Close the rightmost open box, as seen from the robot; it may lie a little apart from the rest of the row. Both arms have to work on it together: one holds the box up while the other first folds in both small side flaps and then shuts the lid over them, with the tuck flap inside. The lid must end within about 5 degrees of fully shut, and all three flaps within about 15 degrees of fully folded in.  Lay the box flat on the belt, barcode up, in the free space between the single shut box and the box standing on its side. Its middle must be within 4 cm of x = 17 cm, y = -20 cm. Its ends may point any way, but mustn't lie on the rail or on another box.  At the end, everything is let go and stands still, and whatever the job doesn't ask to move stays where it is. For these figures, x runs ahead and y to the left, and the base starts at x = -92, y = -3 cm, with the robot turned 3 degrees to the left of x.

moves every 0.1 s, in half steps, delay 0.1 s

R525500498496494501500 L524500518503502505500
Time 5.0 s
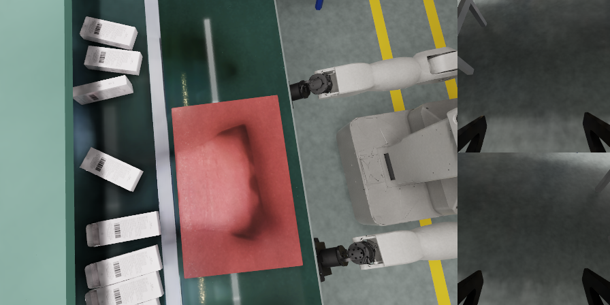C578 R533767355419559497485484598090e686741370 L558771212424562480487516598089e707741243 E500529

R550498494491488505500 L551502538509502509500
R567502496491486505500 L571508550510502512500
R552512506496492499500 L557524537510500504500
R550510502494492501500 L553518537509502505500
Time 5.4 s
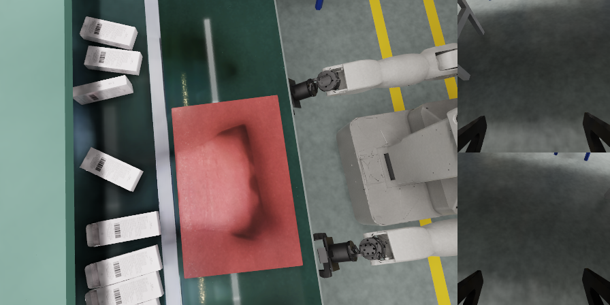C578 R541766353418556489478488597090e693740374 L566769218420557483488513598089e716740246 E500529

R554498494491488505500 L555502539508502511500
R564494494491486507500 L564496544510502514500
R550510502496492499500 L554518533508500503500
R555508500494490501500 L551516536508502503500
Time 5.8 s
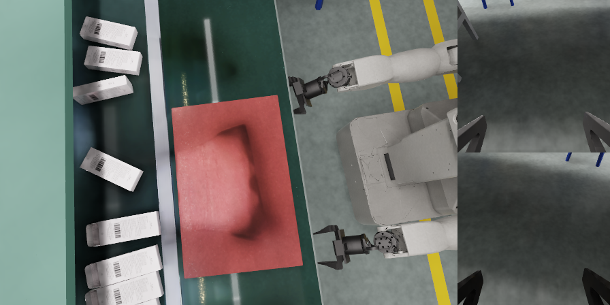C578 R550766352417553480471492596090e702739378 L575768225415551487490507599089e728739250 E500529

R564498492489484504500 L550496540509502509500
R563496496491486505500 L547490538509502509500
R564504502494488501500 L544496529508500501500
R555494497494488501500 L531488521
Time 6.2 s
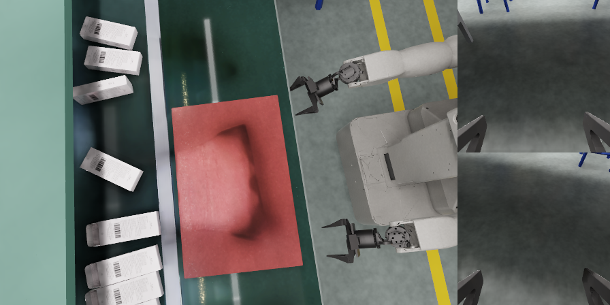C578 R560766351418549469463497593090e712736383 L583767230412547490491503600089e737736253 E500529

R545482495493490503500 L520476515504500503500
R528460500496496501500 L509462507
R518440499 L508454501
R509452497 L504468501
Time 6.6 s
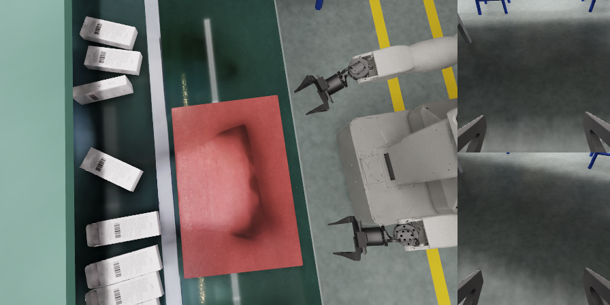C578 R567761351420547464459500591090e718733387 L586760232411545492492502600089e741735254 E500529

R502478498 L502492502
R504504499 L504510501
R506506499 L504510501
R504504499 L504510501
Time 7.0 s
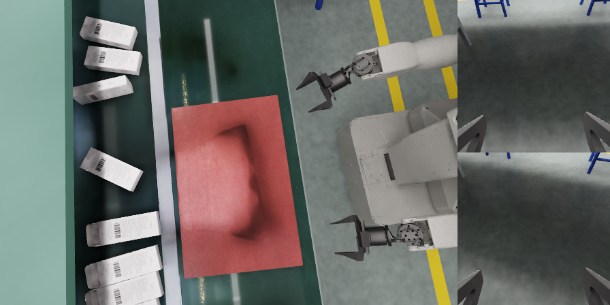C578 R567755351419546463459499591090e719733387 L586756233411545492492501600089e741735255 E500529

R502504500 L502508498
L502506498
hold
hold
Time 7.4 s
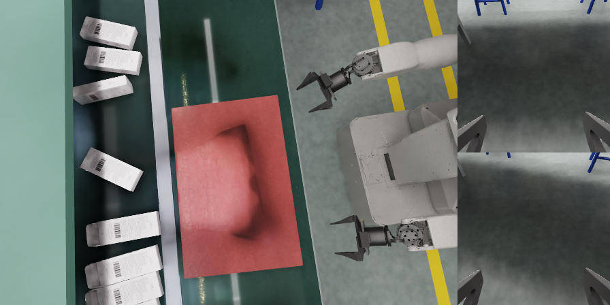C578 R568756351419546463459500591090e719733387 L586757233411545492492501600089e742735255 E500529

R500486500e499486504 L502488500e499486504
R500472500e499472504 L500472500e499472504
R500458500e500458502 L500460500e500460502
R500452500e500454500 L500452502e500454500
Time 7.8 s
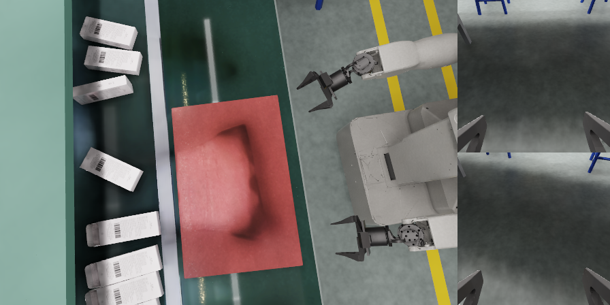C578 R568754351419546463458500591090e719731388 L586756233411546492491501600089e742733255 E500529

R500452498e500452500 L500450502e500452500
R500452498e500452500 L498450500e500452500
R500450498e500452500 L498450500e498452500
R500452500e500452500 L498450500e500452500
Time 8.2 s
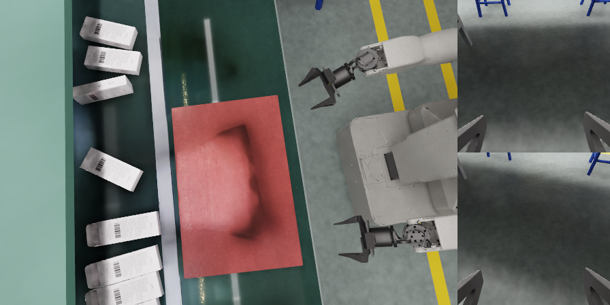C578 R568747351419546463458500591090e719724388 L586749233411546492491501600089e742726255 E500529

R500452500e500452500 L498450502e500454500
R500452500e500452500 L500450502e500454500
R500452500e500452500 L500452500e500454500
R500452500e500452500 L498450500e500452500
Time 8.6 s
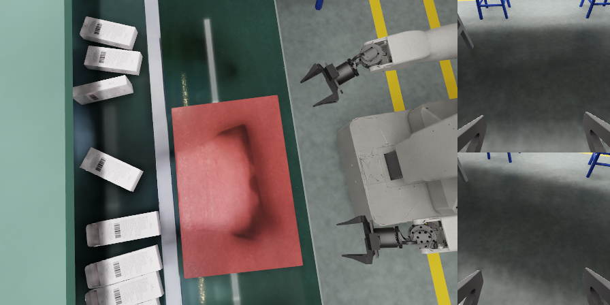C578 R568740351419546463458500591090e719717388 L586742233411546492491501600089e742719255 E500529

R500452500e500452500 L498450502e498452500
R500452500e500452500 L498450500e500452500
R500452500e500452500 L500452500e500452500
R500452500e500454500 L500452500e500454500
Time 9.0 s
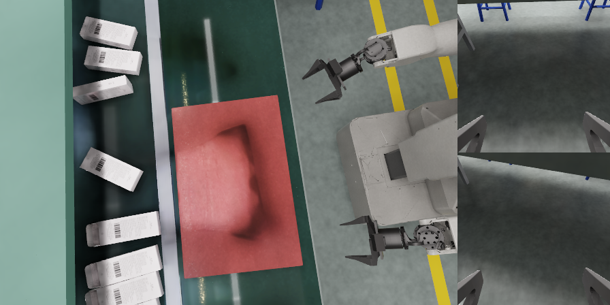C578 R568733351419546463458500591090e719710388 L586735233411546492491501600089e742712255 E500529

R500452500e500454500 L500450502e500454500
R500452500e500452500 L498450502e500454500
R502454500e500452500 L498450500e498452500
R500452500e500452500 L500450500e500452500
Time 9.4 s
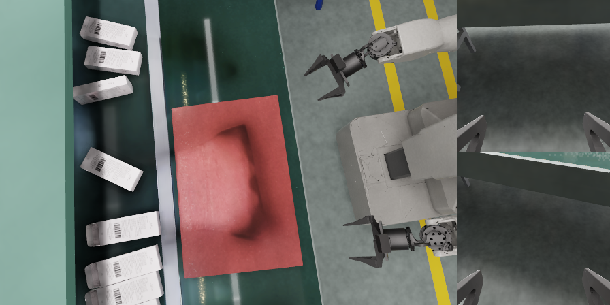C578 R568726351419546463458500591090e719703388 L586728233411546492491501600089e742705255 E500529

R500452500e500452500 L500450500e500452500
R500452500e498452500 L498450500e498452500
R500452500e498452500 L500450500e500452500
R500452500e498454500 L500450502e500452500
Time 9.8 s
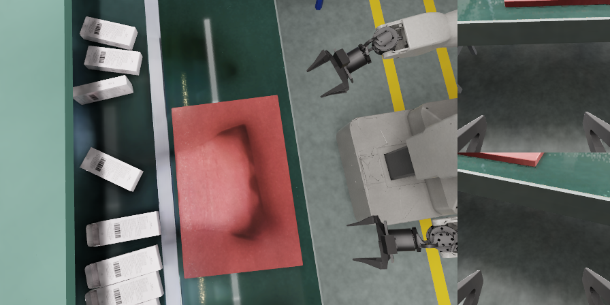C578 R568719351419546463458500591090e719696388 L586721233411546492491501600089e742698255 E500529

R500452500e498454500 L498450500e500452500
R500452500e498452500 L498452500e498452500
R500452500e498452500 L498450500e500452500
R500452500e498452500 L500450502e500452500
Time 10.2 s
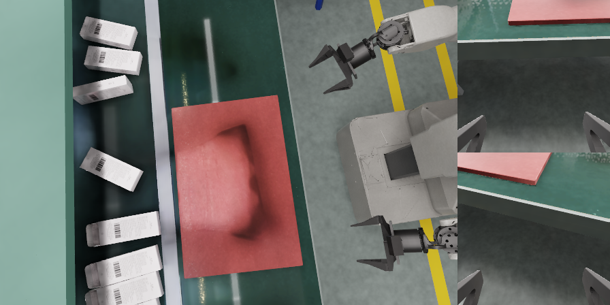C578 R568712351419546463458500591090e719689388 L586714233411546492491501600089e742691255 E500529

R500452500e498454500 L500450502e500452500
R500452500e498454500 L500450500e500454500
R500454500e498454500 L498450500e498454500
R500452500e498452500 L500452500e498452500
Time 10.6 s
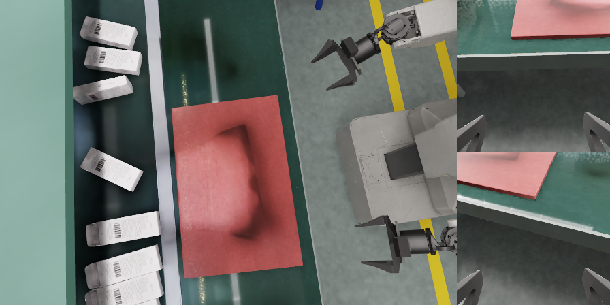C578 R568705351419546463458500591090e719682388 L586707233411546492491501600089e742684255 E500529

R500452500e498452500 L500452500e500452500
R500452500e498452500 L500450500e500452500
R500452500e498452500 L498450502e498452500
R500452500e498452500 L498450500e498452500
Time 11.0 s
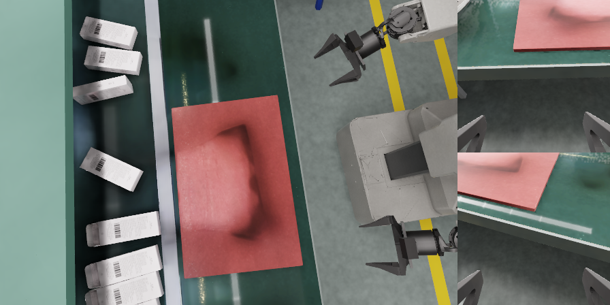C578 R568698351419546463458500591090e719675388 L586700233412546492491501600089e742677255 E500529

R500452500e498452500 L498450500e500452500
R500452500e498454500 L500450502e500452500
R500452500e498454500 L500450502e500452500
R500452500e498454500 L498450500e498452500
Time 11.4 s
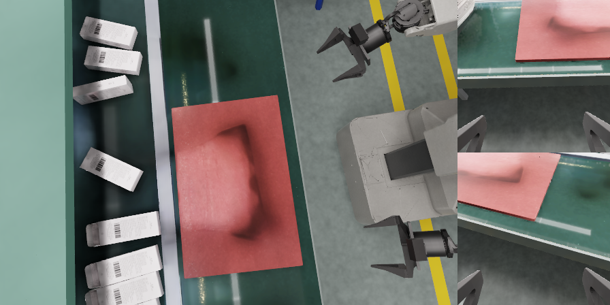C578 R568691351419546463458500591090e719668388 L586693233412546492491501600089e742670255 E500529

R498452500e498452500 L500452500e500452500
R500452500e498452500 L498450502e500452500
R500466500e498466500 L498464502e498466500
R500480500e498482500 L500478500e500480500
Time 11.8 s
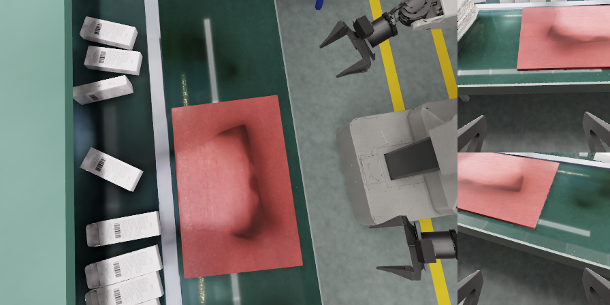C578 R568685351419546463458500591090e719662388 L586686233412546492491501600089e742663255 E500529

R500492500e498492500 L500490500e500492500
R500496500e498496500 L498492500e498496500
R500496500e498496500 L498494502e498496500
R500496500 L498494502
R500496500 L500494500
R500496500 L500494500
R500496500 L500494502
R500496500 L500494500
R500496500 L500494500
R500494500 L500496500
R500494500 L500496500
R500496500 L500496500
L500496500
R500496500 L500496500
R500496500 L500496500
R500494500 L500494500
R500496500 L500496500 B505498501
R500496500 L500496500 B509495501
R500496500 L500496500 B513493500
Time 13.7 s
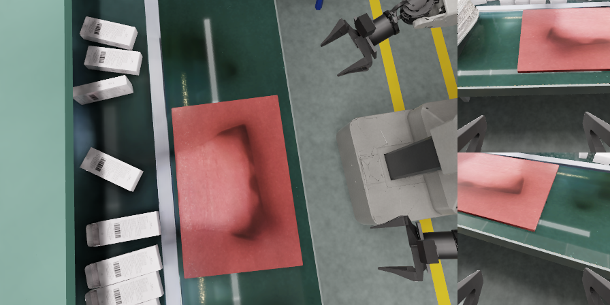C578 R568683351419546463458500591090e719660388 L586685233412546492491501600089e741662255 E500529

R498494500 L500494500 B516491500
R498494500 L500496500 B517490500
R498494500 L500496500 B518489500
R500496500 L500496500 B518489500
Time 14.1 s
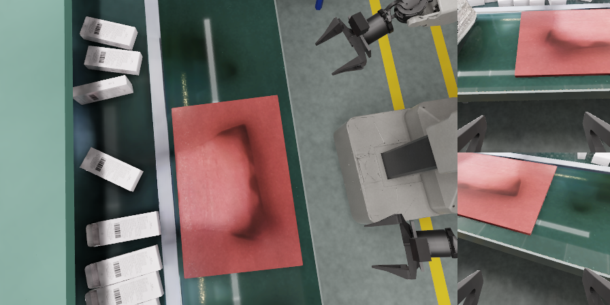C578 R564683352419547463458500591090e715660389 L582685234412546492491501600089e738662256 E500529

R500496500 L500496500 B518489500
R500496500 L500496500 B518489500
R500496500 L500494500 B518489500
R500496500 L500494500 B518489500
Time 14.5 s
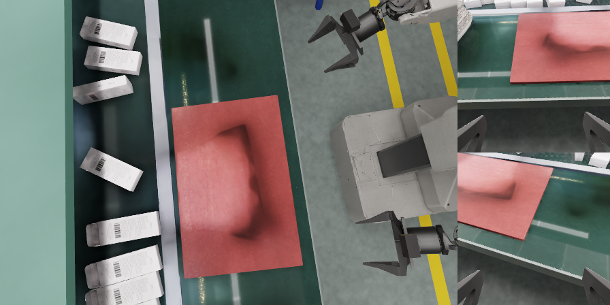C578 R559683354419547463458500591090e710660391 L577685236412546492491501600089e733662258 E500529

R500496500 B518489500
R500496500 B518490500
R500494500 B518490500
R500496500 B518490500
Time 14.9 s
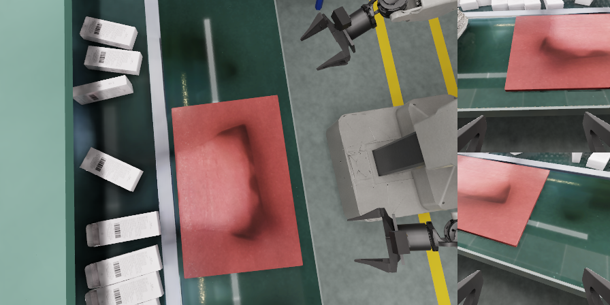C578 R554683355419547463458500591090e705660392 L573685237412546492491501600089e728662260 E500529

B518489500
R500496500 B517489500
R500496500 B517489500
R500494500 B517489500
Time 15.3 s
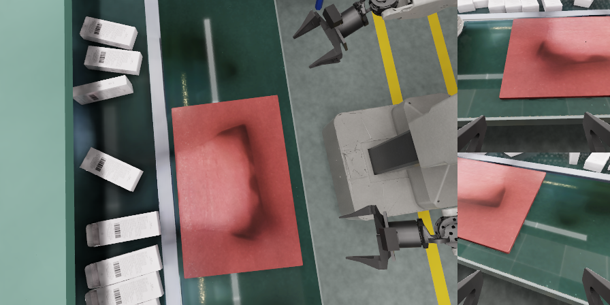C578 R549683357419547463458500591090e701660394 L568685239412546492491501600089e723662261 E500529

R500494500 B518489500
R500496500 B518489500
B518489500
R500496500 B518489500
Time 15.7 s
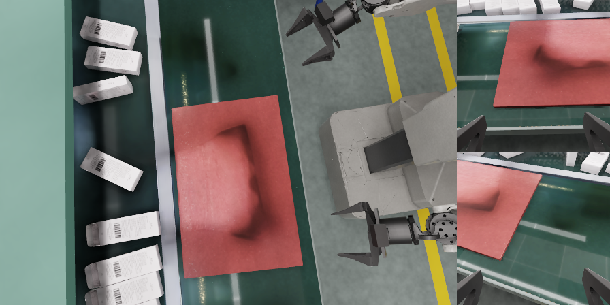C578 R545683359419547463458500591090e696660396 L563685241412546492491501600089e718662263 E500529

R500494500 L500496500 B518490500
R500496500 B518490500
R500496500 B518490500
R500496500 L500496500 B518489500
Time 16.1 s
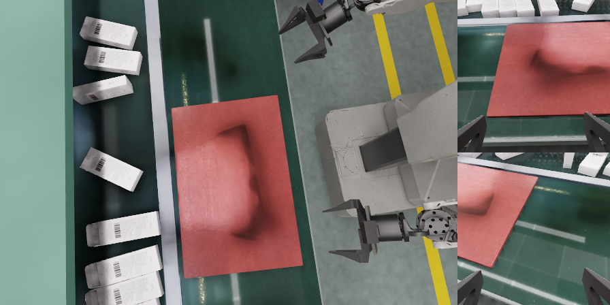C578 R540683360419547463458500591090e691660397 L558685242412546492491501600089e714662264 E500529

R500494500 L500496500 B518489500
R500496500 L500496500 B518489500
L500496500 B518489500
R500496500 L500496500 B518489500
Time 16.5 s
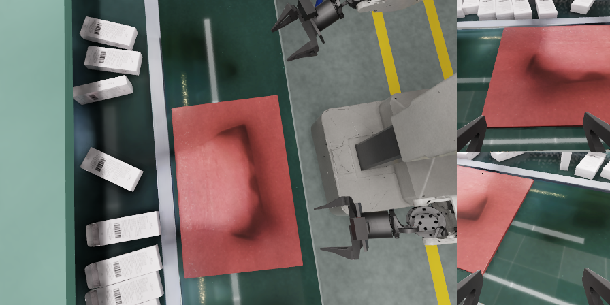C578 R535683362419547463458500591090e686660399 L553685244412546492491501600089e709662266 E500529

R500496500 L500496500 B517489500
R500494500 L500496500 B517489500
R500496500 L500496500 B517489500
R500496500 L500496500 B518490500
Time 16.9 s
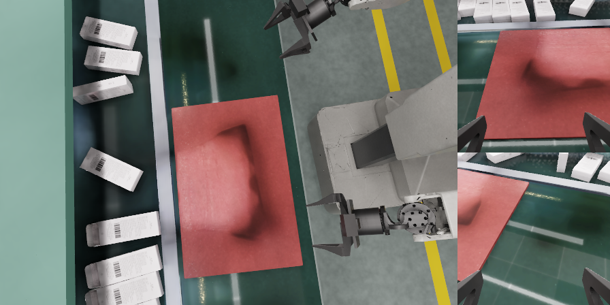C578 R530683364419547463458500591090e681660401 L549685246412546492491501600089e704662268 E500529

R500496500 L500496500 B518490500
R500496500 L500494500 B518490500
R500496500 L500496500 B518489500
R500496500 L500496500 B518489500
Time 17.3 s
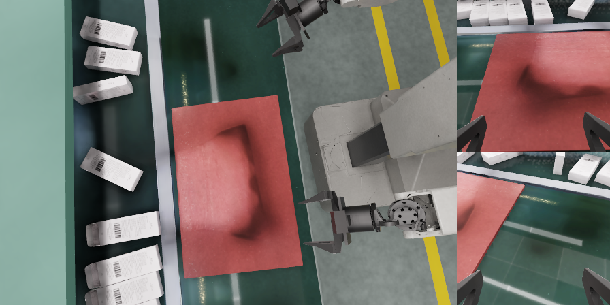C578 R525683365419547463458500591090e677660402 L544685247412546492491501600089e699662269 E500529

R500496500 L500496500 B518489500
R500496500 L500494500 B518489500
R500496500 L500494500 B518489500
R500494500 L500496500 B518489500
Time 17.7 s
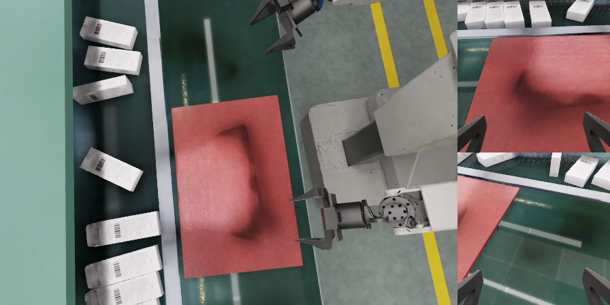C578 R521683367419547463458500591090e672660404 L539685249412546492491501600089e694662271 E500529

R500494500 B518489500
R500496500 B518489500
L500496500 B517489500
R500496500 L500496500 B517490500
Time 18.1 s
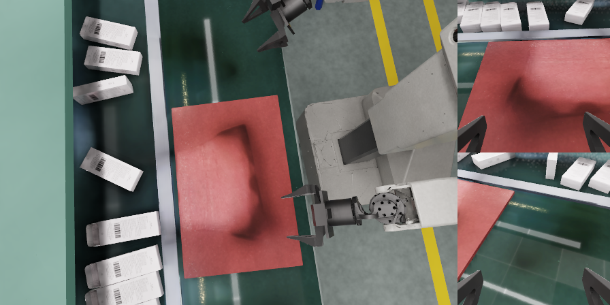C578 R516683369419547463458500591090e667660406 L534685251412546492491501600089e689662273 E500529

R500494500 L500494500 B517490500
R500496500 L500496500 B518490500
R500496500 L500496500 B518489500
R500496500 L500496500 B518489500
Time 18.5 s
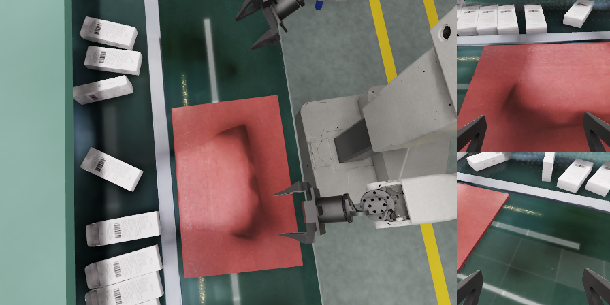C578 R511683370419547463458500591090e662660407 L529685252412546492491501600089e685662274 E500529

R500494500 L500494500 B518489500
R500496500 L500496500 B518489500
R500496500 B518489500
R500496500 L500496502 B518489500
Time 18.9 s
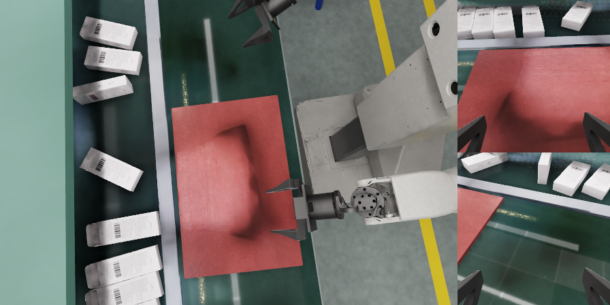C578 R506683372419547463458500591090e657660409 L524685254412546492491501600089e680662276 E500529

R500496500 L500496500 B518489500
R500496500 L500496500 B518489500
R500496500 L500496500 B518490500
R500496500 L500494500 B518490500
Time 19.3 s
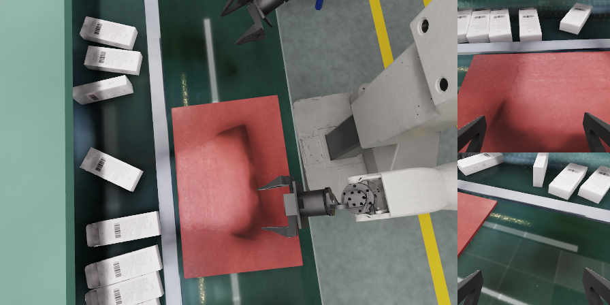C578 R501683374419547463458500591090e652660411 L520685256412546492491501600089e675662278 E500529

R500496500 L500496500 B517490500
R500496500 L500496500 B517489500
R500494500 L500496500 B517489500
R500496500 L500494500 B518489500
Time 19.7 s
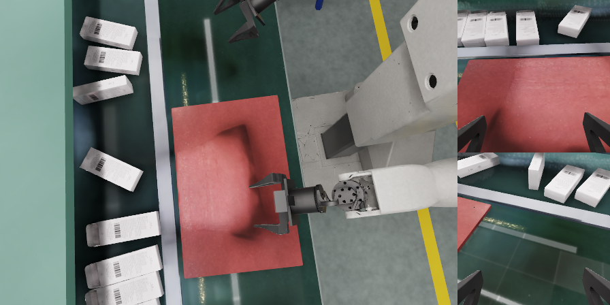C578 R497683375419547463458500591090e648660412 L515685257412546492491501600089e670662279 E500529

R500496500 L500496500 B518489500
R500496500 L500496500 B518489500
R500494500 L500496500 B518489500
R500494500 L500496500 B518489500
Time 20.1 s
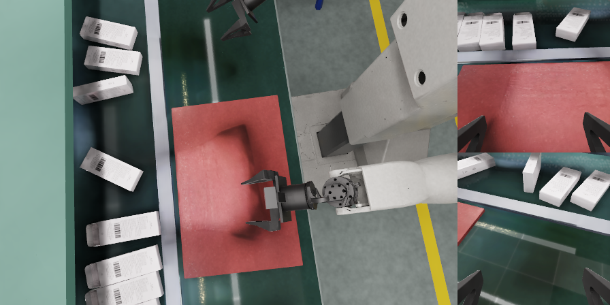C578 R492683377419547463458500591090e643660414 L510685259412546492491501600089e665662281 E500529

R500496500 L500496500 B518489500
L500496500 B518489500
R500496500 L500496500 B518490500
R500496500 L500496500 B518490500
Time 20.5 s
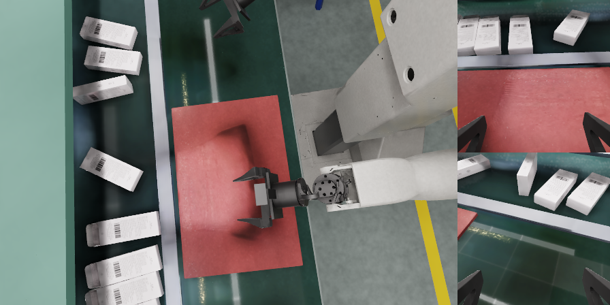C578 R487683379419547463458500591090e638660416 L505685261412546492491501600089e661662283 E500529

R500496500 L500494500 B518490500
R500496500 L500494500 B517489500
R500496500 L500496500 B517489500
R500496500 B517489500
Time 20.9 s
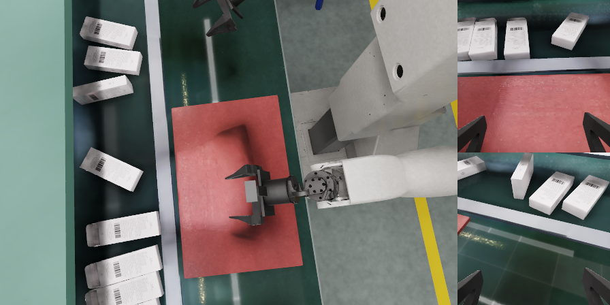C578 R482683380419547463458500591090e633660417 L500685262412546492491501600089e656662284 E500529

R500494500 L500496500 B518489500
R500494500 L500494500 B514492500
R500496500 L500494500 B509494500
B505496500
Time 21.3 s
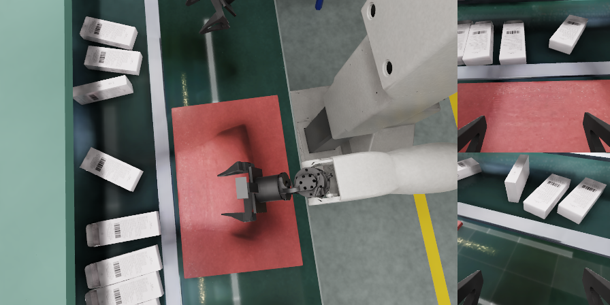C578 R478683382419547463458500591090e629660419 L496685264412546492491501600089e652662286 E500529

R500496500
R500496500 L500496500
R500496500
R500496500 L500496500
R500496500 L471502489501498492500
R500496500 L445506479502496486500
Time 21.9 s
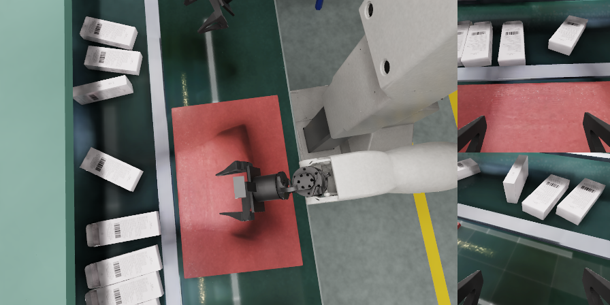C578 R477683382419547463458500591090e628660419 L495686264412547492491501600089e649662286 E500529

R500494500 L421504471502494486500
R500496500 L437488478501496494500
R500496500 L445494479501496492500
R500496500 L443508477502496486500
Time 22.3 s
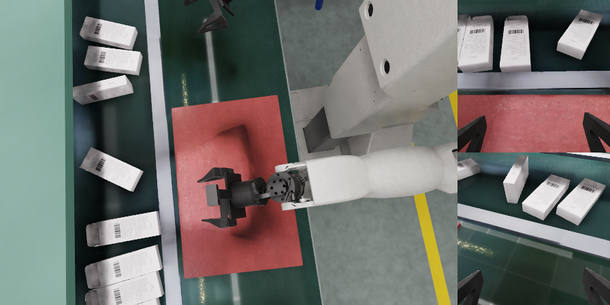C578 R477683382420547463458500591090e628660419 L484687260416554490489501599089e635666285 E500529

R500494500 L430514471503496482500
R500496500 L443492479503498492500
L443486479501498494494
R500496500 L441502477502496488494e425498474
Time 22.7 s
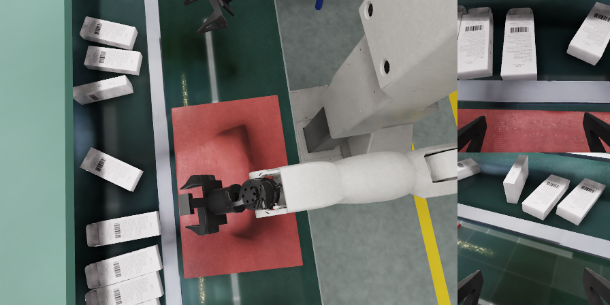C578 R477683382420547463458500591090e628660419 L473689256422562489487500599088e621668282 E500529

R500496498 L431514473503496482500e407496471
R500496500 L444492481501498492500
R500496500 L443488477499498494500
R500494500 L441502477502498488500
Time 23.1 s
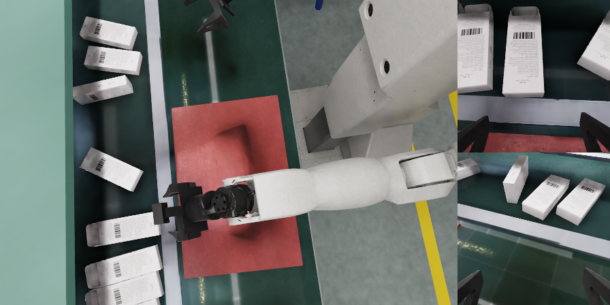C578 R477683382420547463458500591090e628660419 L463691252428568489484499599083e607668278 E500529

R500494500 L433516473503498482500
R500496500 L423504472500498486500
L423506464498498486500e417460370
R500496500 L435514447494496485500e422462403
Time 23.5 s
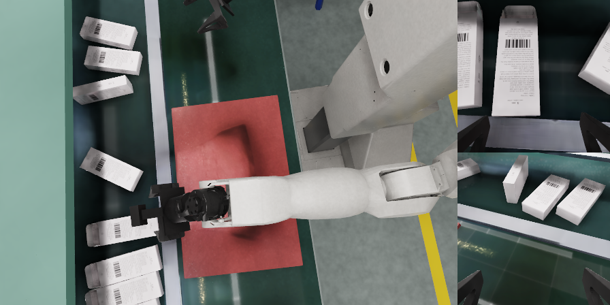C578 R477683382420547463458500591090e628660419 L453695252434575491484497599083e596665269 E500529

R500496500 L443512453495496491500e433466439
R500496500 L452504468
R500496500 L464506482
R500496500 L479514503
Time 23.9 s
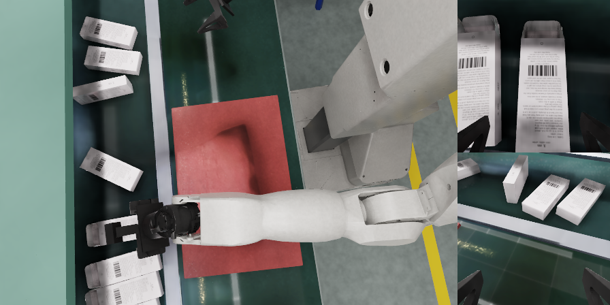C578 R477683382420547463458500591090e628660419 L442697242438578487481501598083e584660257 E500529

R500496500 L485512504
R500496500 L484506499e486484475
R500494500 L484506499e485482469
R500494500 L482500497
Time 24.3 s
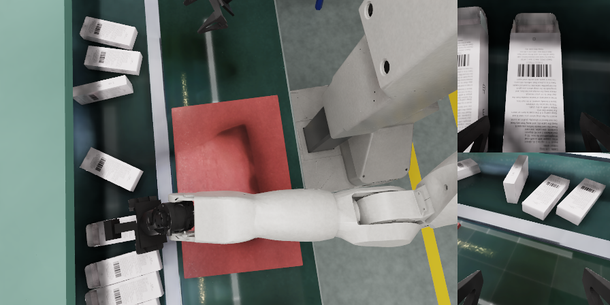C578 R477683382420547463458500591090e628660419 L440702246439579489482500598083e582659256 E500529

L485498477
L488502486
L488504496e487484480
L492500497e491486478
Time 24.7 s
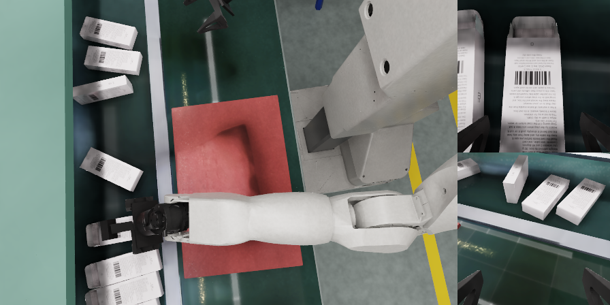C578 R477683382420547463458500591090e628660419 L438704245439578488482500598083e580658254 E500529

L495494493
L498490486
L498492490
L497492493
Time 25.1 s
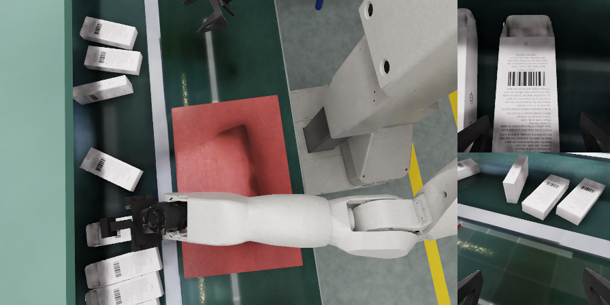C578 R477683382419547463458500591090e628660419 L438704246439579489482500598083e579657252 E500529

L497492495
L499494496
L498494498
L500496498
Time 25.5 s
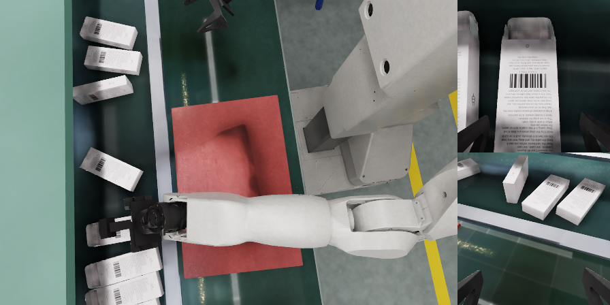C578 R477683382419547463458500591090e628660419 L437704245439578489482500598083e579657251 E500529

L500496498
L500496498
hold
L500496500
L500496500
L500496502
L500496500
L500496500
L493498495500502498500
L486500488
L483504489
L488510500e489484482
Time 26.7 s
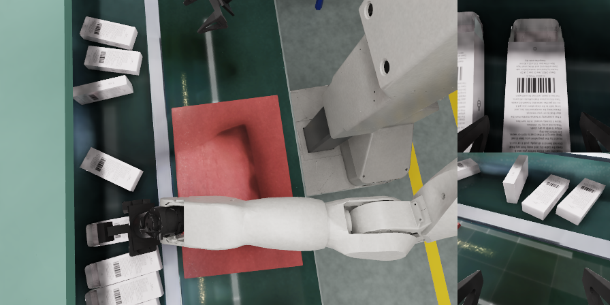C578 R477683382419547463458500591090e628660419 L436705242439579489482500598083e577656250 E500529

L495516509e493486483
L497514508
L497508495500500502493
L496508497500500500493
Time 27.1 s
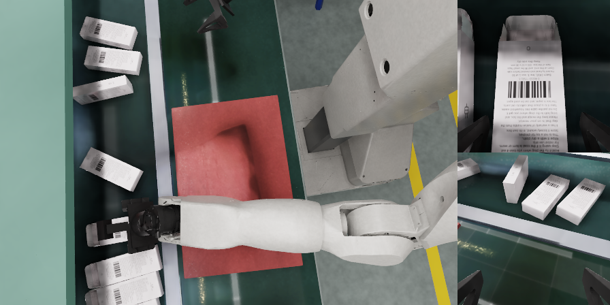C578 R477683382419547463458500591090e628660419 L434708244439579489482500598082e575654249 E500529

L498506502
L499506504500502500496e497488483
L499504508502502500495e499486480
L502502500500502500472
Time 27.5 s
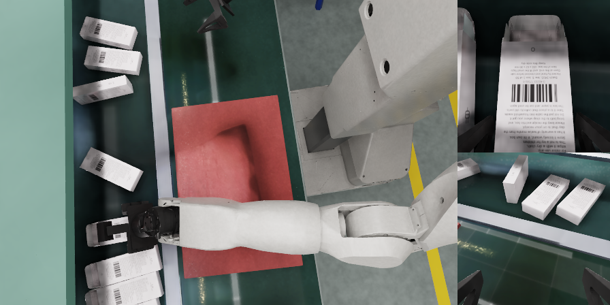C578 R477683382419547463458500591090e628660419 L434710244439578489483500599074e575654247 E500529

L499496492500500500475
L498494498500500500487
L497494504500500500493
L499494506500500500493
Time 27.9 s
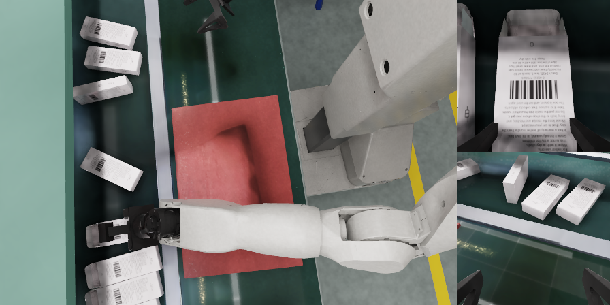C578 R477683382419547463458500591090e628660419 L434711242439579489483500599055e575653246 E500529

L499494506500500500493
L500494502
L500496502
L500496502
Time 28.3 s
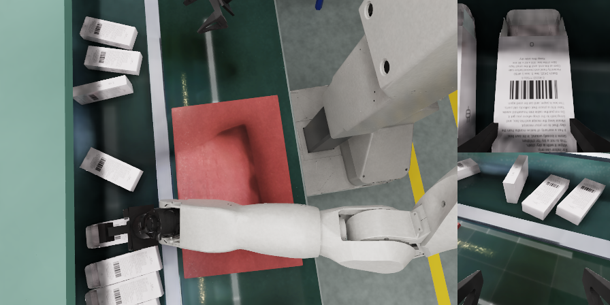C578 R477683382419547463458500591090e627660420 L434711242439579489483501598055e575653245 E500529

L500494502
L500494500
L500496500
L500496500
L500494500
L500496500
L500496502
L500496502
L500496500
L500496500
R486496472504484499500 L504474499
R474494445507468497500 L509452497
R472488459506474499500 L506458499
R464480470508478501500 L508464499502504500490
R467490452508470499500 L512462498500506498490e510480459
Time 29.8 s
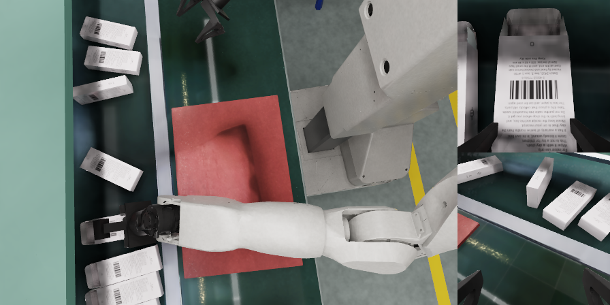C578 R473682374427548452444498583090e618660426 L434704244438578490484500599055e576653244 E500529

R469494428509460495500 L513462506498516500490e513470439
R452480444510464500500 L517470509496524499490
R449476450510464502500 L513472506496530501490
R452480444510464502500 L510474512498532502490
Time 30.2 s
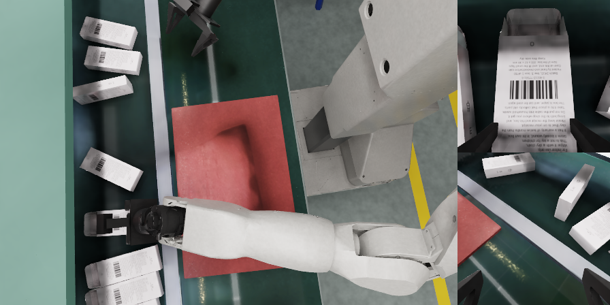C578 R468682361443553438425497566090e601660433 L438700248439579499497499600055e578649235 E500529

R458482445510466500500 L512478512498534502490e501446425
R467482467506478501500 L506482501498518502490e499456443
R466480468506480503500 L507478497498520502490
R479490479504484501500 L500480490497512504490
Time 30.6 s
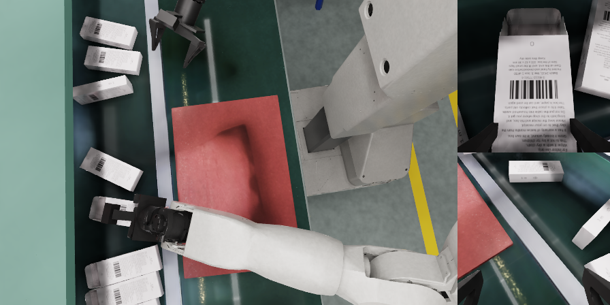C578 R462680350457557430413494549090e583658436 L441698252440579511516499599055e579642224 E500529

R490498486502492498500 L498484500498506502490
R477486480504486501500 L503488505498512502490
R486492475504484499500 L506492515500516500490e494468471
R474486461504478501500 L511490518500522500490e492456460
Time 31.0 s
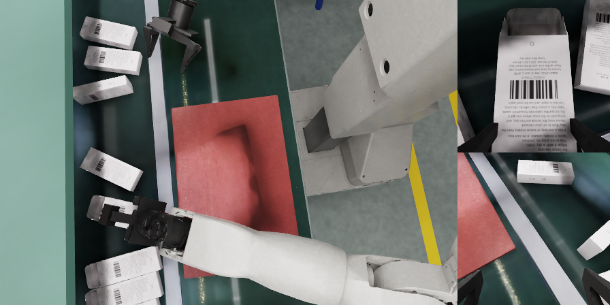C578 R461681345466559427408495539090e576656436 L442697253441579516525499597055e578639220 E500529

R471480475504486503500 L499480494498512502490
R469484467506480501500 L499472494497518504490
R480490473504484501500 L498480498497512504490
R473490463504478499500 L510488516500522502490
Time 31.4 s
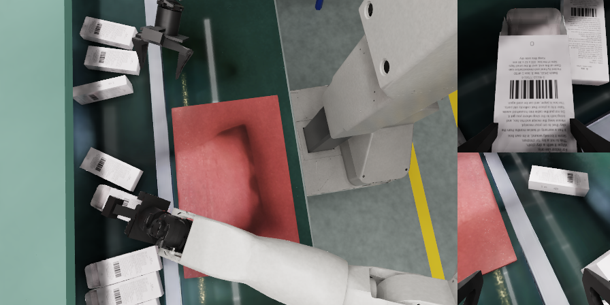C578 R457679339476561425404494527090e565654434 L443695256443579523537500593055e577633215 E500529

R475484476502484500500 L505492507498514502490
R472486461504478501500 L512494514500520500490
R476482470504484503500 L502488502500512502490e491470480
R475486456504480499500 L503480507500520502490e488462476
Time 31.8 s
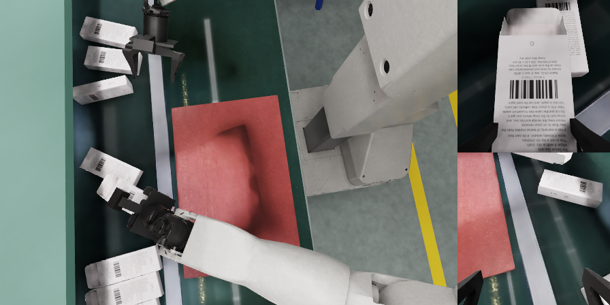C578 R454679334486564424401495513090e554651431 L445695260446579530548499588055e576631212 E500529

R481484467502486500500 L500482498498512502490
R483490479502492500500 L497484495498506502490
R481484469502484500500 L503488507498514502490
R486492472502484498500 L508492511500516500490
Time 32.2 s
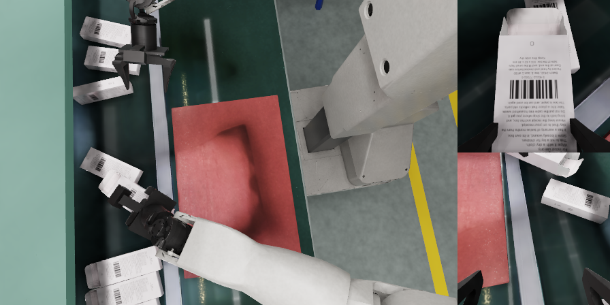C578 R451678327494565424400495503090e546648426 L446694260449579534556500583055e575627209 E500529

R470486459504480501500 L506486511500520502490
R477478464502482502500 L503490505500514502490
R471482455504478501500 L505486507500520500490
R481482467502484500500 L504492503498512500490
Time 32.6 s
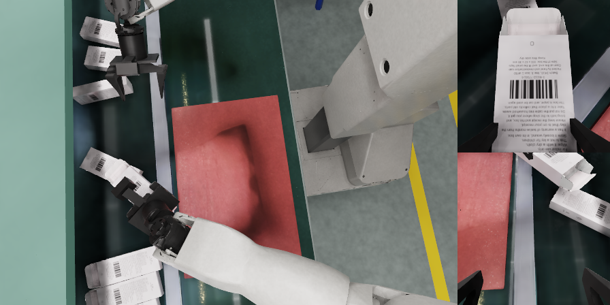C578 R448678322506567426401496489090e536644420 L448693264454578542566499575055e573624208 E500529

R473488455506478499500 L507490505498520500490
R473484439504470499500 L510488514498528502490
R465488428506466499500 L513482520500534502490
R476478419502476500500 L507480517500530502490
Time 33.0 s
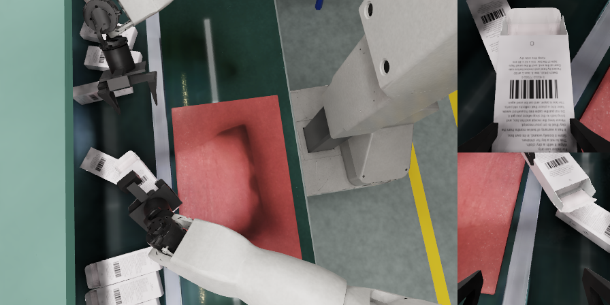C578 R445679314520570432404500472090e527639410 L452692268462579549578499562055e571621207 E500529

R491484430502486500500 L508482513500528502490
R502498450500490500500 L505486509498520502490
R511516469502494498495 L503488509500516500490
R510514477502500498495 L503492509500512500490
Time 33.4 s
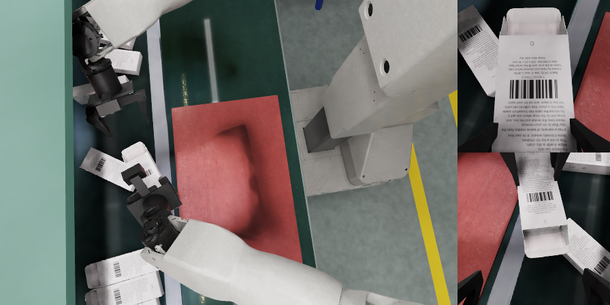C578 R443676301526571434408499462089e519634397 L454690271471579554588499548055e568618207 E500529

R509508479 L501494506500510502490
R509506481 L503494507500510502490
R511508481 L503494505500508500490
R511508483 L502494502500506500490
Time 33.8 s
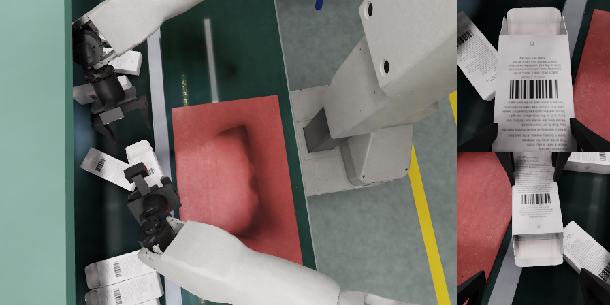C578 R444678299526571435407499462084e520635395 L455689271474579556591500542055e567617206 E500529

R508506485 L501494504500506500490
R508506485 L503496507500508500490
R506504489 L501496506500506500490
R505502493 L499496504
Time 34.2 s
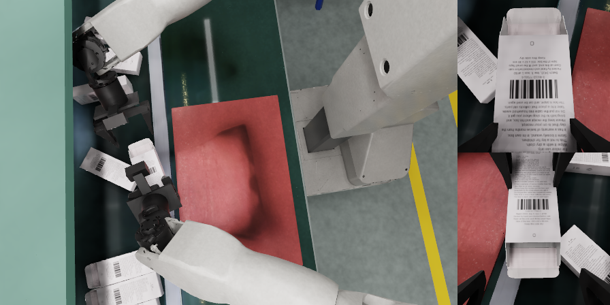C578 R445680296526571435408499462084e520635393 L455689272477579557592500538055e567617206 E500529

L498496502
hold
hold
hold
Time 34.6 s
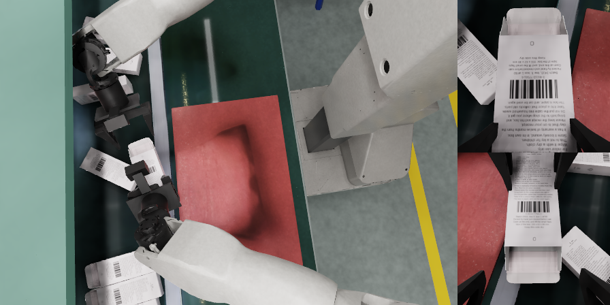C578 R445680296526571435407500462084e520636393 L455689272477579557593500538055e566617207 E500529

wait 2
L500496500
L500496500
L500496500
L500496500
R500496500 L500496500
R500496500 L500496500
R503506492500500500495 L500496500
R506518485502498500495 L500496500
R511524479502498500492 L500496500
R514524478 L500494500
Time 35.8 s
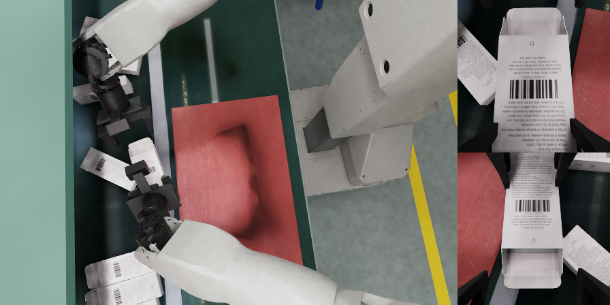C578 R446683294526572436407500462078e520636391 L455689272477579557593500538055e566617207 E500529

R506508487500498500480 L500496500
R503500496500498500483 L500496500
R498494500500500502491 L500496500
R500494500 L498494500
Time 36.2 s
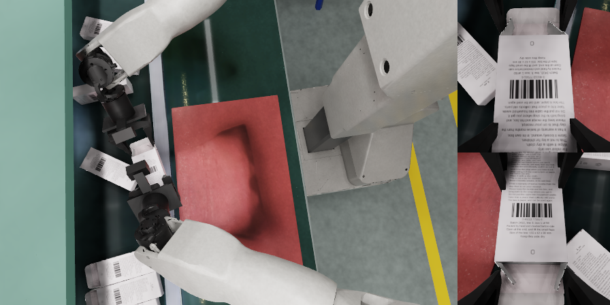C578 R447687292526572436408500462056e521636389 L455689272478579557593499537055e566617207 E500529

R500494502 L500494500
R500492500 L500494500
R500492500500500500483 L500496498
R500494500500500500483
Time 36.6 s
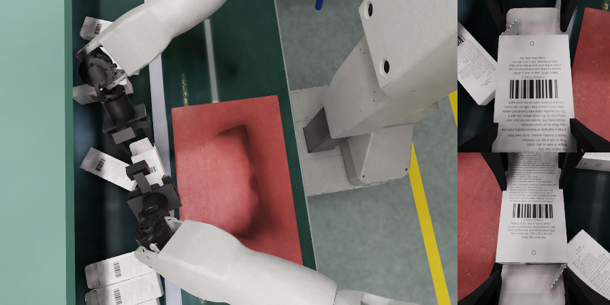C578 R447686292526572436407500462052e521636389 L455689272478579557593499537055e566617207 E500529

R503496496500498500476 L498496498
R503498492500500500488 L498494500
R504502488500500500493 L500494500
R506504485 L500494500
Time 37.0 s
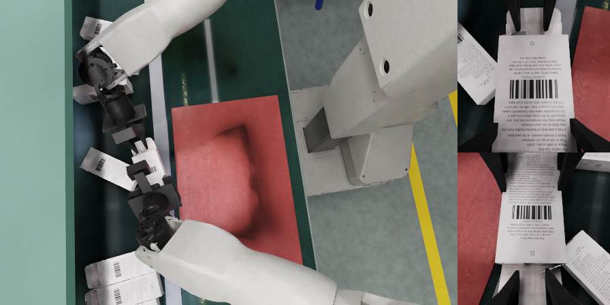C578 R447686291526572436408500462023e521636389 L456690272478579557593499537055e566617207 E500529

R506502487 L500496500
R503502492 L500496500
R489480517 L500494500
R478458535 L500494502
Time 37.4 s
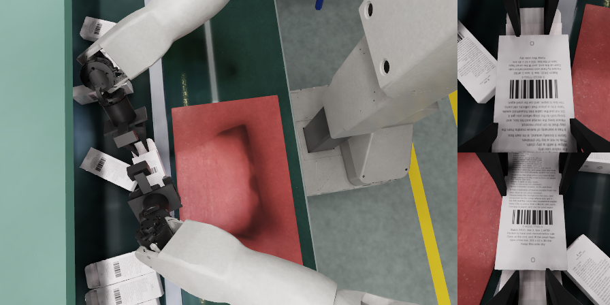C578 R448687290527572436408500461024e521636388 L456690272478579557593500537055e566617207 E500529

R472466550 L500494502
R462480561 L500496500
R477514543 L500496500
R494540523 L500496500
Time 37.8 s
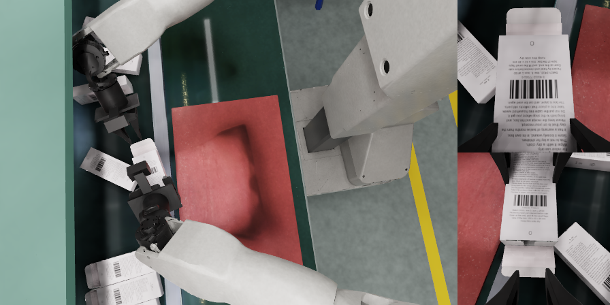C578 R444682298526572436408499461024e520635392 L456690272478579557593500537055e566617207 E500529

R509534493 L500496500
R522510465 L500496500
R519490454
R515482458 L500496500
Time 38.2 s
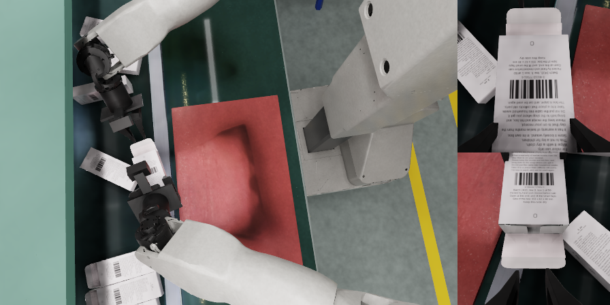C578 R445688298527573437408501462024e521636391 L456690272478579556593500537055e566617207 E500529

R508486473 L499494504
R504492488 L500496502
R492486511 L500496502
R484480526 L500494502
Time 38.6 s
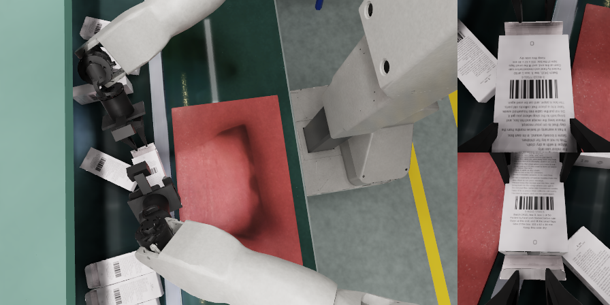C578 R447687293527572436408500461024e521636389 L455690272478579556593500537055e566617207 E500529

R484480526 L500496502
R484496522 L500496500
R492508511 L500496498
R499514504 L500496498
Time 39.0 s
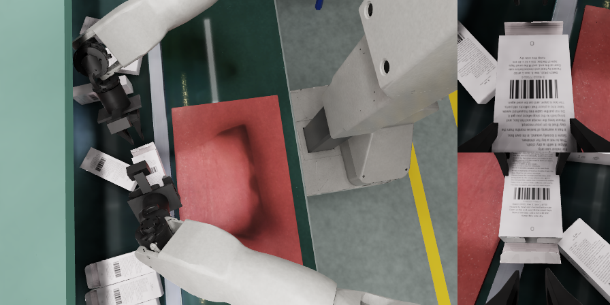C578 R445685297527573437408500461024e520636391 L455690272478579557593500537055e566617207 E500529

R500514502 L500496498
R500514502 L500496498
R500514498 L500496498
R503514496 L500496498
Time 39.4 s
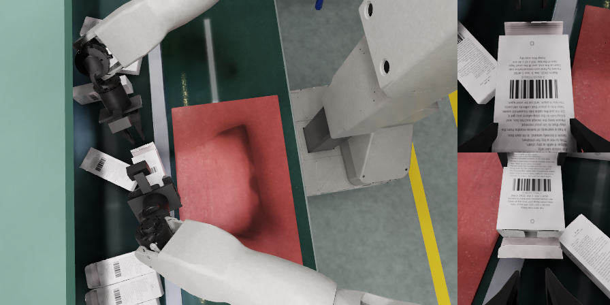C578 R444688298527572436408500461024e521636391 L455690272478579557593500537055e566617207 E500529

R503512494 L500496500
R503506496
L500496500
hold
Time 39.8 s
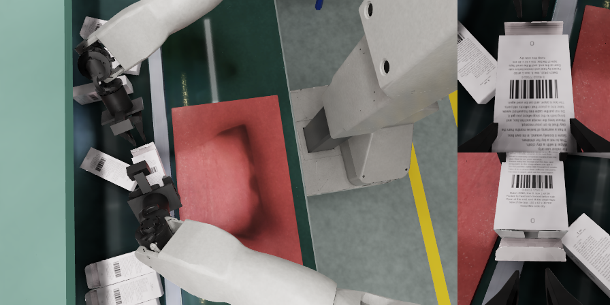C578 R445690297527572436408500461024e521636390 L455690272478579557593500537055e566617207 E500529

L500496500
L500496500
hold
L500496500
R500496498 L500496500
R500496498 L500496500
R500496500 L500496500
R500494500 L500496500
R500494500 L500496500
R500496500 L500496500
R505494493498502498500 L500496500
R508492485496502497500 L500496500
R514490478 L500496498
R516484474 L500494500
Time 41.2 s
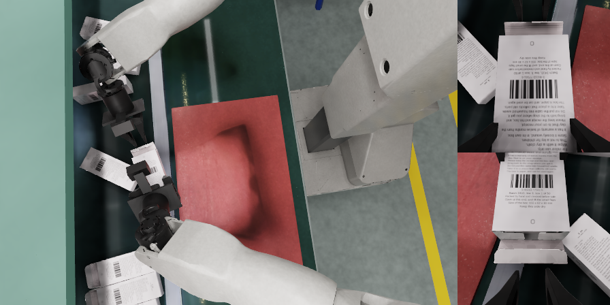C578 R446691296527572436408500462024e521637389 L455690272478579557593500537055e566617207 E500529

R512482474 L500496500
R510484475 L500496502
R509488479 L500496500
R509488479 L500494500
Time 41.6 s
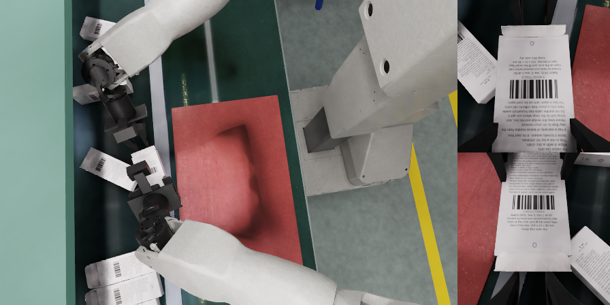C578 R447689292527571435407500462024e522637388 L455690272478579557593500537055e566617207 E500529

R507492483 L500496500
R506494485 L500496500
R505494491 L500496500
R505494493 L500494502
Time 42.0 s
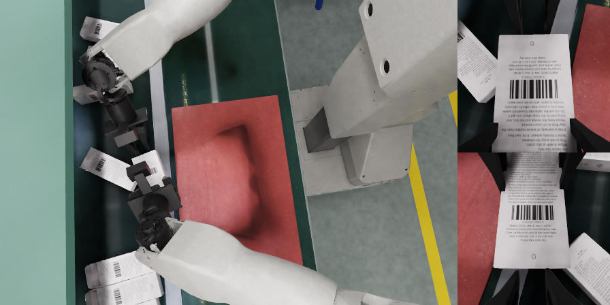C578 R448688290526571435407500462024e522637387 L455690272478579556593500537055e566617207 E500529

R496488510 L500494502
R490484523 L500496502
R488484524 L500496502
R483468534 L500496502
R479448541 L500496500
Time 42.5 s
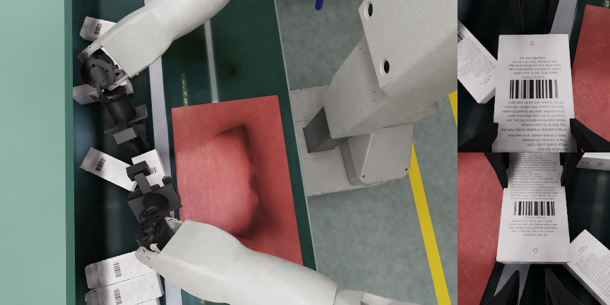C578 R448688292527571435408501462024e522637388 L455690272478579557593500537055e566617207 E500529

R481456529 L500496498
R486474514 L500496498
R498492502 L500496500
R504496499 L500496500
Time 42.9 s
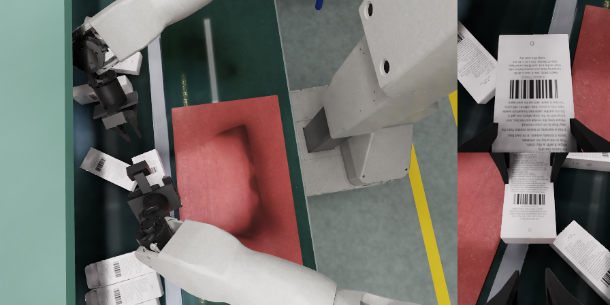C578 R444681298526571435407499462024e520636392 L455690272478579557593500537055e566617207 E500529

R504498499 L500496498
R504496499 L500496500
R502496498 L500496500
R502496500 L500496500
R500496498 L500496500
R500496500 L500496500
R500496500 L500496500
R500494500 L500496500
R500494500 L500496500
R499494530500508500500 L487500518500486500490
R499490561498514500500 L474502536500474500490
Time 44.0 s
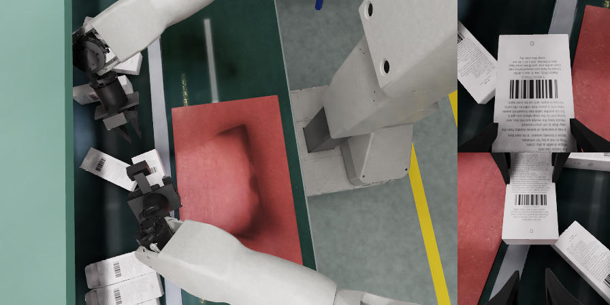C578 R445681297526571435407500463024e521636393 L455690272476579556592500539055e566617207 E500529

R498494562498514500500 L481500542502480498490
R492502576500516500500 L490510551503482496490
R496494574500516500500 L483512546501474496490
R501488557500510500500 L484510538502478498490
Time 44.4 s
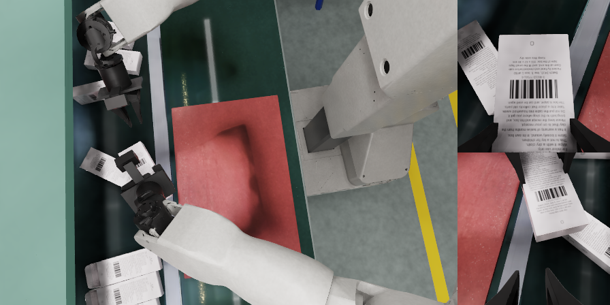C578 R445680308520570431404500471024e525640403 L448689278466579551584502554055e565621211 E500529

R499490559500512500500 L485508546502480498490
R495488570498516502500 L479510543500474498490
R497486556498512502500 L484508536500480498490
R498496566500512500500 L488510549505482497490
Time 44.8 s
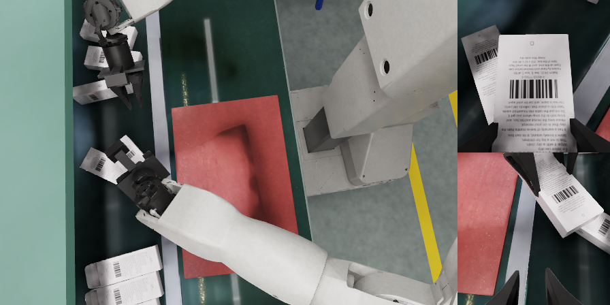C578 R445678318514569429402499479024e530642413 L443690284457579544573502568055e564627217 E500529

R497492570498516500500 L480512548503474496490
R501488557498512500500 L482508536500478498490
R500494565500512500500 L486514548503480496490
R497490572500516500500 L480516548503472496490
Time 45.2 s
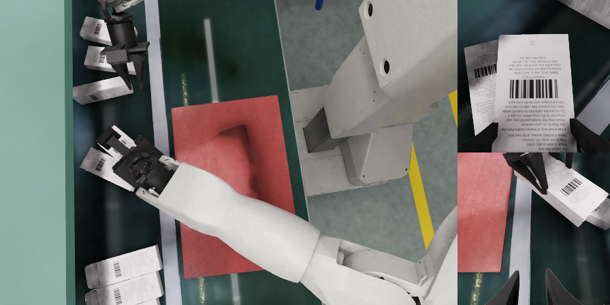C578 R444677330508568427401499488024e535643422 L438691291450578537562502579055e562633225 E500529

R498486554498512500500 L483514532500478498490
R499494559500512500500 L488514553503480496490e488522551
R498490564500514500500 L481516554503472496490e484526564
R502488567498514500500 L469514554500466498490
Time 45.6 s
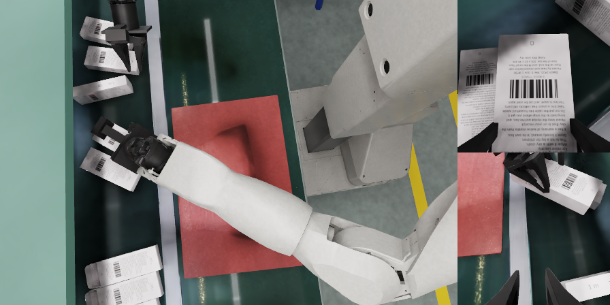C578 R444675340502567425400499497024e540643429 L433693297445579527546501589055e561640236 E500529

R499492571500514500500 L469510570504468499490
R496492562500512500500 L475516579505468497490
R500490551500510500500 L478518577505468497490
R499490542500510500500 L477524567503472496490e474508589
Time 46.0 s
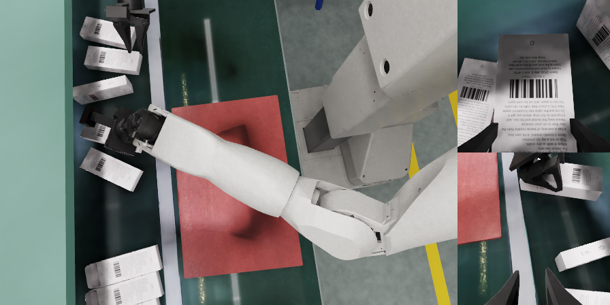C578 R443673352495566425400499506024e545644436 L425695306439578512522502598055e557646253 E500529

R500490540500508500500 L476526561502474498490e470496576
R500492540500508500500 L477532545502484500490
R498490540500508500500 L474528522500490502490
R498492526500506500500 L483520505
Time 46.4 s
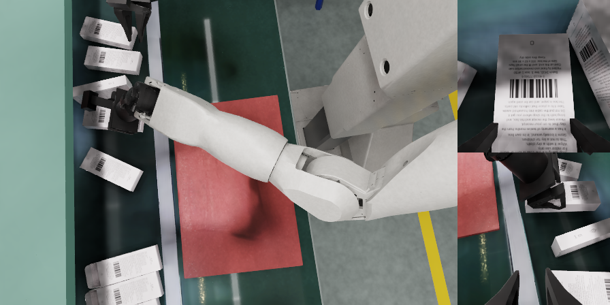C578 R443672359491565425401500511024e548643440 L422702318438579505507499600055e553648268 E500529

R499494522500506500500 L492522501
R499492520 L495524503
R501492520500504502500 L498526502
R499492522 L497520504
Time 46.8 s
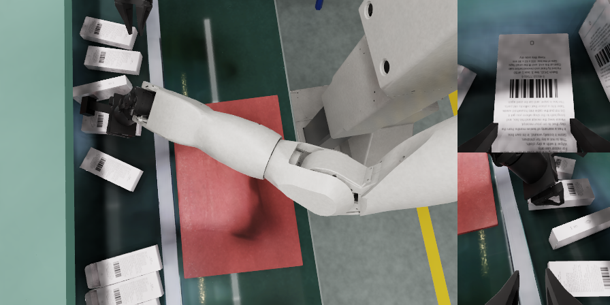C578 R443672363489565425401500514024e551643442 L420707315438579503505500600055e551647270 E500529

R497492520500504500500 L499510508e490488498
R497492518 L499504508e491488494
R497490518500504502500 L498502500
R499492522500506502500 L497504495
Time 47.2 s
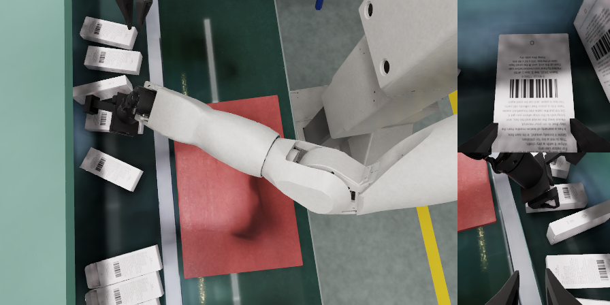C578 R443672366487565425401500516024e552643444 L420710318438579504506500600055e550646271 E500529

R499492518 L498506498
R500496512
R499494506
R497492504 L500496500
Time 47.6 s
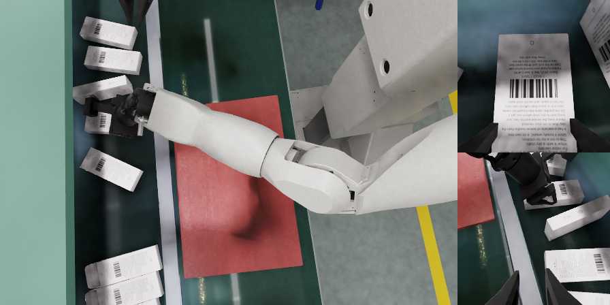C578 R443671368486564425402499518024e553643445 L419711317438579503505500600055e550646271 E500529

R497492504
R497492504
R497492504
R497492504 L500496502
R500494502
R500496500
R500496500
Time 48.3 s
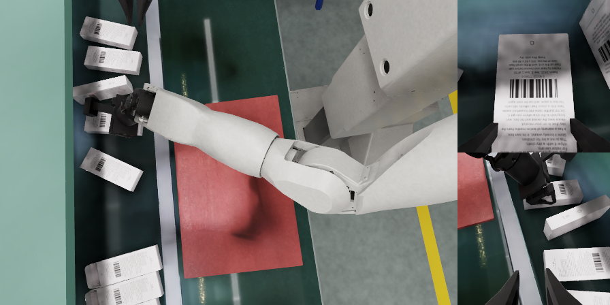C578 R443671369485564425402499518024e553643445 L419711317438579503505500600055e550646271 E500529

hold
L500496500
hold
L500496500
L500496500
L500496500
L500496500
R500496500 L500496500
R500496500 L500496498500500500520
R500496500 L501496496500500500520
R500496500 L501494496500500500515
L503494496
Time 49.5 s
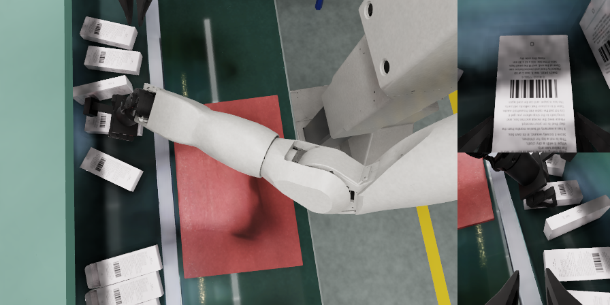C578 R443671369485564425402499519024e553643445 L419711317438579503505500600072e550646271 E500529

R500496500 L509462497
R500494500 L516432499
R500496500 L531414495
R500494500 L546416491
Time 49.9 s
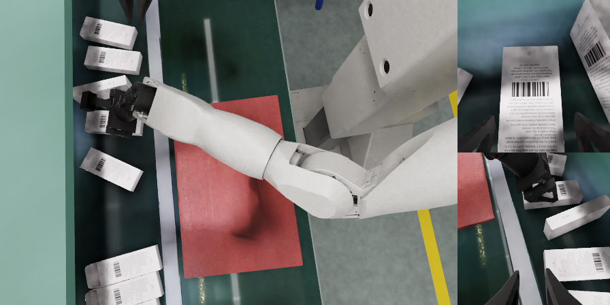C578 R443671369485564425402499519024e553643445 L420701317437578503506501600073e552647268 E500529

R500496500 L556420491
R500496500 L564430492e538508453
R500496500 L543460497e521500467
R500496500 L515484492
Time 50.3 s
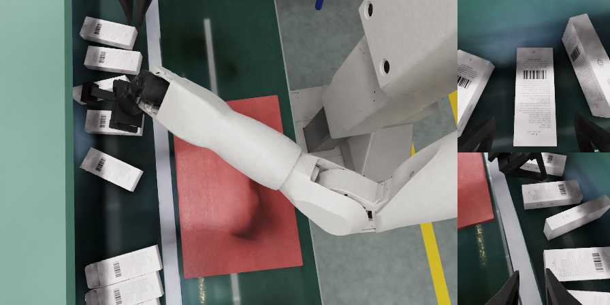C578 R443671369485564425402499519024e553643445 L430686316438578504505499600073e557649261 E500529

R500496500 L503502492
R500496500 L504500499
R500496500
R500496500
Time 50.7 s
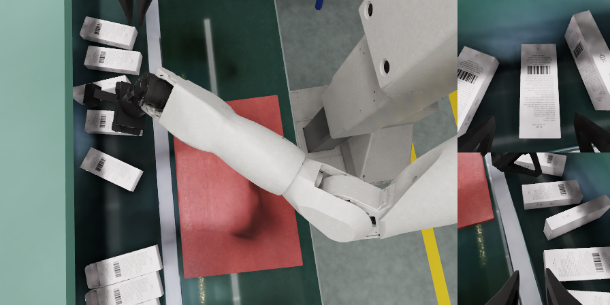C578 R443671369485564425402499519024e553643445 L431686314438578503505500600073e558649259 E500529

R500496500
R500496500
R500496500 L500496500
R500496500
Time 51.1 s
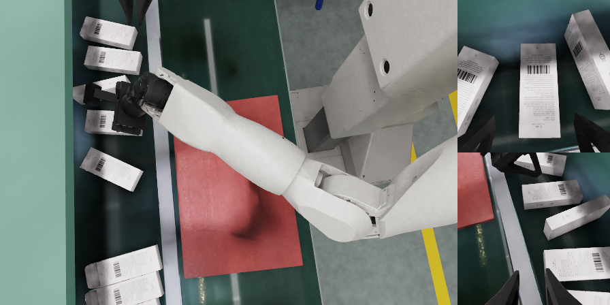C578 R443671369485564425402499519024e553643445 L431686315438578503505500600073e558649259 E500529

R500496500
R500496500 L500496500
R500496500 L500496500
R500496500
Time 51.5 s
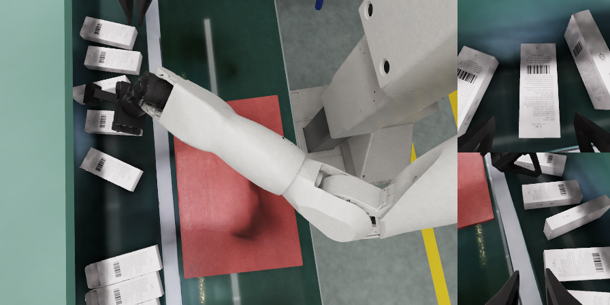C578 R443671369485564425402499519024e553643445 L431686315438578503505500600073e558649259 E500529

R500496500 L500496500
R500494500 L500496500
R500496500 L500496500
R500496500 L500496500
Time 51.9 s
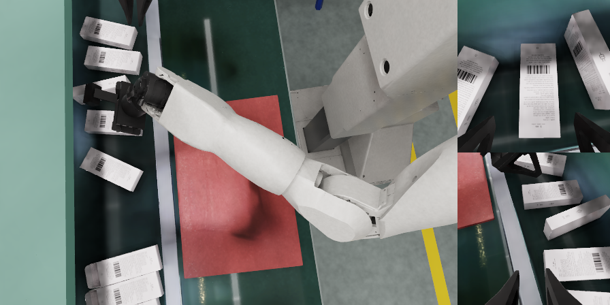C578 R443671369485564425402499519024e553643445 L431686315438578503505500600073e558649259 E500529

R500496500 L500496500
R500496500 L500496500
R500496500 L500494500
R500496500 L500496500
R500494500
done
